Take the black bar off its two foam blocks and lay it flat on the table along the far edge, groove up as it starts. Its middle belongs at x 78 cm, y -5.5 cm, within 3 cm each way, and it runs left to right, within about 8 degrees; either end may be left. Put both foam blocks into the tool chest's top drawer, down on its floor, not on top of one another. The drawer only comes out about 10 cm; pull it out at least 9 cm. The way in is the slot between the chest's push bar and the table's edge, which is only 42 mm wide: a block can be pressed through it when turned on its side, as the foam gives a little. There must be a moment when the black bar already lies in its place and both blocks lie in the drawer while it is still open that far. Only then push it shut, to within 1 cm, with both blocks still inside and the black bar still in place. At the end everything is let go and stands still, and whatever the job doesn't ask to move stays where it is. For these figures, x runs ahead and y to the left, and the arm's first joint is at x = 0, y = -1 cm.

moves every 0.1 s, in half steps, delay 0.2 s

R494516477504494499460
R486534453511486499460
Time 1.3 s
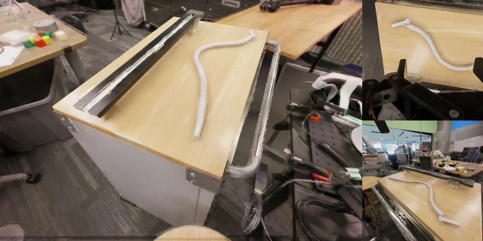C548 R566513397491596527465523409087e665448302

R480550432515480500460
R481556420521476500460
R487554420522476502460
R489552420524478503460
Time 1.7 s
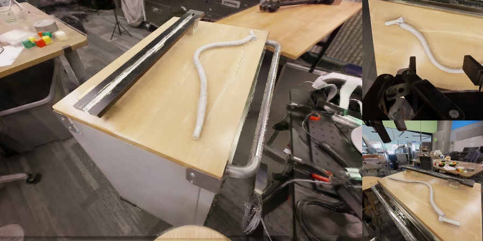C548 R564516393491596528469524408065e666448302

R489552420524478503467
R489552420524478503476
R494538442520484504486
R495540443520484504495
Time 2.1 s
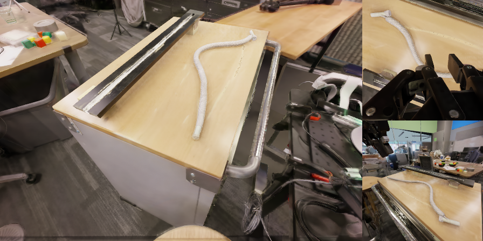C548 R560526380488593535483533407023e672453298

R495542443520484504500
R492552433522482502500
R496540447520486502500
R500544448521486500500
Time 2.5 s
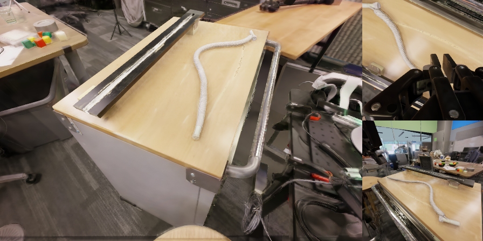C548 R558533370485590541492540409013e677456296

R504548449523488498500e532524499
R504558441526486497500
R503546453521490500500
R507550452519492497500e528492620
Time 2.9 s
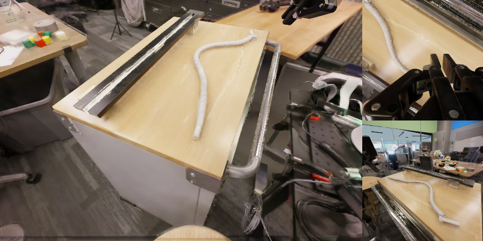C548 R558540362484587547500548412013e680458296

R513554454523494494500e510480692
R518568445522494489500
R510558451515494492500
R514560456518498488500
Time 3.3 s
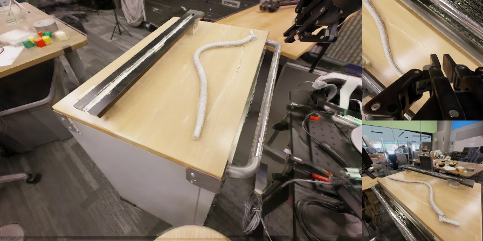C548 R560548355485581557505558419013e682457310

R524562467523502486500
R533570472528506483500
R524554482523504486500
R528558483523506484500
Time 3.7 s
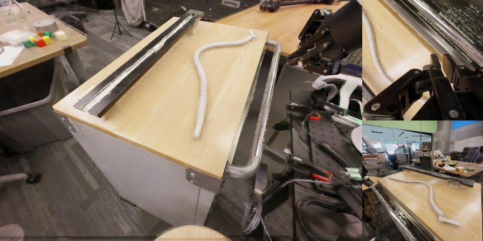C548 R563557347489577562511563424013e675453332

R533558485528508481500
R534558483530510482500
R538566475531510478500
R539574472531510478500
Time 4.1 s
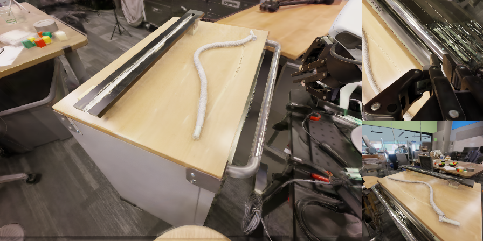C548 R568566344495573569515568429013e662446332

R535570472529510477500
R531576478529506479500
R526580482528502481500
R517582490523494486500
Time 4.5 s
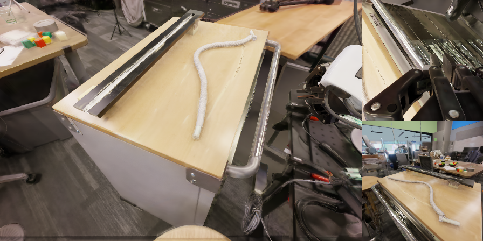C548 R575577341505562578521576438013e637440321

R509584496517488490500
R494584507510478494500
R487582515504472499500
R479578521501466502500
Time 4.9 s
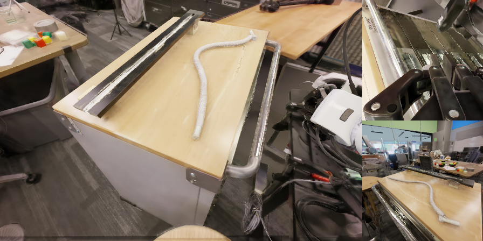C548 R579588340507554584529580447013e615442311

R478576527497464503500
R474570534496462505500
R470566539498460506500
R466554540502460507500
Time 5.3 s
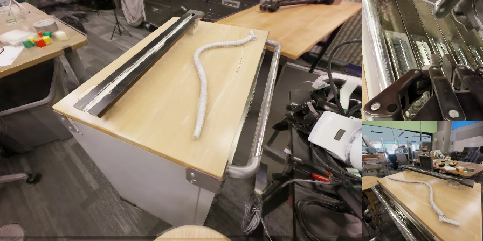C548 R575598342490552585538581455013e601447305

R466542538506462508500
R469530531506470508500
R467516528508474508500
R465508521508478508500
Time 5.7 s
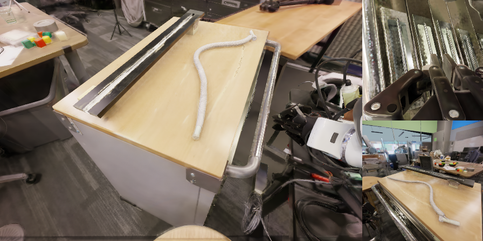C548 R571605348472551581544582464013e591453302

R465504519507480510500
R468502516506484510500
R476502512504488507500
R476500510504488507500
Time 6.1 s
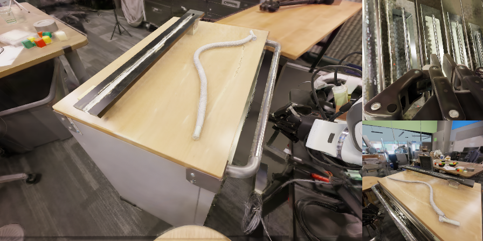C548 R567607351462547580546585472013e585457301

R476498510504486507500
R476498512506486508500
R480498511504488507500
R485500508503492505500
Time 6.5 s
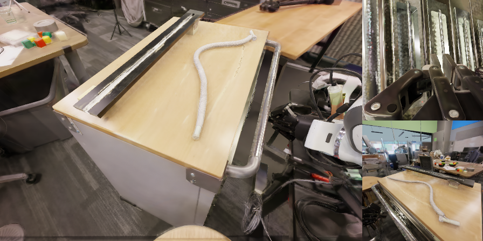C548 R564607352457544578545586476013e583459300

R488500505501494504500
R489498503501496504500
R489496501500496506500
R491496502500496506500
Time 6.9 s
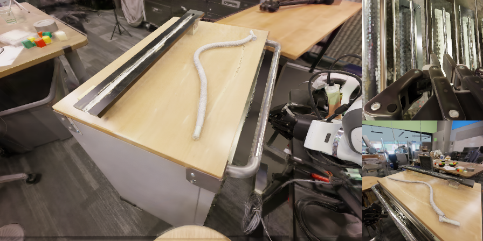C548 R564608353454543578546586479013e582460299

R493496502
hold
hold
hold
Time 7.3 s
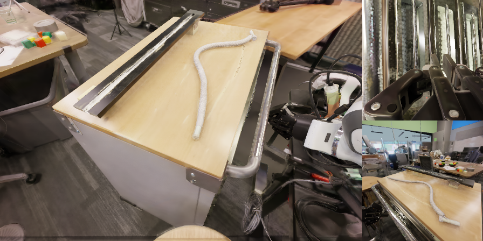C548 R562607353452542577544588480013e581461298

hold
hold
R491494504504500509500
R479488507507498519500
R473490509511498528507
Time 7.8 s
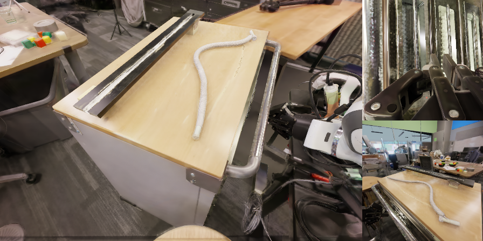C548 R562607353452541577543588480013e581461298

R471496508514496533507
R476502506512496530505
R484508504513498527500
R494510500511500520500
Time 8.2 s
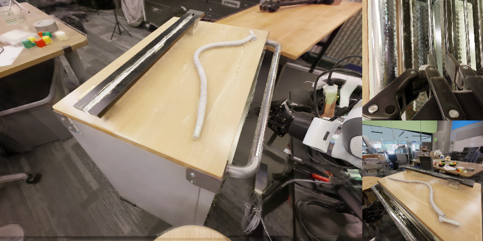C548 R557604355445530578531594485020e578465294

R496510499508502515500
R496508499507502510500
R495506503506502510500
R495502503504504507500
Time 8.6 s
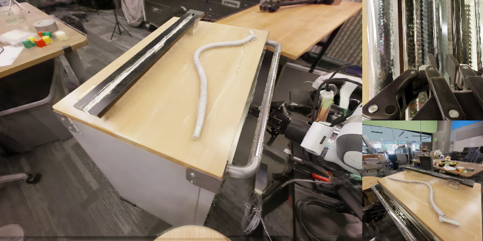C548 R555604356439521577521597490020e574473289

R495502505503504505500
R497500503
R499500504
R503500505502504501493
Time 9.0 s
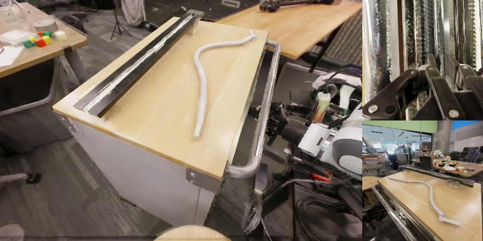C548 R553604356438518576517598491020e572475288

R503500505502504501493
R505500505502504501495
R505500504
R505500504
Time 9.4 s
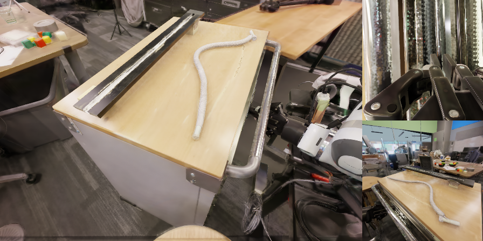C548 R552604357438517576517598492013e572476288

R503500503
R503500503
hold
hold
hold
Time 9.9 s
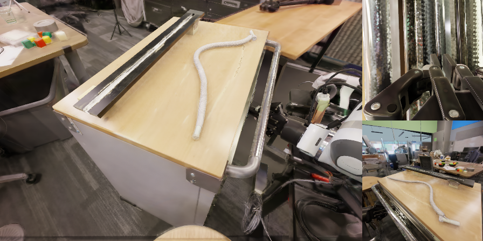C548 R553604357438517577516598492013e572476287

hold
hold
R501500498501500498487
R501500498501500498487
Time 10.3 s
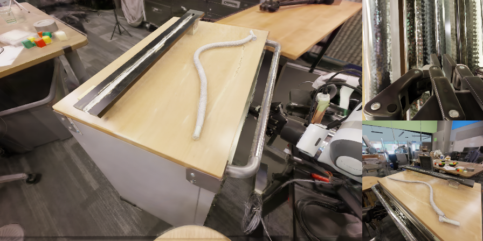C548 R553604357439516577516598492013e572476287

R501500498501500498490
R501500498501500498493
R501500498501500498493
R501500498501500498493
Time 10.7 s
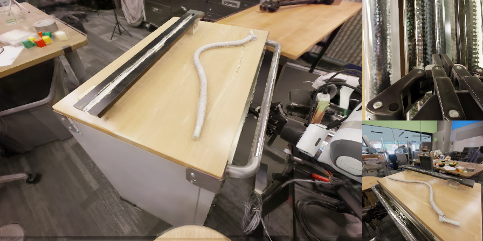C548 R553604357439516578516598492007e572476287

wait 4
R507500496498502493493
R512500493495502488493
R527500487490504476493
R539500480483508464493
R555500474480512455493
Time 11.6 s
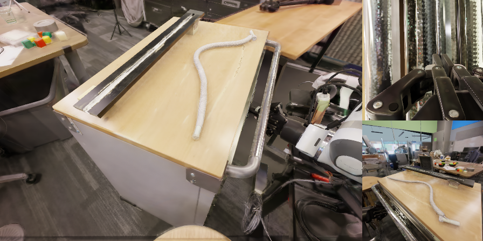C548 R553604357440517578518598493007e572475289

R567500469477516450493
R576500465477518448493
R586498462480522446493
R588498460484520452493
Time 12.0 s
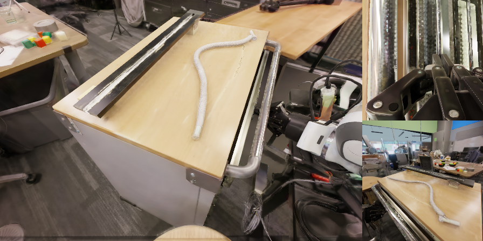C548 R558604355450531581536592486007e579464295

R585498464487520457493
R566498473492512471493
R557498476494510477493
R549498481497510482493
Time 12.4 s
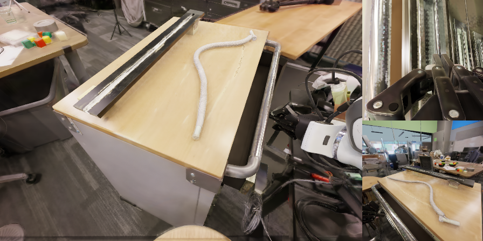C548 R567604351468545583554581477007e588455301

R542498485497510487493
R539500486497508489493
R535500487498506491493
R534500489498506493493
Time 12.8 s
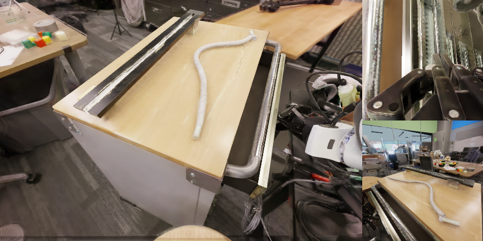C548 R572604348475548584559577474007e590453302

R530500490497506495493
R530500490497504495493
R532500490499504498493
R530500490
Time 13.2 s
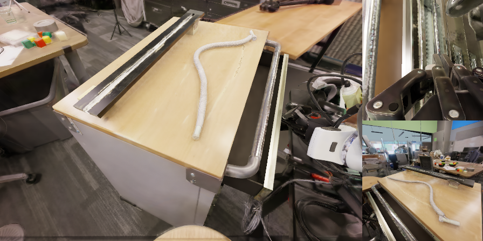C548 R575604347479548585561575473007e591453301

R525500493
R523500494
R520500495
R520500495
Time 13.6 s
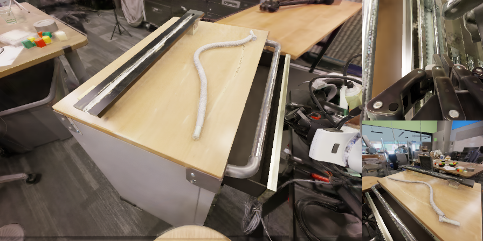C548 R576604346480548586561574473007e591453301

R520500495
R520500495
R520500495
R520500495
R518498495498502499514
R514498494500500500506
R517494490500500500506
R516490488
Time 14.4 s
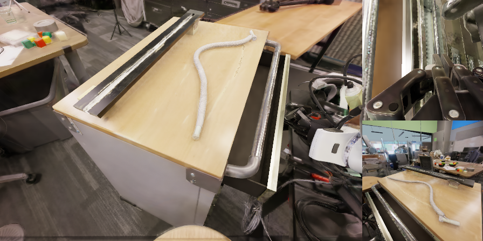C548 R577604346481548586561574472012e591453301

R519482485499502498500
R522476481500506494500
R517460476496506491500
R508444473494504490500
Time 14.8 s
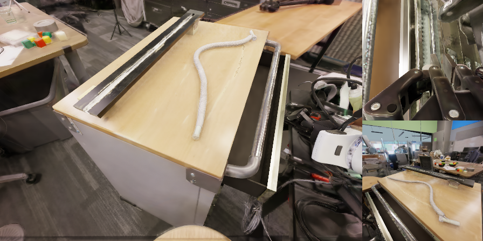C548 R579603345483548586563573472013e592452301

R491422473492500492500
R478402473488496492500
R456388486485496496540
R438380497481496495540
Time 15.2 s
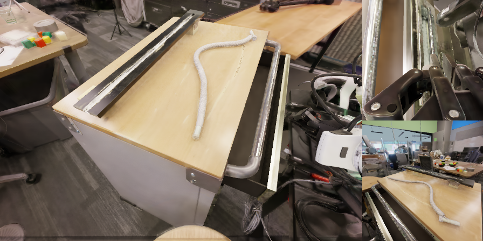C548 R580599341489549586567568470013e599448302

R433386510480498496540
R435396517480502496540
R462428516484502498540
R483458510490502499540
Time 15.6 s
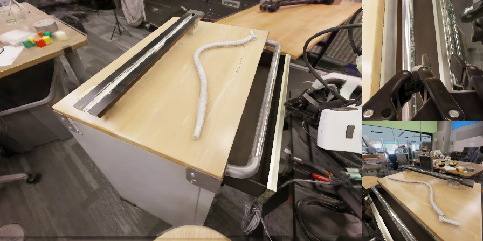C548 R569583338491557582572561466038e623440314

R498482506496502501535
R507496504498502501527
R509502505499502502517
R509502505499502502509
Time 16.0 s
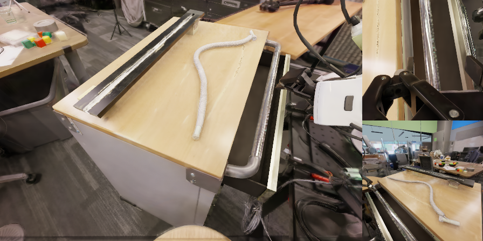C548 R564575340491561579572558463074e635439320

R505500504
hold
hold
hold
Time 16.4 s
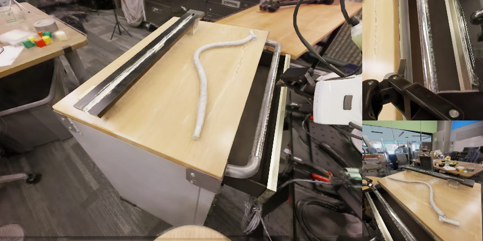C548 R566576340492561579572558462087e635439320

hold
hold
hold
hold
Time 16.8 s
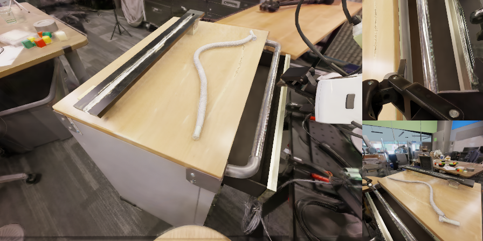C548 R566575340492561579572558462087e636439321

hold
R496500501e496500499
R490498499499502498500e493500496
R482496499498504493500e485500494
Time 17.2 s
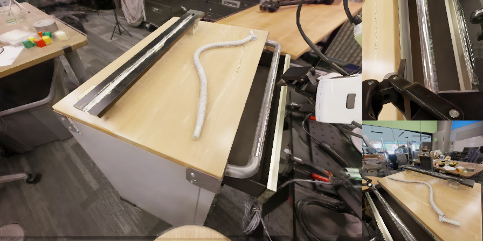C548 R566575340492561579572559462087e636439321

R467492499495506488500e476500489
R454488500490508483500e465500486
R442486500488510476500e451500482
R431486501483512470500e438500478
R420486502480512467500e424502476
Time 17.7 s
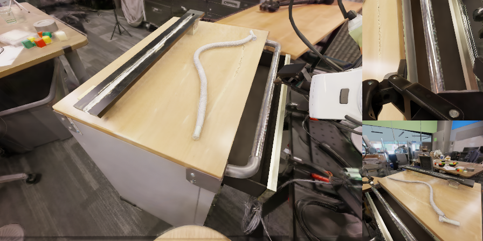C548 R562573340494563578572557460087e635439321

R409488505477512464500e411504477
R397490510472510465500e402506481
R388490514470508465500e394510485
R380492520466506467500e388514491
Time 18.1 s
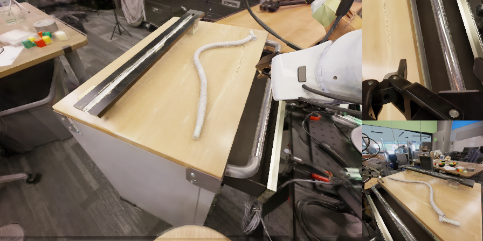C548 R552569341505570572575544451087e630439319

R373492529461504468500e384518498
R367492537456502471500e384522507
R362492546455500475500e382528512
R358492555454496481500e384532521
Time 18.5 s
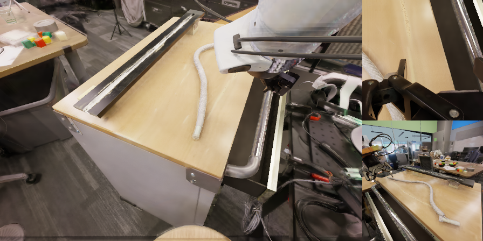C548 R537565344517579559578526443087e620440319

R355492563452492486500e386536530
R358492568451488490500e391540540
R359492572451486497500e397544548
R364490578452484501500e402546553
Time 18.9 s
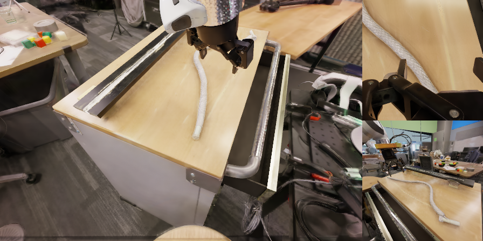C548 R519561354522588541580508440087e608443321

R369490581453482505500e409548557
R376490586456480508500e416550562
R384488588459480511500e424552564
R392490588465480515500e432552564
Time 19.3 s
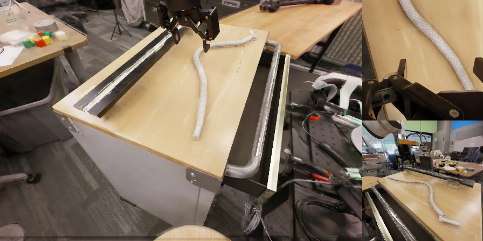C548 R503557367518595524583498444087e599447327

R401490584468480518500e441550562
R412492577472480517500e448548560
R422494569475480516500e455544556
R434496558479482515500e461540549
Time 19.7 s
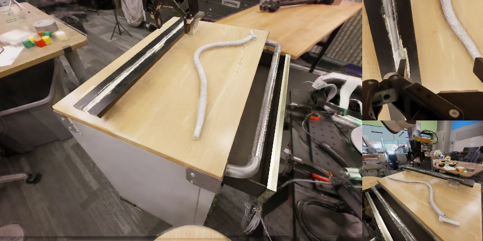C548 R491552382510599511587497451087e592452335

R444500544482486514500e467536543
R455506527485488510500e474530534
R466510511488492507500e478524525
R470514502488492505500
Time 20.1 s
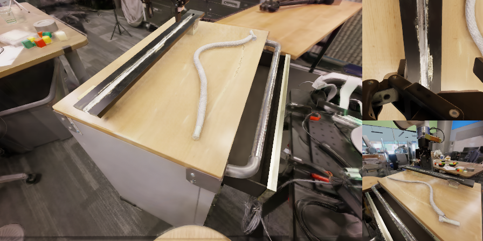C548 R485549391503600505590500456087e589455339

R476514497491494504500
R478514496491494504500
R480514498491494504500
R482514499491494504500
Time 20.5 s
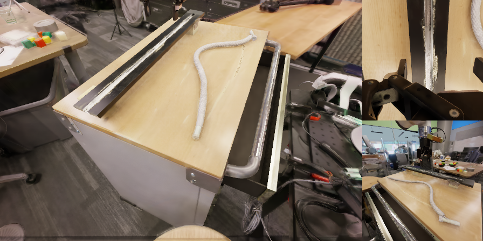C548 R483549392502600504591500458087e588456341

R483514501493496502500
R489510503
R493506502
hold
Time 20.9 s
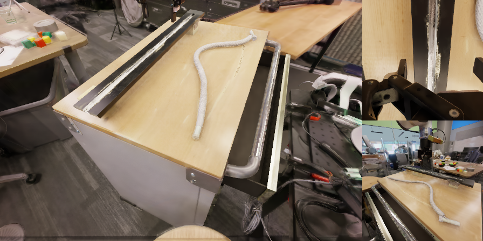C548 R482551392501600501591500459087e587457342

R499496498
R501496496
R503496497
R504498499
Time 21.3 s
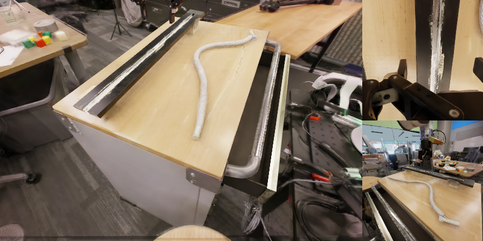C548 R480551392500600500592500460087e586458343

R504500499
R504500499
R504500499
R504500499
R504500499
R504500499
R504500499
R504500499
R504500499
R504500499
R504498499
R504498499
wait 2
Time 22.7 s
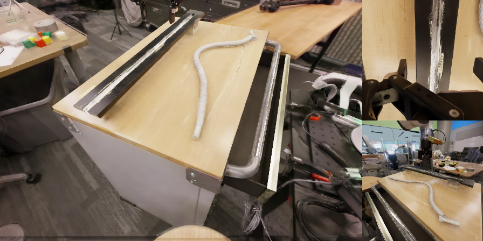C548 R481551392501600500592499460087e586458343

hold
hold
hold
hold
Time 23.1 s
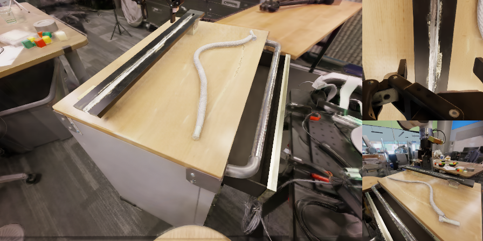C548 R481551392501600500592499460087e587458343

hold
R498522501
R500544500
R499562502
R499574502
R497572503
R493568504
R490556506
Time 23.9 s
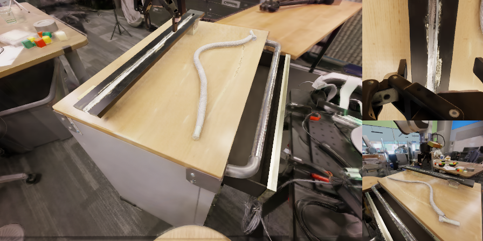C548 R483558391501600500592499460087e586458343

R488546505
R488534507
R488524507
R488516507
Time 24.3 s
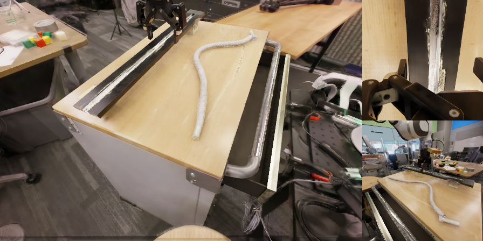C548 R483566391501600499592499460087e585460344

R488512507
R488510507501502502460
R488510505501502502460
R490510506501500502460
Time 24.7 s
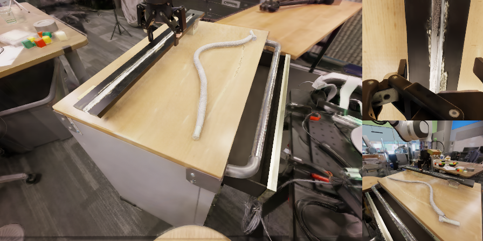C548 R483567391501600500591499460086e584460344

R495508503500500500460
R499506502501500498460
R499506502501500498460
R499506502501500498460
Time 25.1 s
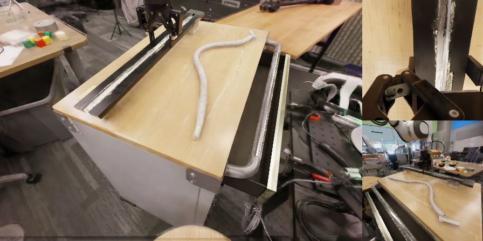C548 R482568392499600500591501459067e584460344

R499506502
R499506502
R499504502
R499504502
R499492502
R499478502
R497456503
R492436506
R473420522
R452408536
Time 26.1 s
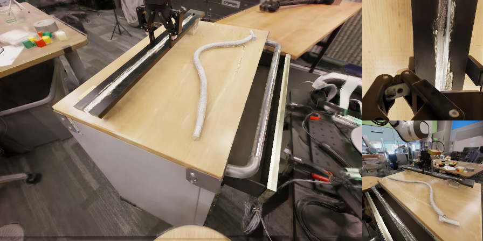C548 R482567392500600500591500459067e583461344

R430426551
R419452560
R424474557
R428488555
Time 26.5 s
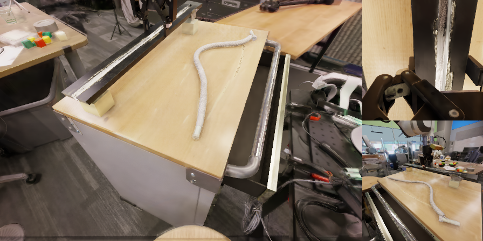C548 R477559395501600500591499458067e581464345

R436488549
R442482544
R449474540
R462466531
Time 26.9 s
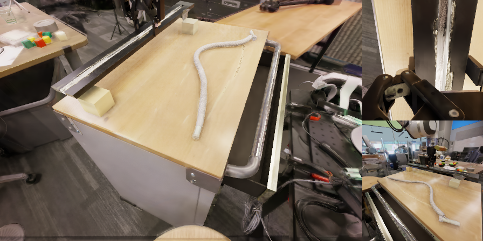C548 R468562401501600500591499458067e574474350

R470464527
R475462524
R477464523
R477464523
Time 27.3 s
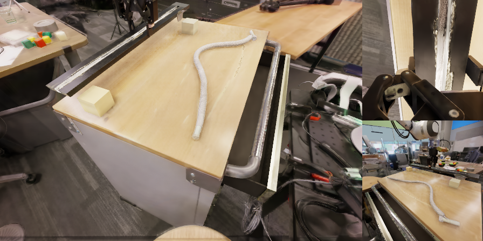C548 R464564404501600500590499457067e569482352

R479466523
R479466523
R482466520
R487464517501494502490
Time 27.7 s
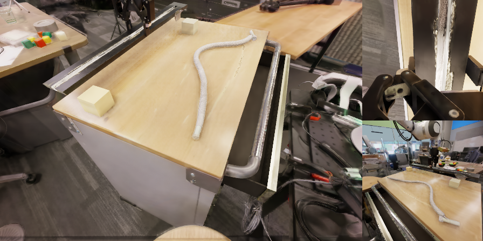C548 R461564406501600499590499457067e567487353

R492462514501494502490
R494460513501494502490
R497460512501494502490
R497458510501494502490
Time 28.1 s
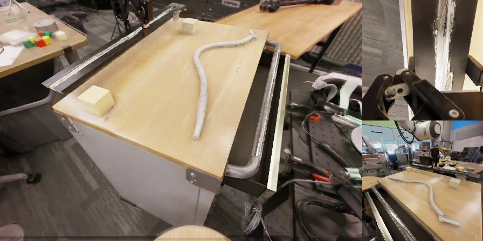C548 R459565407501600499590499457067e565491354

R500464508
R501476504
R501490502
R504498499
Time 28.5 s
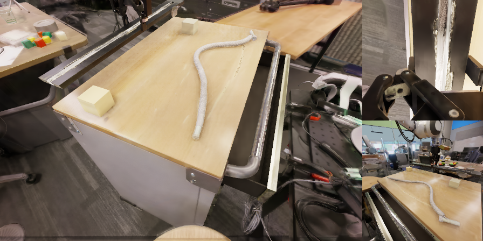C548 R459561408500600500591500458067e565492354

R504502499
R504502499
R504502499
R504502499
R502502499
R502502499
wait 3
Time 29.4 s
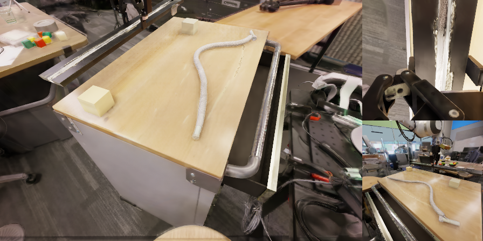C548 R459559409500600500591500459067e565492354

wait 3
R498520499
R498542499
R496562501501502502490
R496568501
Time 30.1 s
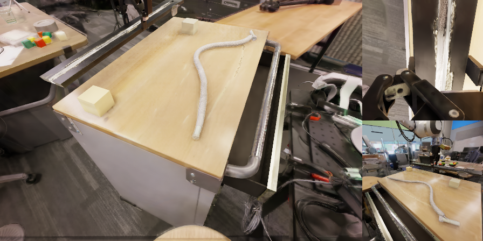C548 R459561409501600500591499459067e565492354

R496558501
R496548501
R493538502
R493530504
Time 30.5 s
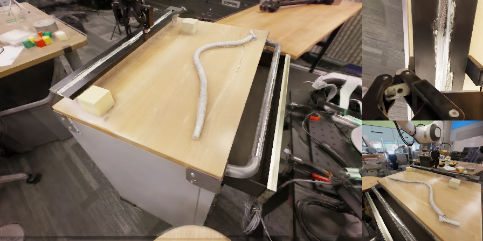C548 R459570408500600500591500459067e565492354

R490528506
R490528506
R490528506
R490528506
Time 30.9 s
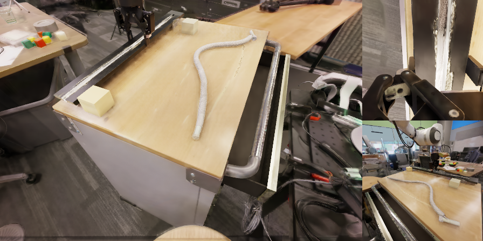C548 R460573408501600500591499459067e565492354

R490530506
R490530507
R488524507
R488518507
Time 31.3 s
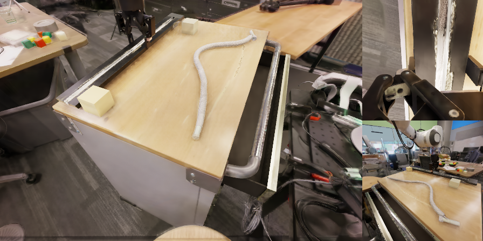C548 R460576408501600500591499459067e565492354

R488512507
R488510507
R488510507
R488510507
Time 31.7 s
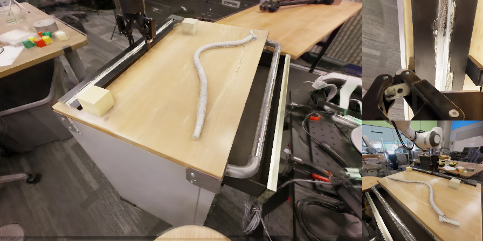C548 R460577408501600500591499459067e565493355

R488510505
R490510506
R490510506
R493510504
R493510502
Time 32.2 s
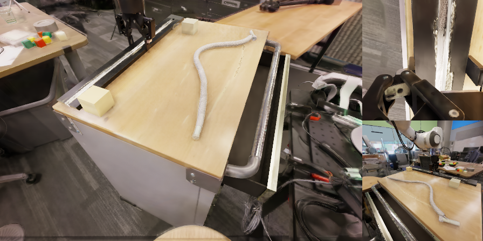C548 R459577408500600500591500459067e565493355

R496510501
R498510501
R500510500
R500510500
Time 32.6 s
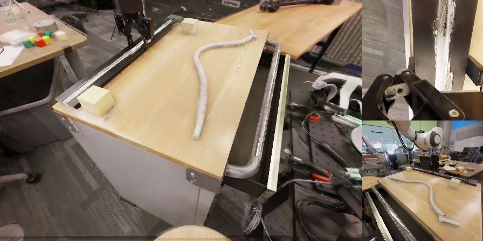C548 R458577409499600501591501458067e565494355

R501510498
R501510498
R501510498500500500521
R502510499500500500521
R501510498500500500521
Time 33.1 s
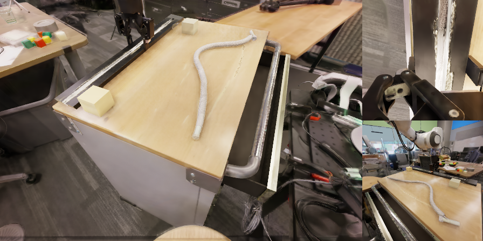C548 R458577409499600501591501458067e564494355

R505506497499500498514
R507496496499500498505
R505488497
R505486497
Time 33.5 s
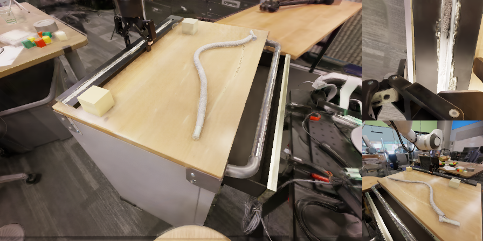C548 R458580409499600501591502458087e564495355

R507488496
R507492496
R510494494
R507494496
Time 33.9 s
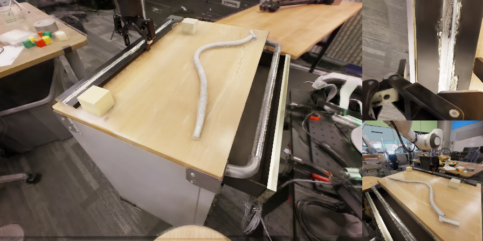C548 R457579409498600501591502458087e564495355

R505496497
R505478497
R502458499
R504428499500502500500
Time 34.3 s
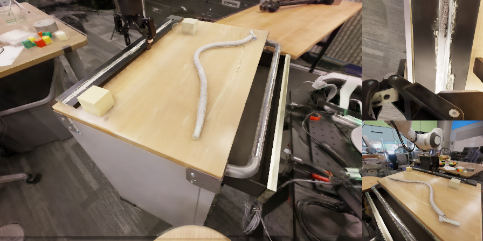C548 R458578409499600500591501458087e564495355

R504404501499504502500
R520406512498516506500
R535420522497530510500
R553448532494540513500
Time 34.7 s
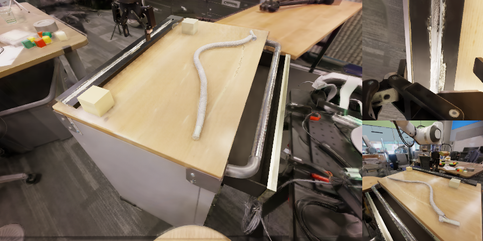C548 R459568409499600501590501457087e566491355

R567472534489546516500
R572488531489550518500
R575492529489552518500
R576492526491554518500
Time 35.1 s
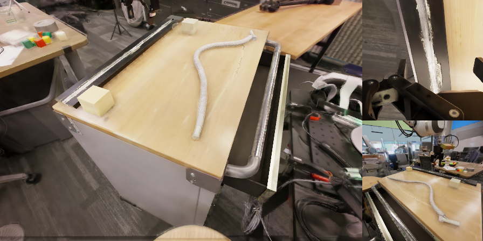C548 R464559415494600501580505441087e571481355

R575490523490554520500
R575490523490554520500
R575492523490554520500
R574494525492554521500
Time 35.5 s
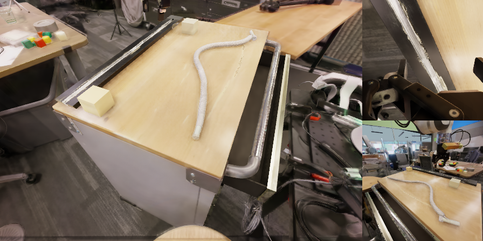C548 R474557422487599500562508422087e580471355

R573496527492554521500
R573498527492554521500
R571500528494554521500
R570502530494554521500
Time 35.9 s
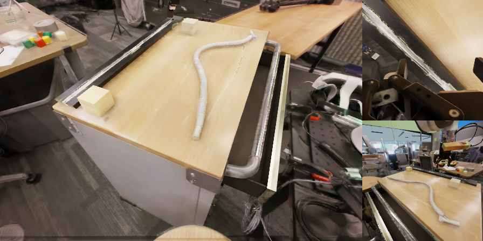C548 R483556427480598501539509408087e587463353

R570504532494554521500
R570506532494554521500
R569506534494554521500
R569508536494554521500
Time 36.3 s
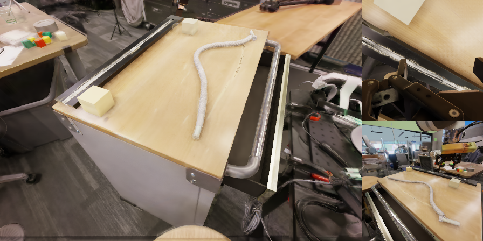C548 R493556433473596504513508401087e593458352

R565508535495552519500
R551504527498540516500
R543502523498536514500
R536500519498532514500
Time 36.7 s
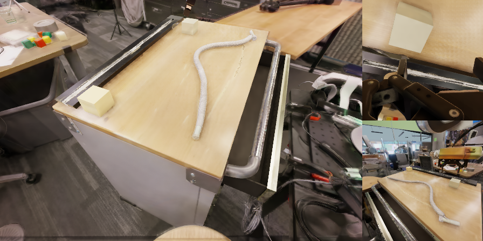C548 R502558438467594509487505401087e597454351

R532500519499528512500
R530500519499526510500
R522498517502518509500
R518498516502516509500
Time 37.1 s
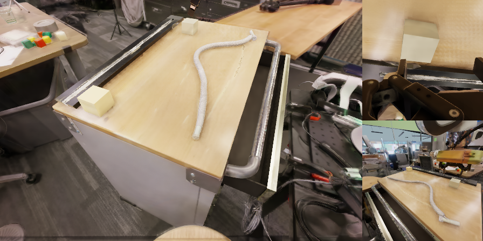C548 R507559440465593512473502404087e599453350

R518498516502516509500
R520498516502518509500
R522498519502518509500
R522498519500516508500
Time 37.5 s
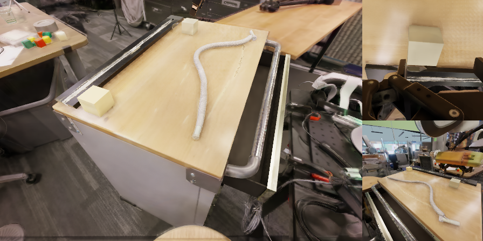C548 R509559441464592514468501405087e600452349

R517498515500512506500
R513496512502508507500
R507496510503506505500
R506496508503506505500
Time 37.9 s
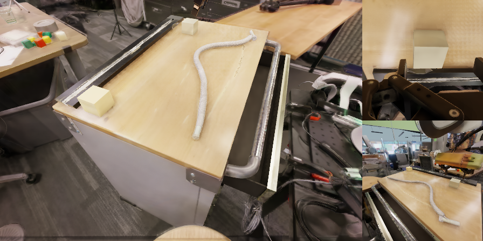C548 R512560443463592515462500408087e601452349

R504496507503506505500
R504496507503504505500
R505496505503504505500
R503496505
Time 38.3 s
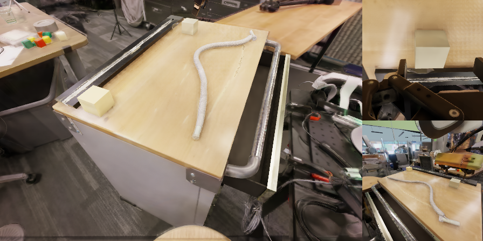C548 R512560443463591516460500408087e601452349

R503498503
hold
hold
hold
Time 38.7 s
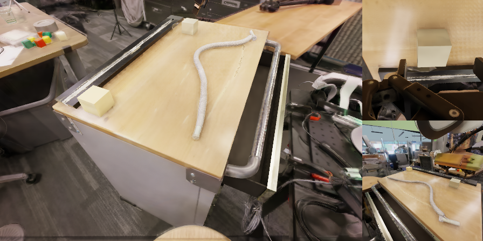C548 R512559444461591517458500409087e601452349

hold
hold
hold
hold
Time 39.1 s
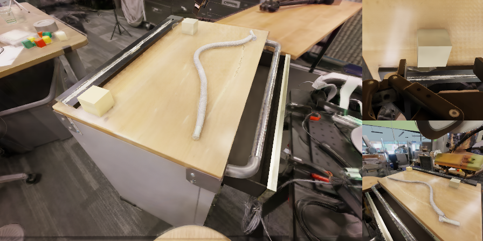C548 R513559444461590517459500409087e602452349

R493520504
R488540507
R481558509
R473574513501498498500
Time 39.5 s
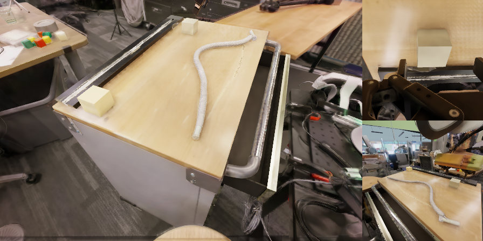C548 R513560444461590517459500409087e601452349

R467576514
R462572516
R461558520
R463548521
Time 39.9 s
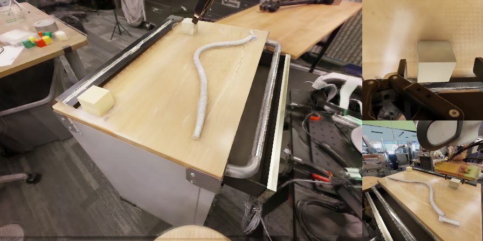C548 R512568444462591517460500408087e598455352

R467534520
R472524519
R477514516
R479508515
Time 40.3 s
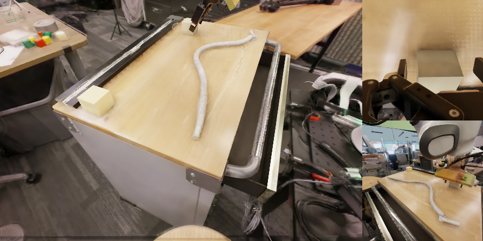C548 R510575445463591517460501408087e595458354

R480506513499500502460
R480506513499500502460
R482508512499500502460
R485508510498500501460
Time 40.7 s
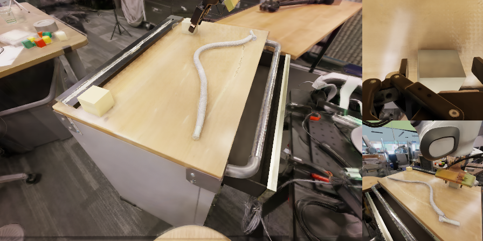C548 R509575445462591518460501408079e594459355

R490508507498500501460
R495504505498502499460
R498506499498500499460
R501506496498500499460
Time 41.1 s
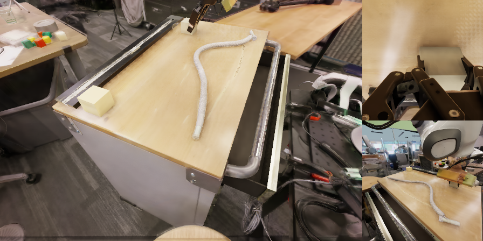C548 R507576447461591518460501408046e593460356

R502506494498500499460
R502504494498500499460
R502504494
R502504494
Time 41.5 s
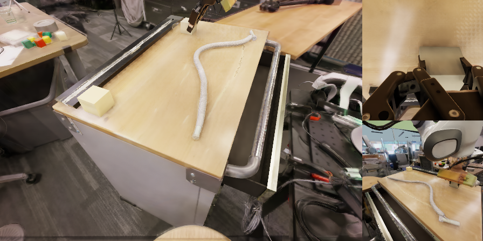C548 R507576447461590518460501408045e593460357

R502504494
R502504494
R504484495497500495490
R504464493496500493490
R509432490493502488490
R515400490495502482490
R536392477494502476490
R554394463493502473490
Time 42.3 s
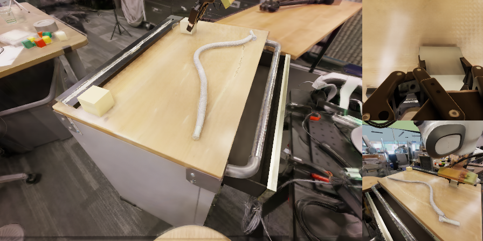C548 R507574446464592513461498408045e593460356

R570410451494504471490
R580434444494504471490
R588454438494504469490
R594468433494504469490
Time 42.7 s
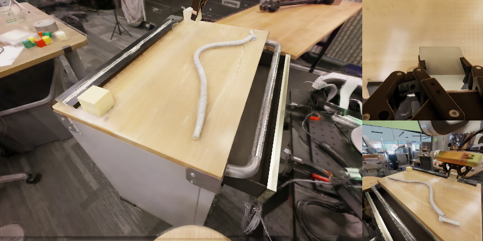C548 R511563441474596508462497408045e596455351

R578474445498504477490
R578474445498504479490
R581472440496504476490
R589472434495504474490
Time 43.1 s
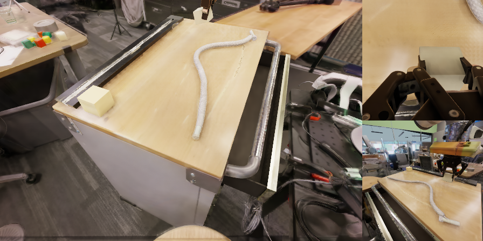C548 R520560433489599502461497408045e600451347

R575470448500504479490
R575470446499504481490
R580472444498504479490
R589472436497504474490
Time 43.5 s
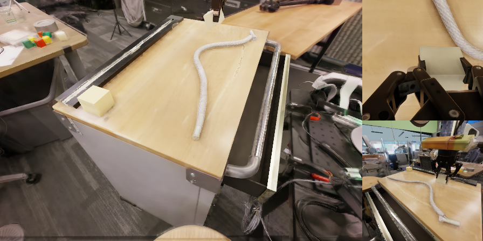C548 R531559424502600496461497408045e604449343

R575474448500502479490
R573474448500502479490
R578476445500502479490
R586476437499502475490
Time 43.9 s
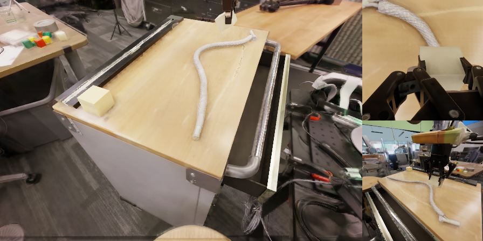C548 R540558415513599491460497408045e607446340

R572478450501502482490
R573480448500502479490
R576484445500502477490
R583486440499502475490
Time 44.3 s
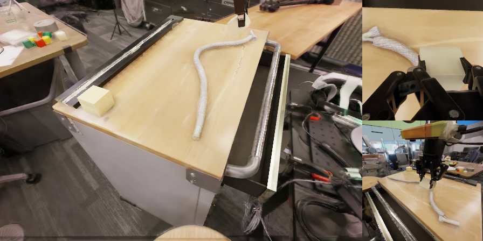C548 R549557407525596486460496408045e610445338

R567488453502502480490
R570490451502502480490
R569492453502502480490
R567492453502502480490
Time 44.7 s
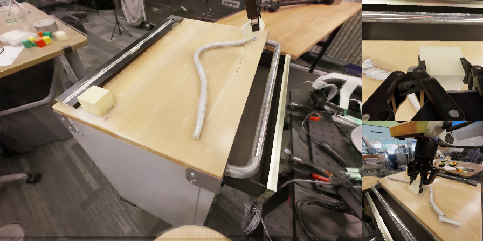C548 R559558398536591480460496409045e612444336

R562492457503500482490
R546490471505500489490
R539488478507500490490
R535488481507500491490
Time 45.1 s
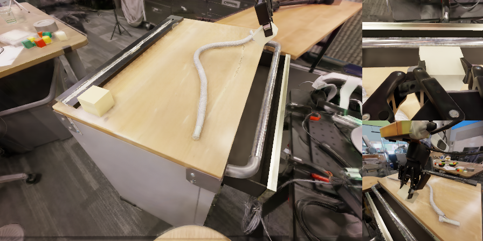C548 R566559392544587476459496409045e613443335

R534488483507500491490
R531488486507500491490
R530488488508500492490
R528488489508500494490
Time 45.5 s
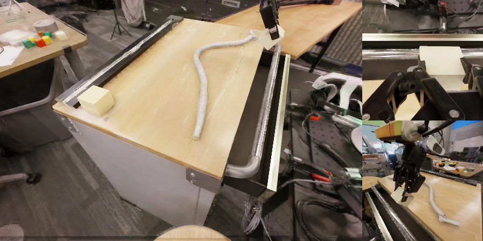C548 R570559388548584474459496409045e614443335

R528488489508498494490
R526488489508498494490
R523488494509498496490
R518486497511500497490
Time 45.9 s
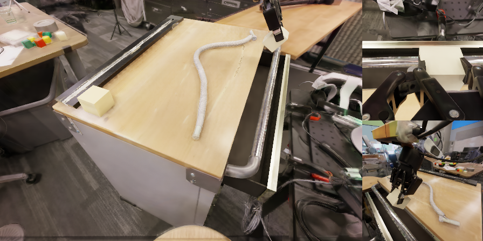C548 R573560386551581473458496409045e614443335

R515486500511500499490
R514484502511500499490
R513486504511500499490
R513486504511500499490
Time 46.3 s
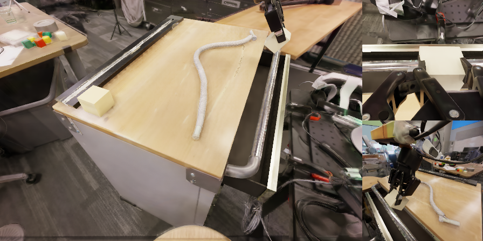C548 R573560385552581472458496409045e614443335

R510488501510500501490
R506492500506500502490
R504496501
hold
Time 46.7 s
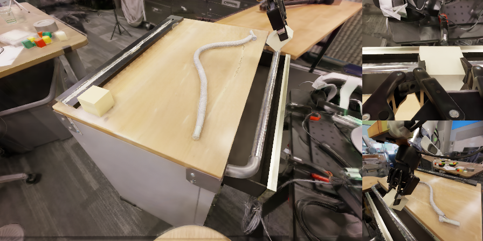C548 R575558385553581475458499409045e616442333

R499506504
R496508505
R496506505
R496504505
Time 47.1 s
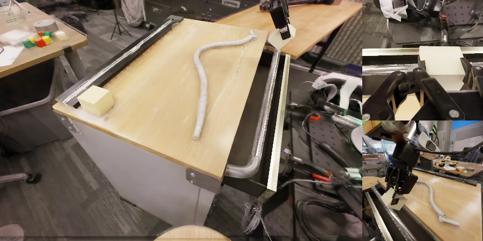C548 R576557385553582476458500409045e618442332

R497504503
R497504503
R498504501
R498502501
hold
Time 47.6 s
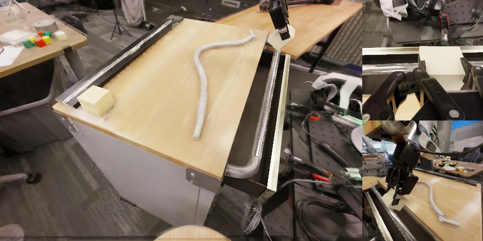C548 R575558385552582476458500409045e618442332

hold
R497498503
R497498503
R497498503
R498498501
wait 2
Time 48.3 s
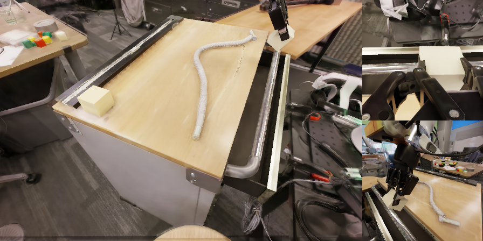C548 R575558385552582476458500409045e617442333

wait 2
R499526498
R497554497
R495578496
R498592493
R501584490
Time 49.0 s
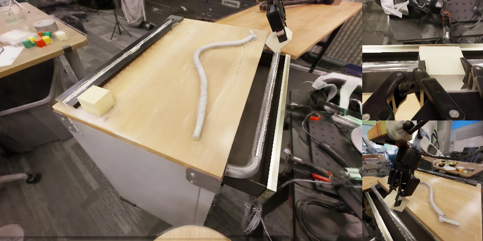C548 R575561386553582477459501409045e615443334

R499570487
R497556489
R495548488
R493536490496504499490
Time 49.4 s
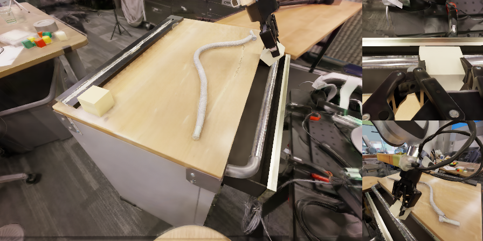C548 R575573387554581477460501408045e609445337

R490532491495504496490
R488530492491504487490
R483522495489502480490
R483520495485502473490
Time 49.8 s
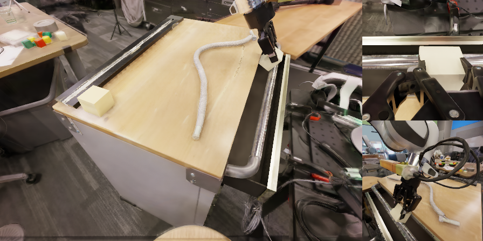C548 R575577386556579476460501409045e605447339

R481524495483502470490
R481528493483504472490
R483534493486504475490
R483534493488504484490
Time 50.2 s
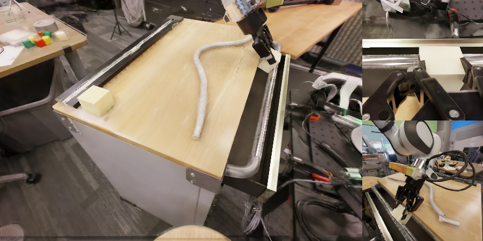C548 R574578387565571473460502408045e596452343

R486530492492504492490
R488528490494504498490
R488516490
R488504490
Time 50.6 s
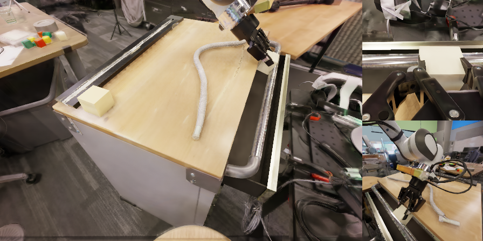C548 R574579387572563470460502408045e589457346

R489502488497502503539
R489502488497502503539
R491502489497502503539
R491504487497502503532
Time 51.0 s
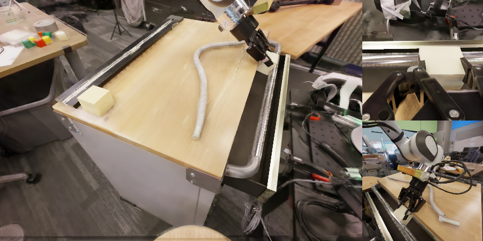C548 R573580387572563470460502409048e589458346

R493504488496502501523
R495504488498502501514
R498502493498502501505
hold
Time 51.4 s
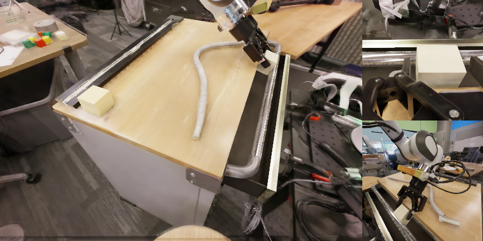C548 R573580387571563469460501409078e589458346

hold
hold
hold
hold
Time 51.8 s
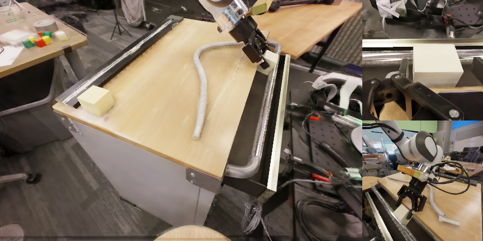C548 R572580386571563468459500409084e589458346

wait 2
R498498499504500509500
R498498499509500519500
R498500499514500533500
R505496495517500542500
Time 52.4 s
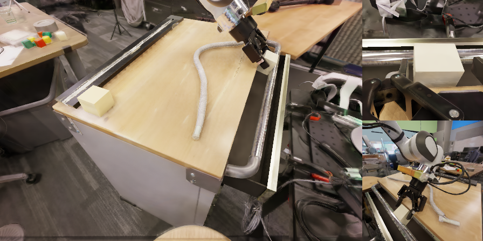C548 R572580386571563468459500409084e589458346

R508494492521500550500
R509494490525500553500
R510494486524500555500
R513494485523500552500
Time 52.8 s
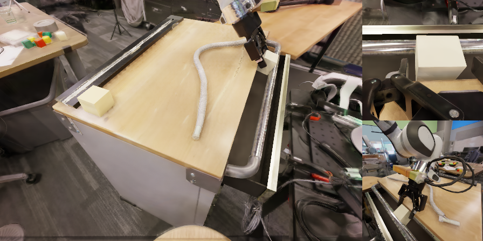C548 R570581388557578474458500409084e598451343

R517494484523498552500
R518494482523498552500
R518494482523498552500
R518494482523498552500
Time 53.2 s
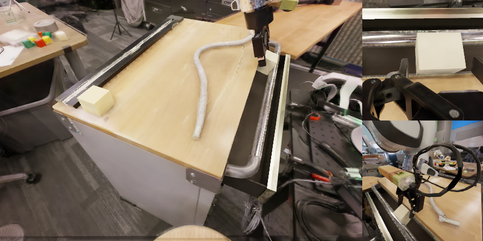C548 R569581389536592484458501409084e612444336

R516494482523498552500
R514494481523496552500
R512494480523496552500
R510494480521496552500
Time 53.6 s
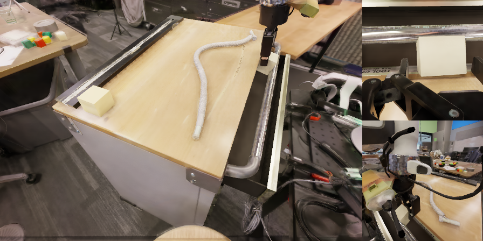C548 R569581390512599495457501410084e626440329

R510494478518498547500
R508494479517498542500
R506494479510498530500
R504496478505496520500
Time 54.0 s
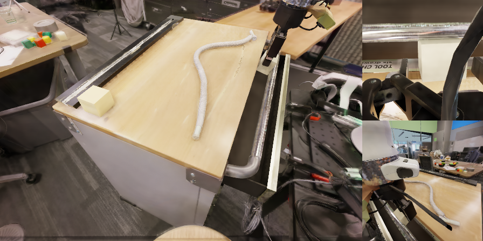C548 R569581390489599507457501410084e636439325

R499496481503496511500
R496496484502496509500
R496498484500496506500
R498500485501496504500
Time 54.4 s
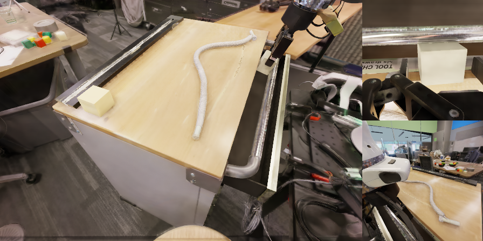C548 R570580389481598510457501410084e641440323

R499500487
R500500492
R501500496
hold
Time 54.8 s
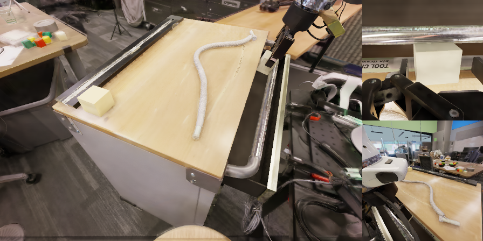C548 R570580387479597510458500409084e643440323

hold
hold
hold
hold
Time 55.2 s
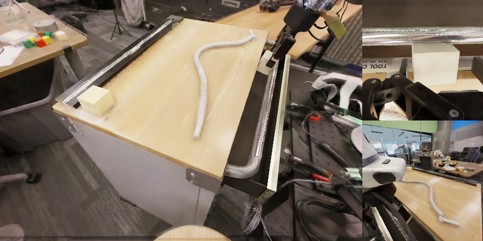C548 R570580387478597510459500409084e644440322

R499500502500500500460
R499500502500500500460
R499500502500500500460
R499500502500500500460
R501502498498500499460
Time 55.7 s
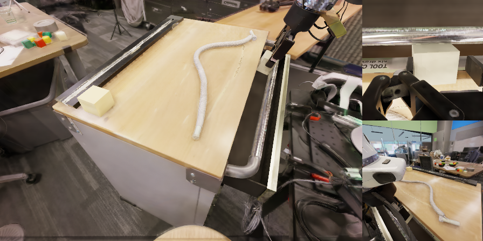C548 R570580387478597510459500409066e644440322

R498504493499500498460
R498504493499500498460
R498504493499500498460
R498504493499500498460
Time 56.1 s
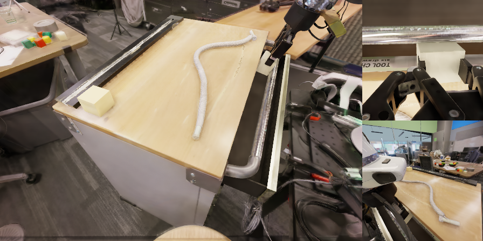C548 R570580388477597511458500409045e644440322

R498504493
R498504493
R499502496
R499502496
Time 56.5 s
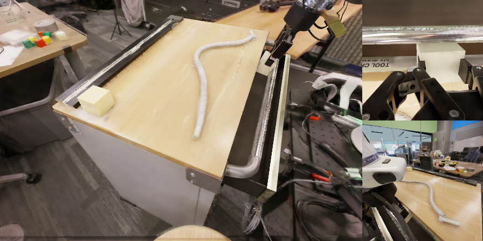C548 R570580388478597511459500409045e644440322

R499508498496500493490
R496514499493502488490
R495522503489502480490
R495532505487502473490
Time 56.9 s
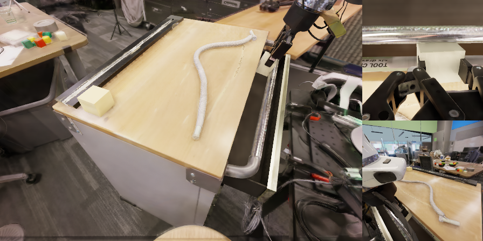C548 R570580387479597510459500409045e643440323

R493538509486502467490
R492546512485504465490
R496564513490502470490
R500578515494502477490
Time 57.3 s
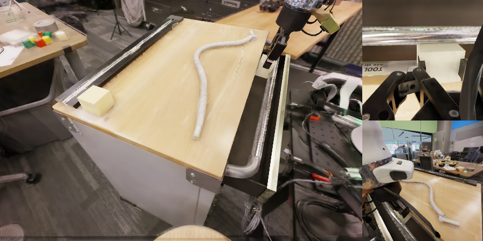C548 R569582386487599505459499409045e638440324

R502572515498502485490
R502574515501502490490
R501574517502500494490
R503574518
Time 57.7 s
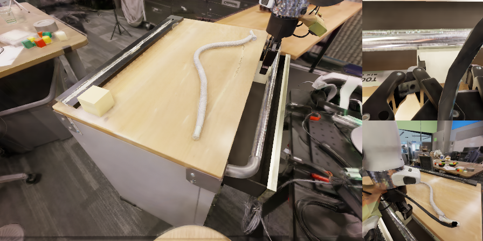C548 R568588386498600499458498409045e627440329

R503570518
R503556519
R501540525
R497524532
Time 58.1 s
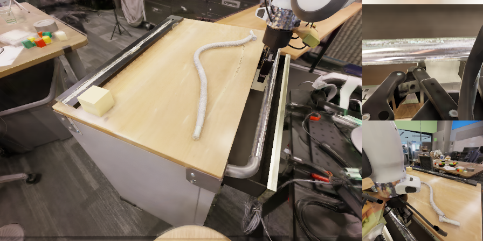C548 R568596384500600498458498409045e619442333

R497518532
R498516531505500504490
R500518531505500504490
R500514529506500502490
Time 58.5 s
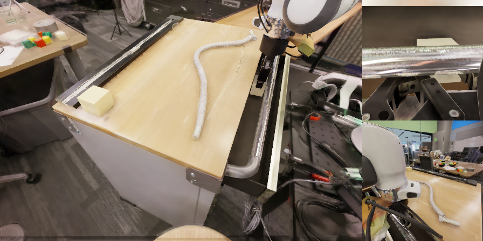C548 R568601384501600497458498409045e613443336

R501508532506500502490
R502504530
R502502530505500504490
R502502530505500504490
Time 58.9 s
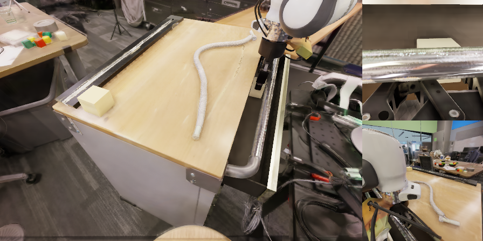C548 R568603384501600497458498409045e611444337

R502502530505500504490
R503502528
R504502524
R503502518
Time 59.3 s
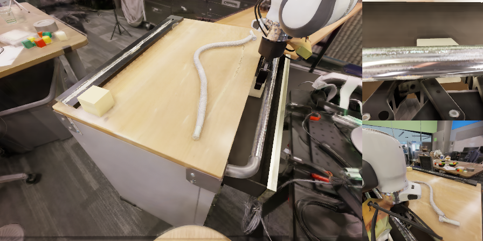C548 R568602385500600498458499409045e611444337

R504502509
R503502503
hold
hold
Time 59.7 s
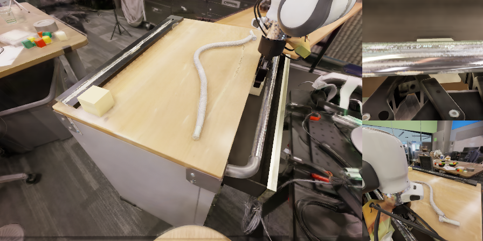C548 R568603388500600500458500409045e610445338

hold
hold
R502500499500500500523
R502500499500500500523
R502500499500500500523
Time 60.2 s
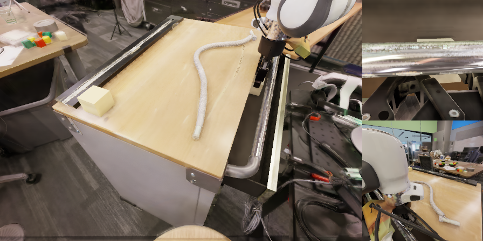C548 R568603388500600500458500409045e610445338

R501498498500500500517
R497496497500500500508
R494494498
R494492498
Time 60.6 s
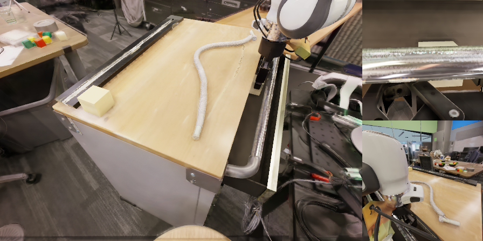C548 R569604388501600500458500409068e609445338

R494492498
R497494497
R497494497
R499494496
R499496496
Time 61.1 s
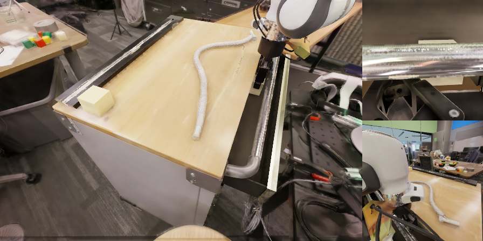C548 R568603388500600500458500409068e609445338

R501476496
R503458497
R504426495
R502400494
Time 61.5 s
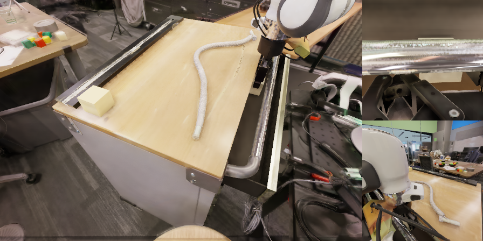C548 R568602389500600500459500409068e611444337

R500374494
R500358494
R500352492
R500352492
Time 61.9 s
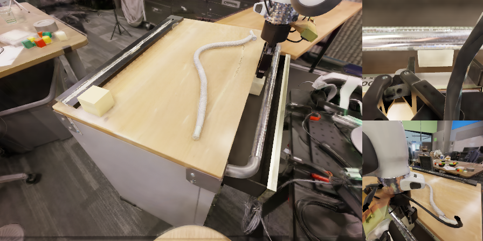C548 R567590389501600500459500409068e623441332

R480380484503504503519
R458408473505502504519
R445436468505502504516
R432462462505502504507
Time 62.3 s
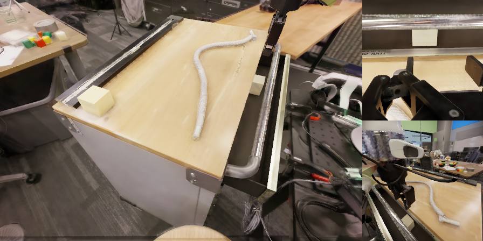C548 R565569387498600499459498409075e641440322

R421476457503502503500
R413482455503504505500
R431490466
R426492467501504504500
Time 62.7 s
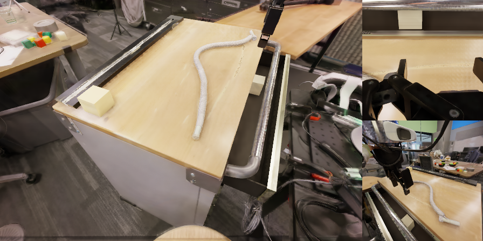C548 R556562382495600502459500409087e644440319

R419496469502504507500
R406496463502504507500
R423500472501504504500
R419502469501504504500
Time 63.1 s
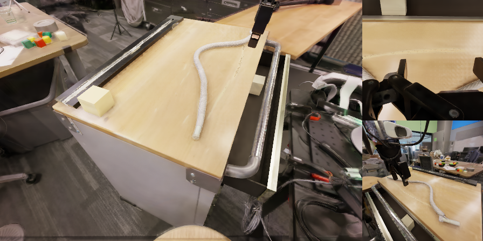C548 R547559376492600504459500409087e643440319

R413502469502504507500
R403500462502504509500
R419502469500504506500
R418504466501504504500
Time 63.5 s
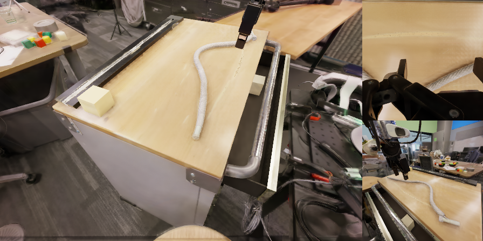C548 R537557371489599506459501409087e639439319

R412506465500504506500
R401504460502504507500
R418508466500502506500
R417510464500502506500
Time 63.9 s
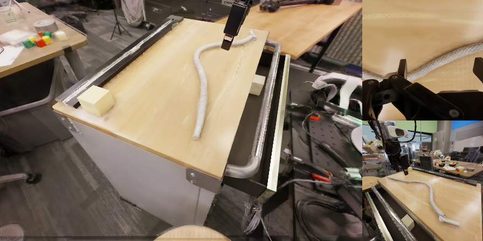C548 R527555366485599508459501409087e635439320

R413512463500504506500
R402512458500504508500
R419514465
R415516463501502504500
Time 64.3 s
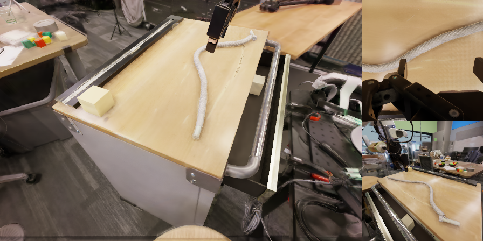C548 R516554361482598509459501409087e629439321

R411516462501502504500
R399516459502502507500
R417516468
R416520466503502505500
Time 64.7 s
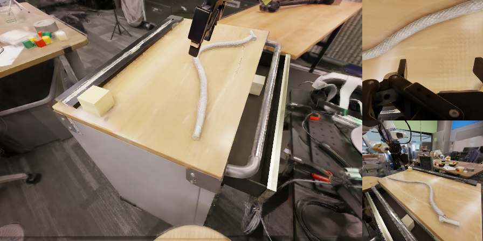C548 R506554356478597510459500409087e623440321

R412522465503502505500
R401522460504502507500
R418522466503502505500
R415526463503500505500
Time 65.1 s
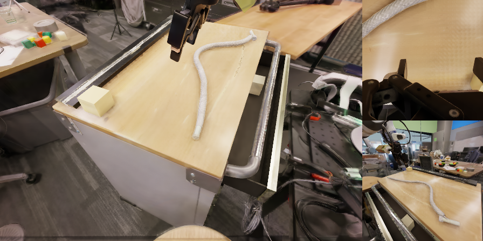C548 R497554351476596511458500409087e617441322

R411526462502500507500
R400526457502502509500
R419526463500502506500
R415528462500502506500
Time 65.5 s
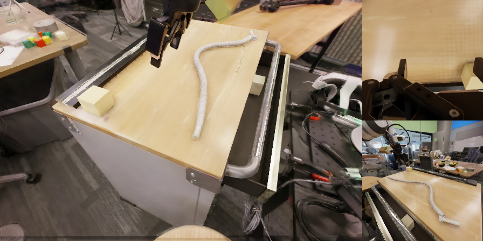C548 R486554346472595514458501409087e609443323

R409528460502500507500
R400528455502500507500
R418528460
R418532460500502506500
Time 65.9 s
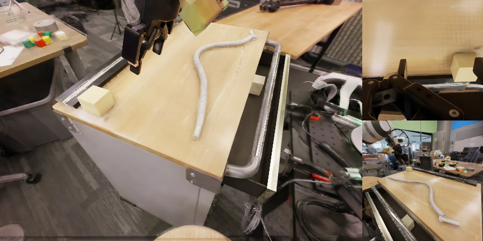C548 R475555341468594515458501409087e602445324

R419530465500502506500
R420530465500502506500
R426528469
R442528477501502504500
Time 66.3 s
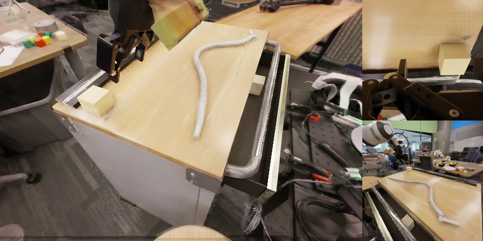C548 R466556336466592516458500409087e595448323

R451528482
R456526486
R461526485501500502500
R463524485
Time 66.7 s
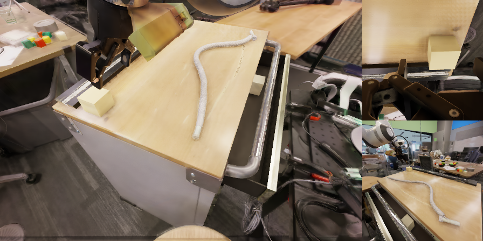C548 R459556332464592517458500409087e590451323

R466526486
R468526487
R468526487499502502500
R472526488
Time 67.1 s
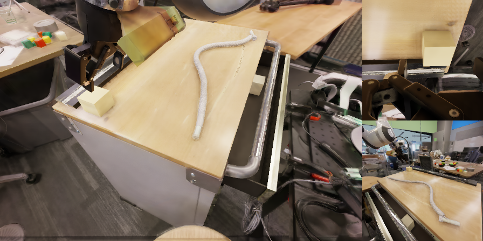C548 R455556331462591517459500409087e588453323

R477526492
R481524493
R485524496
R487524494
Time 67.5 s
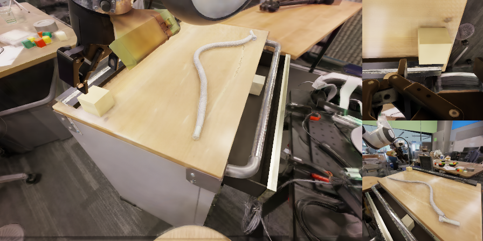C548 R453557330462591517459500409087e586454322

R489524495
R489524495
R491522495
R491516495
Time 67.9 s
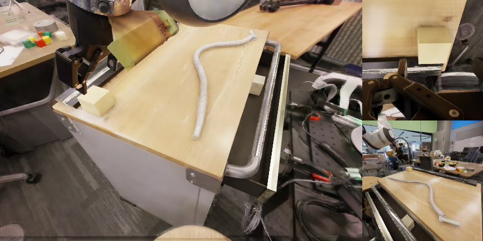C548 R452557329462591517458500409087e585454322

R494506498
hold
R500496500
R502496501
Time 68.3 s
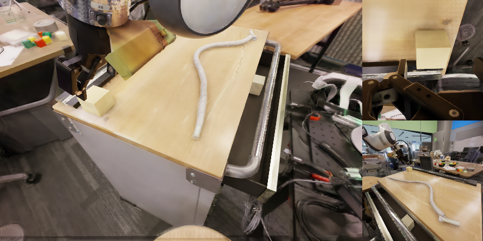C548 R451560329462591517458500409087e583456322

R504496501
R504498501
R504498501
R504498501
R504498501
R504498501
R504498501
R504498501
R504498501
R504498501
R504498499
R504500499
R504500499
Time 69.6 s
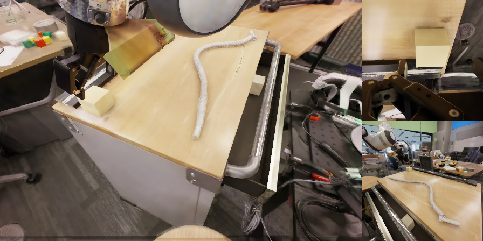C548 R451560329462591517458500409087e583456322

R504502499
R504502499
R501522504
R496540507
R488558511500498500500
R480570513
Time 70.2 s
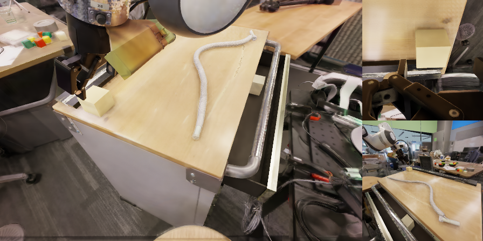C548 R451560329462591517458500409087e583456323

R471574513
R468572512
R464560509
R463548506
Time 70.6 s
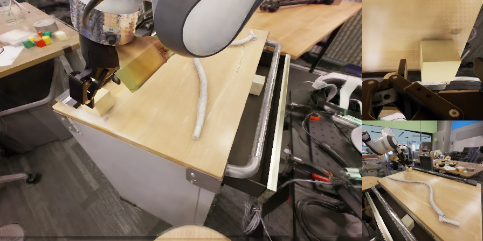C548 R452569331463591517459500409087e580458323

R463534504
R466524503
R468514501
R471510500
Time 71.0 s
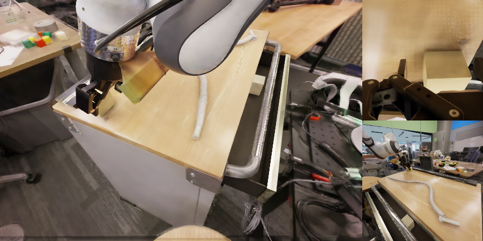C548 R450575332463591517459500409087e577461324

R473508499501500502460
R475508499502500501460
R477510500502500501460
R480510498502500501460
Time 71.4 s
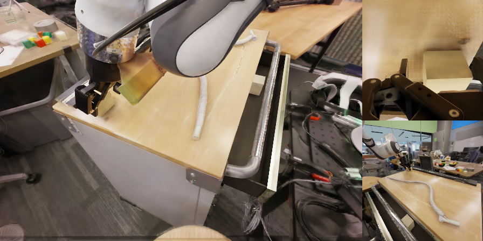C548 R449575332462591517459500409079e576462324

R485508500502502501460
R492504500502502501460
R500504500501500498460
R504506501501500498460
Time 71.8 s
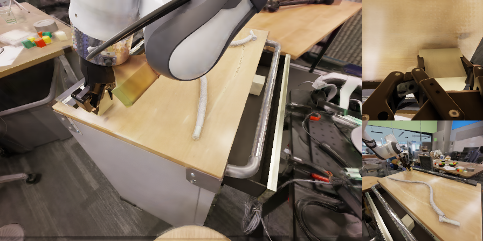C548 R447576332461591517459500409046e574464324

R506504502501500498460
R506504502501500498460
R506504502
R506504502
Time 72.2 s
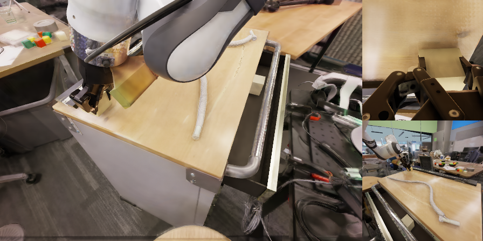C548 R446576332461590518459500409044e574464323

R506504502
R506504502
R506486500499500496490
R508466500498500493490
R511436499495500488490
R514406494492498485490
R544388483485498479490
R574380475481496472490
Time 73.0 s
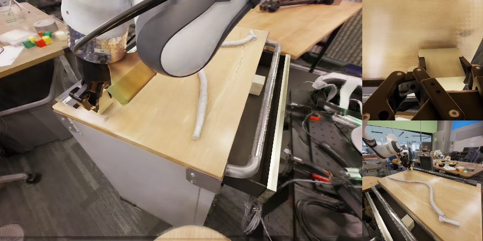C548 R447575333465592519457503410044e574464323

R596406471479496471490
R605432467478494473490
R609458468480494476490
R585476472483494485490
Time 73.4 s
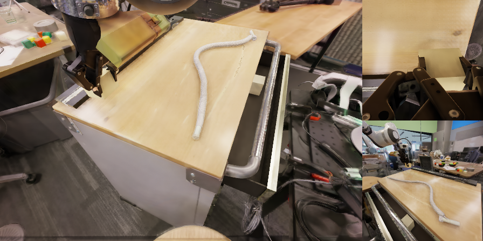C548 R456562332480597514456504410044e581458324

R587480473485494485490
R592480470483494485490
R605476467482494482490
R582472473485494487490
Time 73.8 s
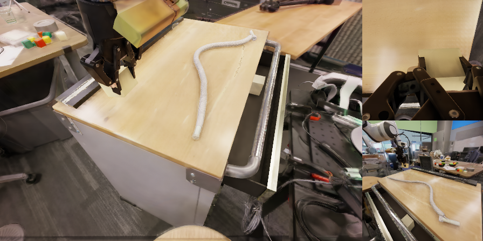C548 R468560330492599509456504410044e586454324

R584470474485496487490
R591470472483496485490
R602472469480496482490
R580474473484496489490
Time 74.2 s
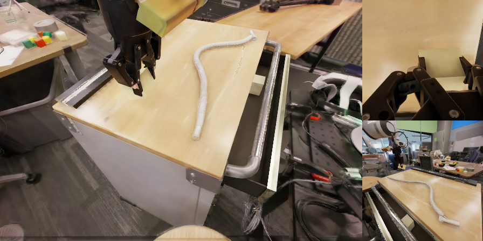C548 R479559327503600504456505410044e591451324

R582474473484496489490
R589474471483496487490
R600476468480496484490
R577476472484496489490
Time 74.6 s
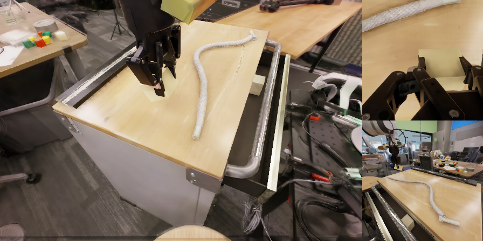C548 R491558326513599499456505410044e595448324

R578478472484496489490
R585478470483496487490
R597480467480496484490
R575480471482498491490
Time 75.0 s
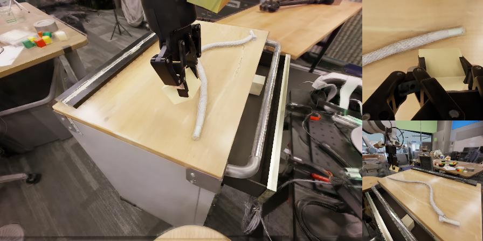C548 R503558324524597495457505410044e599447323

R577484472482498491490
R583486470482498489490
R597490467482498484490
R572488473484498491490
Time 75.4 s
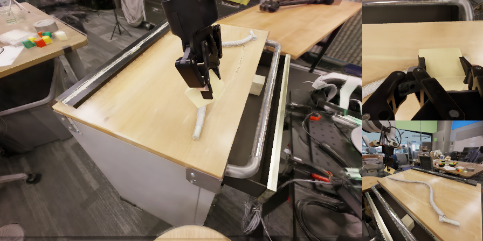C548 R515557321534594489457505410044e602445323

R572490473484498491490
R570490472482498491490
R572492473482500491490
R563492474483500493490
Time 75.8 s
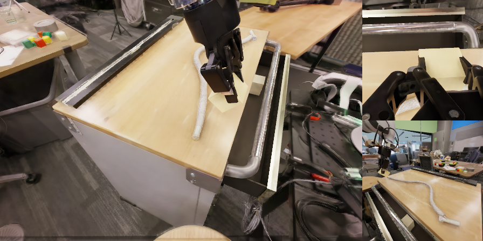C548 R525558320542590486458506410044e604444323

R543490479486500498490
R537490479487500501490
R531488480487500503490
R531488480487500503490
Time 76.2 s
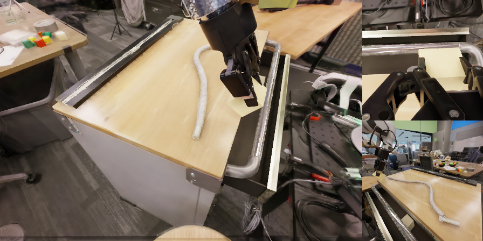C548 R535559318550585482458506410044e606444322

R529488479487500503490
R526488480487500503490
R524488482489500503490
R522490481489500503490
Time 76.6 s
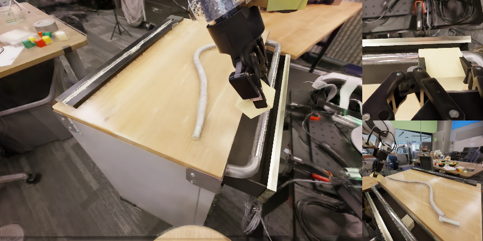C548 R539559317553582481458506409044e607443322

R520488481488500505490
R514488481488500505490
R509486484490500507490
R504486485490500507490
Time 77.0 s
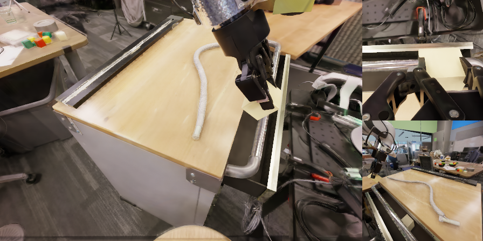C548 R542560316555581480458506409044e607443322

R504486485489500509490
R502486486489502509490
R502486486491502510490
R501488490493500509490
R502494492496500507490
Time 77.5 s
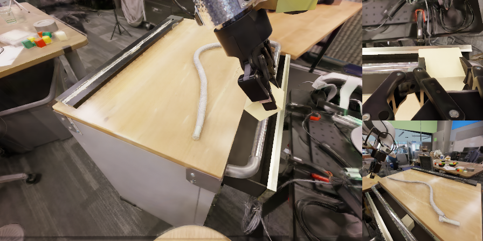C548 R542559316555580478458504409044e608443322

R500500494
R497506495
R496508499
R496506501
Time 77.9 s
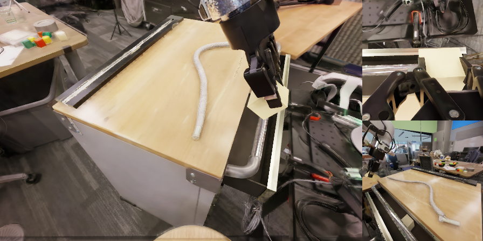C548 R543557315553581476458500409044e611442321

R496504501
R496502501
R496502501
R496502501
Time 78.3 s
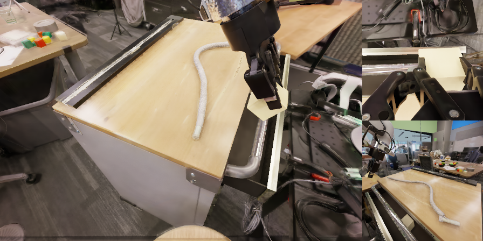C548 R543558314552582476458500409044e611442321

R496502501
R496502501
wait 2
R496498501
R496498501
R496498501
R498498499
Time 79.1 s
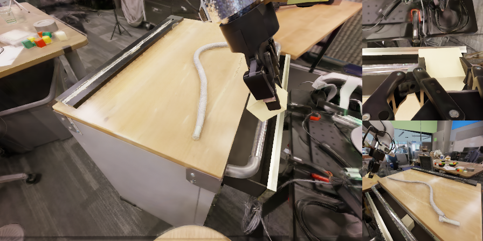C548 R543558314552582476458500409044e611442321

hold
hold
hold
hold
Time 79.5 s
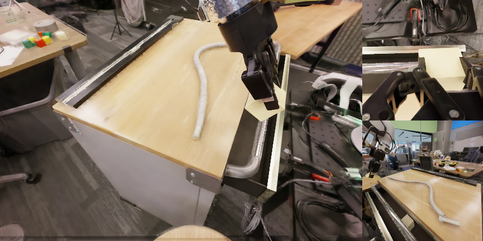C548 R542558315552582476458500409044e610442322

R504526499
R504556499
R504578499502500501490
R508594500
R510584501
R510570503
R505556504
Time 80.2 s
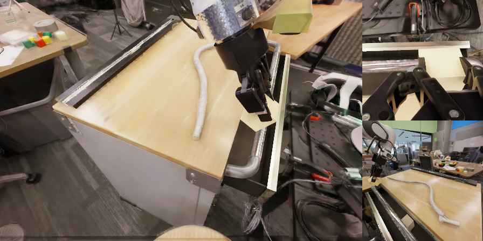C548 R542567314552582475457500410044e606444323

R502548507
R500536508501496496490
R499528510498496491490
R497520512493496481490
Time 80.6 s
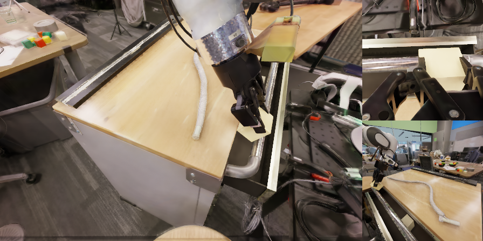C548 R542575314553581474456500410044e600446325

R494514513489496474490
R494518515486496467490
R494524515485496465490
R496524515489496472490
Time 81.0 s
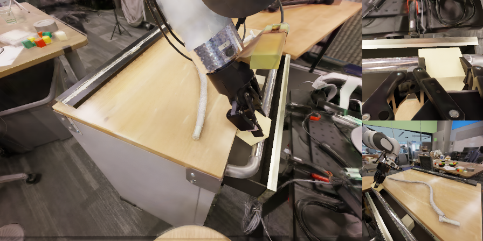C548 R541577313559576471457500410044e594449327

R498528514492496477490
R498528514493496479490
R501524513496496484490
R503520513499496489490
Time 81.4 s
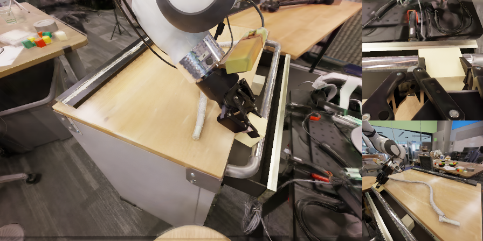C548 R540579314568565467457499410044e585456330

R504510514502496494490
R504498514
R506496514502496499540
R507496512502496499540
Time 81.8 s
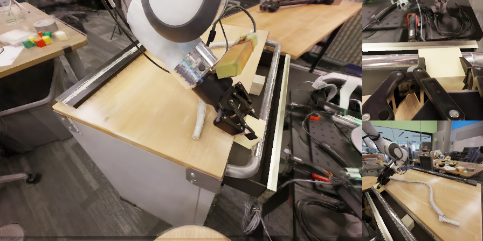C548 R540580314571561465457499410044e581459332

R507496512502496499540
R507496512502496499532
R509496513503496497523
R507498512502496499514
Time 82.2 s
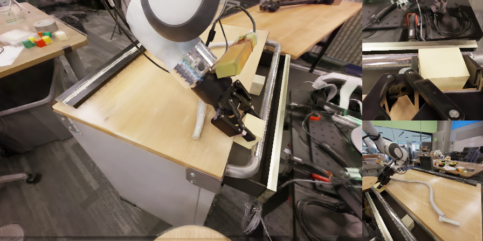C548 R540580314571561465457499410061e581459332

R506498510502498499505
R503498505
hold
hold
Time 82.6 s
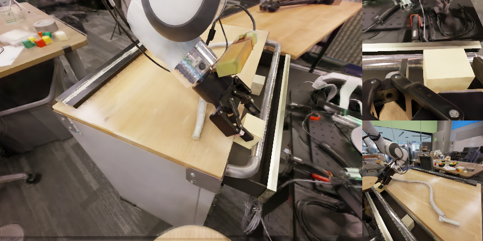C548 R540580315572561466457500410084e581459332

hold
hold
hold
hold
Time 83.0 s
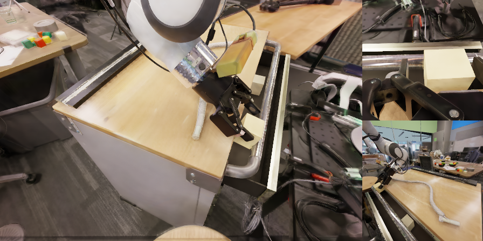C548 R541580315572561467458501409084e581459332

R499500502506500510500
R499500502509500519500
R498502501515500533500
R504502499519500543500
R511500499522500548500
R515500498523500550500
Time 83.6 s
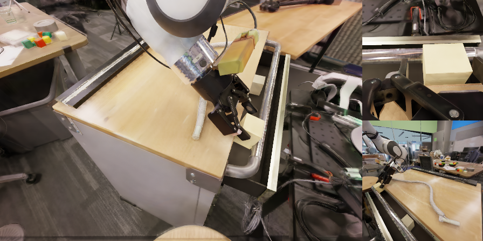C548 R538580316567568469458500409084e584456330

R519500499525500551500
R518500501525500551500
R518502501525500551500
R518502501527502551500
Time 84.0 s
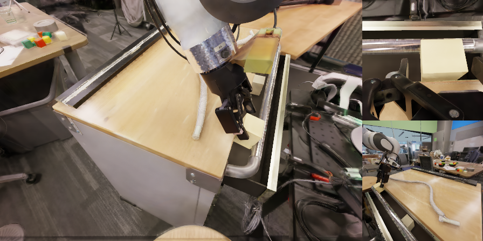C548 R537580316549584477459500409084e597448325

R518502501527504551500
R518500503527506551500
R516500502527506551500
R515498504527506553500
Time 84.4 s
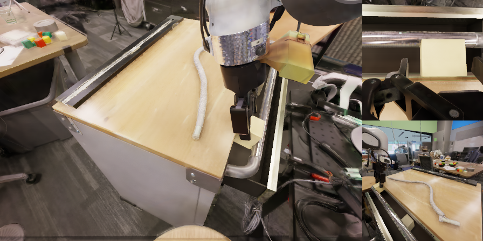C548 R536581316527595487460499408084e611442320

R515498504525506551500
R515498504525506551500
R515496504522506546500
R513496506519506543500
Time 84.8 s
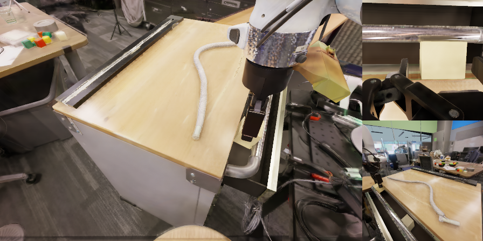C548 R536581316503600499461500408084e624440316

R512496508515508529500
R511498512509508519500
R509498511506508510500
R503498511502508507500
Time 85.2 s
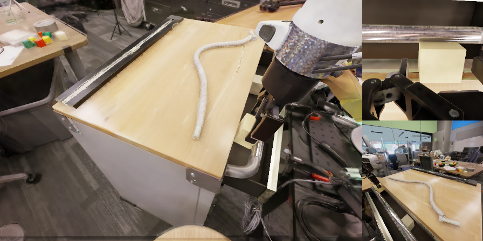C548 R537581316485599507461501408084e632439313

R502500509503508505500
R502500507501506504500
R505502505501506504500
R505502504
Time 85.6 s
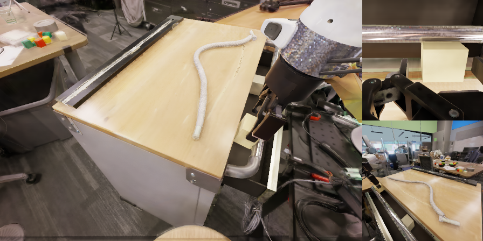C548 R537580316483598508460501408084e633439312

hold
hold
hold
hold
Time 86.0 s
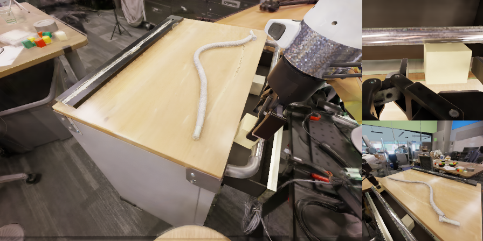C548 R538581317482598509458500409084e634439311

hold
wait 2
R498500499500498500460
R498500499500498500460
R498500499500498500460
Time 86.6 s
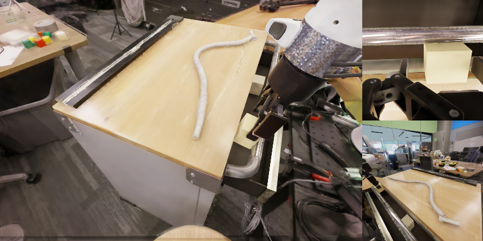C548 R538580317481598509458500409084e634440311

R498500499500498500460
R500502500501500498460
R504502501501500498460
R503504503499500496460
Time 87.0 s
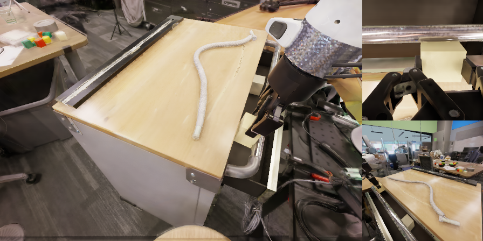C548 R537580317480598509458500409048e634440311

R503504503499500496460
R503504503499500496460
R503504503
R503504503
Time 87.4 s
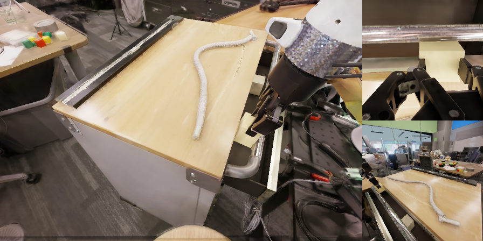C548 R537580317480598509458500409044e634440311

R503504503
R504504501
R502510501498500493490
R500514500494498490490
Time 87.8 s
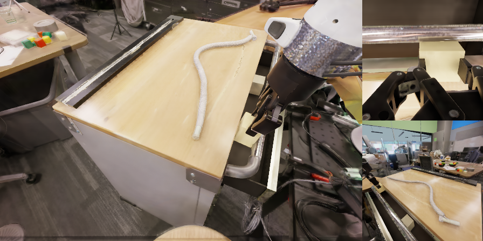C548 R537580317482598509458501409044e634439311

R496524499490498483490
R494534498488498478490
R491542495485498473490
R490548493483498472490
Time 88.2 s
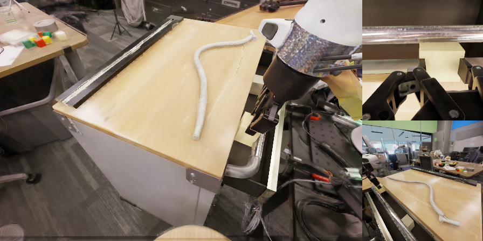C548 R537581318487599508458502409044e631439312

R491564489485500479490
R492574485489500488490
R490568485493498494490
R490568485494498498490
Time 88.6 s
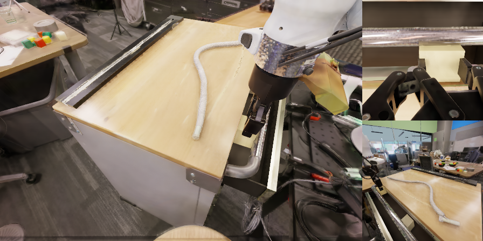C548 R537586320499600503458502409044e622440316

R492566485
R491562487
R491554487
R482532489
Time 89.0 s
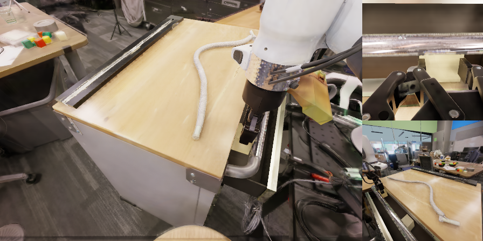C548 R537592319502600501458501409045e615441318

R480522490500502506490
R480516488500502506490
R480516488500504508490
R481516486500504508490
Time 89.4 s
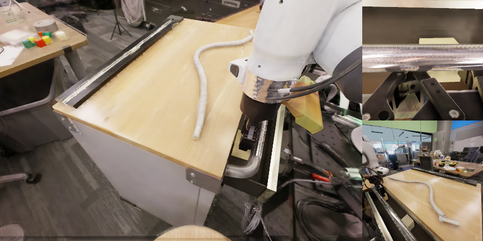C548 R539599319504600500460501408045e607443321

R481518486500504508490
R481512486500504508490
R481508486500504506490
R481506486500504506490
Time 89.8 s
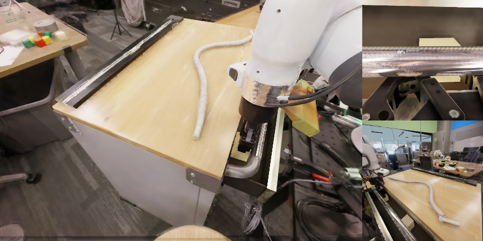C548 R538602319504600500460502408045e604444322

R481504486500504506490
R482504484498504506490
R482504484498504508490
R483504485498504508490
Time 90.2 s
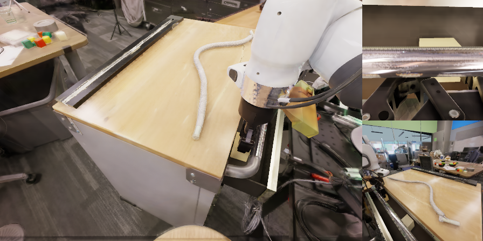C548 R538602319504600501460502408044e604444322

R483504485498502506490
R483504485498502506524
R483504485498502506524
R483504485498502506524
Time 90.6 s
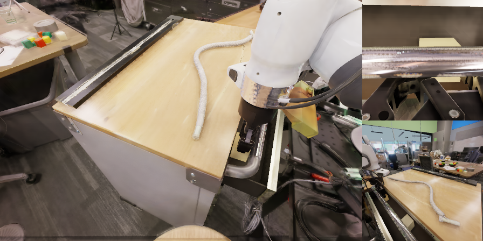C548 R538602319503600501459502409044e603445322

R483502487498502506517
R486498490500502506508
R490494493
R494492498
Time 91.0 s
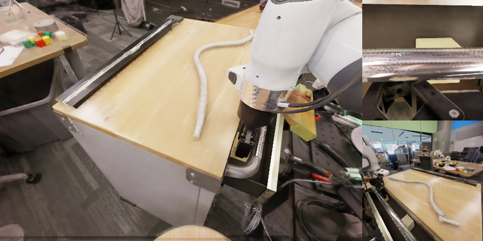C548 R537603318502600500459501409068e602445322

R498494501
R501494504
R501494504
R503494503
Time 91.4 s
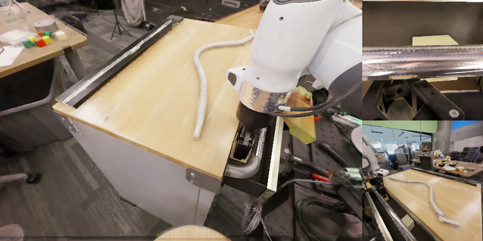C548 R536603317500600500459500409068e602445322

R501494502
R501474502
R504456501
R506426502
R509400498
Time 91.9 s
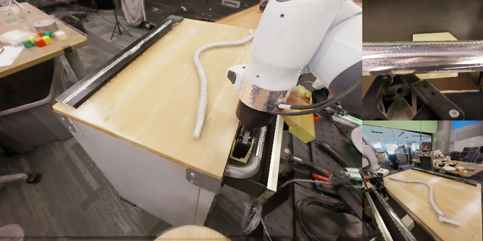C548 R535602318499600500458500409068e603445322

R509374496
R507358498
R513352491
R518352482499496498500
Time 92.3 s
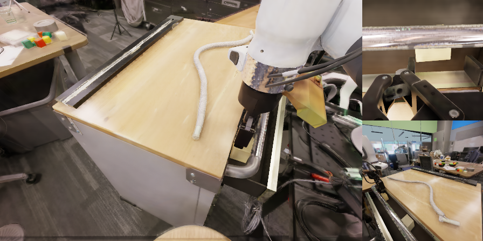C548 R534590319500600501457501410068e615441318

R537398456502494492460
R554442434506494487460
R558482427506494485460
R562514422507496481460
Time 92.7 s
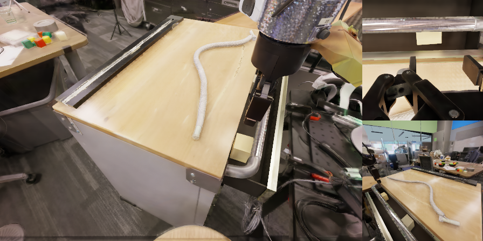C548 R535571318500600504457503410065e633439313

R565532423509498482460
R564536429509498482464
R564542429512498480473
R564544427514498481483
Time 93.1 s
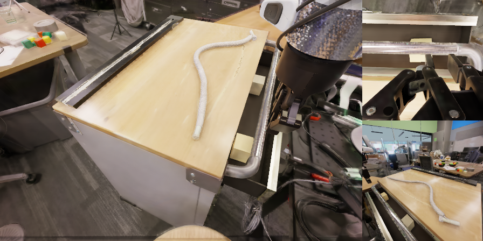C548 R543570307507599510460512409022e639440310

R559544431514498481492
R554554432515494485500
R550562435518492488500
R540560445515492492500
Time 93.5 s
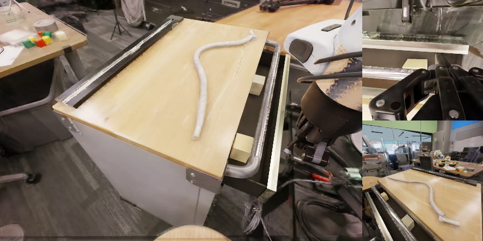C548 R552575297513598517462521410000e637440308

R526570453516488500500
R510576463515484506500
R506572471512484508500
R504570478510486507500
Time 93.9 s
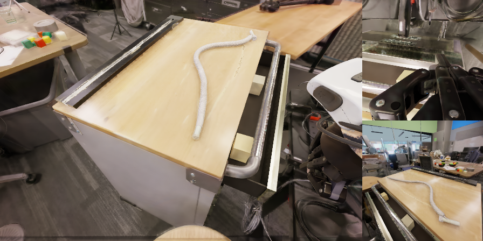C548 R557582291512595528466531411000e631440307

R500564484506488508500
R499556487504490507500
R502550486503492505500
R504540487
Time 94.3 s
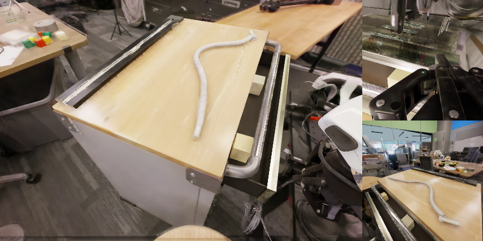C548 R556590289503593537471536412000e622441307

R504534485499496502500
R502530484499496502500
R500530484499494502500
R500530484499494502500
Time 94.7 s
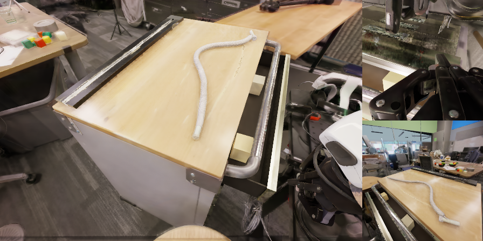C548 R555594290498592540472538412000e616442308

R500528484
R501522482
R501516482
R500512484
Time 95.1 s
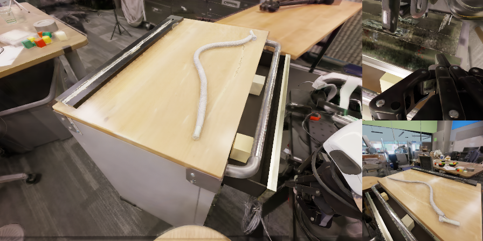C548 R555597290494591542473539412000e612442309

R500510485
R499510487
R501510488
R500508492
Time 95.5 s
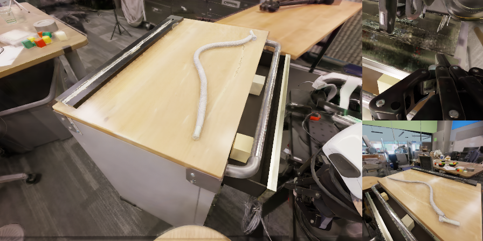C548 R555598289494591541473538412000e610443309

R502504494
hold
hold
hold
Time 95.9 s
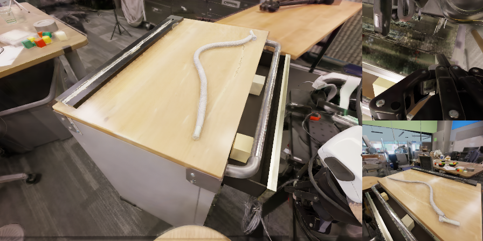C548 R555599288496592540473537411000e608443310

hold
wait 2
R487500509514496502500
R477504514525494501500
R468508516533496501500
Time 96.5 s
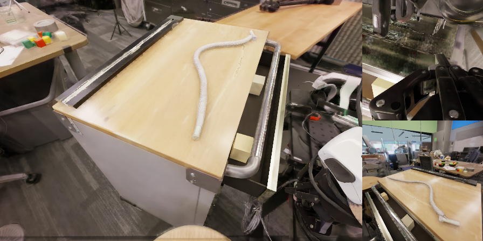C548 R555599287496592540474538411000e607444310

R469514508533500501500
R465522507532504503500
R460526509534506505500
R450528517536510512500
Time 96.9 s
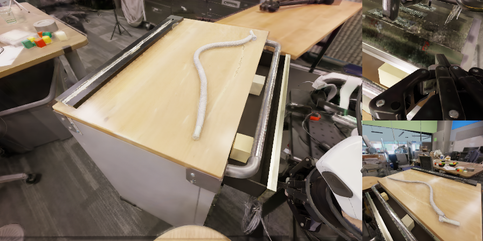C548 R551598290492585552477550416000e601446310

R440528522537512517500
R433528525535516524500
R432528527533518530500
R432528527528518539500
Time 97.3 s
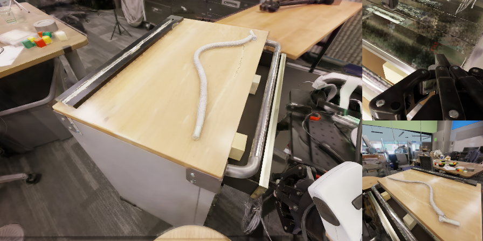C548 R546600292490575566472561426000e589453308

R434528527525518544500
R438524528521518550500
R445520526517516550500
R457514521512512539500
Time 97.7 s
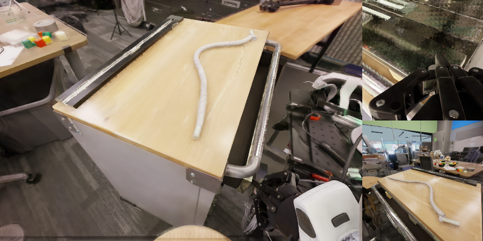C548 R538604295484564575455563437000e580460304

R462510518511510536500
R466506517507508533500
R470504517508506529500
R470504517507506527500
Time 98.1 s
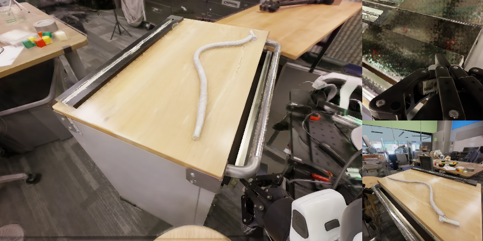C548 R533606297478558578440555442000e576465301

R472504517506506529500
R475502516506504523500
R477502516507502519500
R477502514506502514500
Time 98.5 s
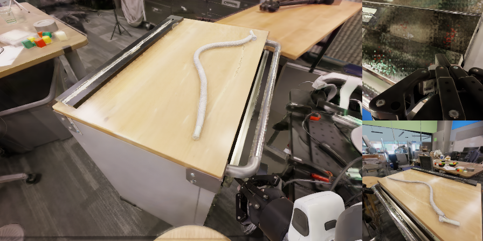C548 R531607298474555579432548444000e575466300

R479500515507500512500
R479500515506500510500
R482498514506500508500
R484498512507500506500
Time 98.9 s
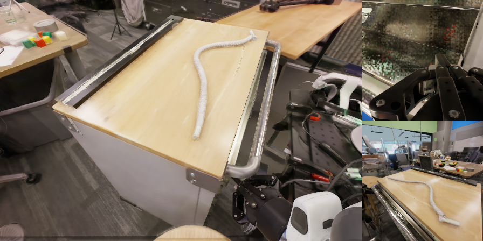C548 R529607299472554580429544445000e574467299

R487498511507500506500
R488498511507500506500
R488498511507500506500
R488498511507500504500
R489498509505500504500
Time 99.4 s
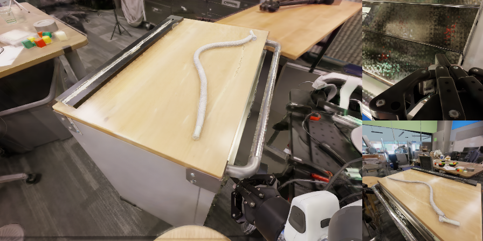C548 R528607299471553580428543445000e574467299

R493498509
R496498505
R496498505
R496498505
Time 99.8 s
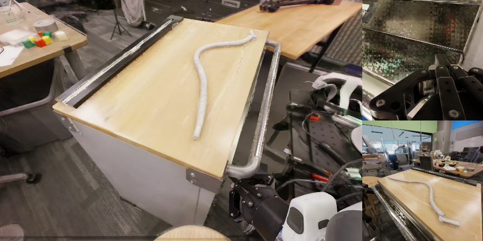C548 R527607300470551581428543446000e574468298

R496498505
R496498505
R506496502502498492500
R516496496502498484500
R527492491500494469500
R539488486500492454500
R554484480495490445540
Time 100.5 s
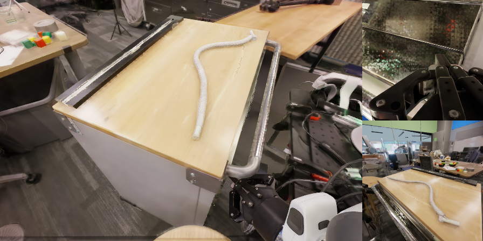C548 R527607300470551581429545446000e574468298

R561480474490490439540
R564476470485488442540
R566476473482488447540
R564478479481488455540
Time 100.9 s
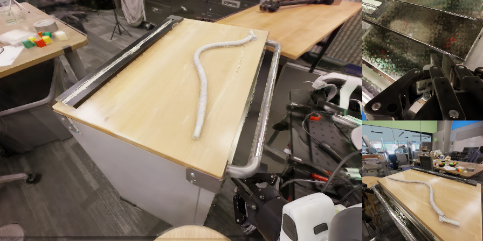C548 R531607298478555580443560443016e575466299

R561480482481490464540
R556482485483492472540
R554482486482494476540
R552482486483494479531
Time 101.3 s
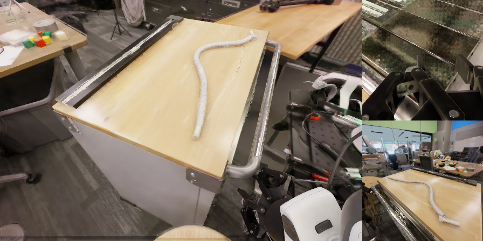C548 R535605296484563576458566437052e578462303

R551482487483494479522
R549482487483494479513
R544484490486496484500
R538486490489498487500
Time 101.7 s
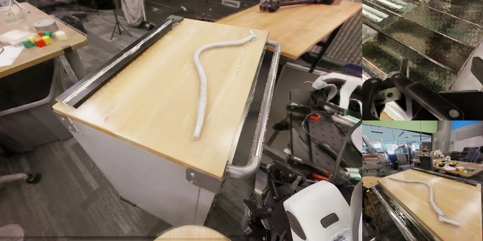C548 R539604294487568573465565433085e581459305

R533488493491498489500
R532490490492500492500
R531492492492500492500
R531492492492500492500
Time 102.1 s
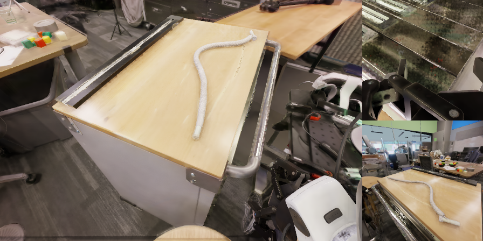C548 R540603294488569571467565431087e583458306

R524490494493500494500
R515490498
R506492500
hold
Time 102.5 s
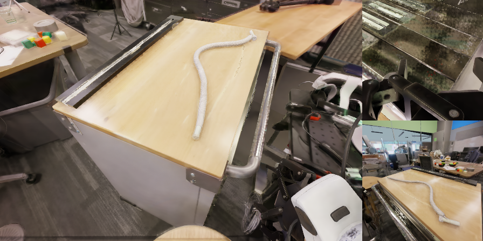C548 R543603293491572569469564429087e584456306

hold
R499504498
R499506498
R499506498
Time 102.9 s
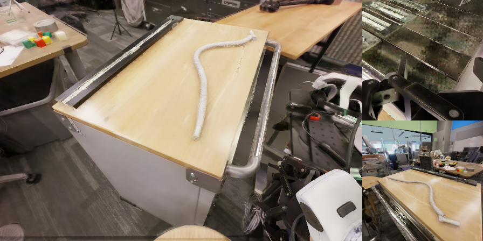C548 R544602293490572569470564429087e586455307

R499506498
R499506498
R499506498
R499506498
R499506498
R497504497
R497502497
R494500498
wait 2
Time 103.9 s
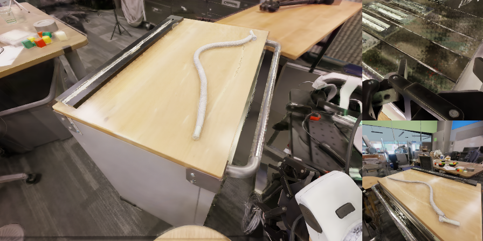C548 R544602293491572568470564429087e585455307

hold
hold
hold
hold
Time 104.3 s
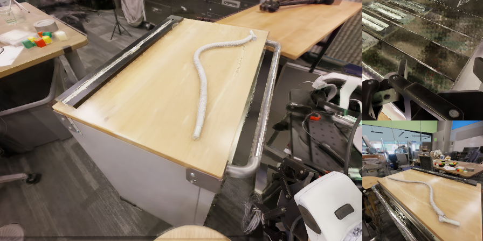C548 R544602293491573568470563429087e585455307

hold
hold
hold
hold
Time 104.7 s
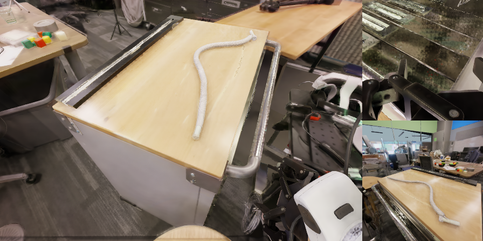C548 R544602293491572568470563429087e585455307

hold
hold
hold
hold
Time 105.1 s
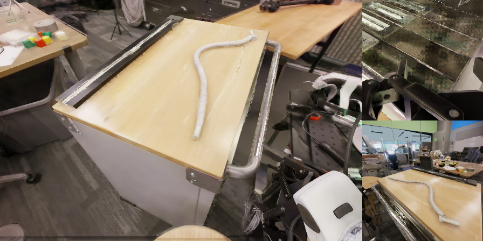C548 R544602293491572568470563429087e585455307

hold
hold
hold
hold
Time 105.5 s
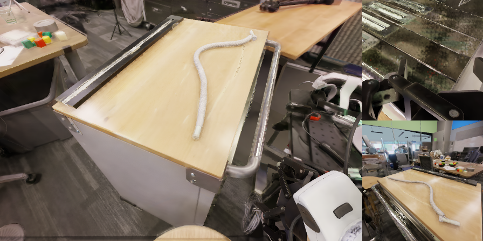C548 R544602293491572569470564429087e585455307

done
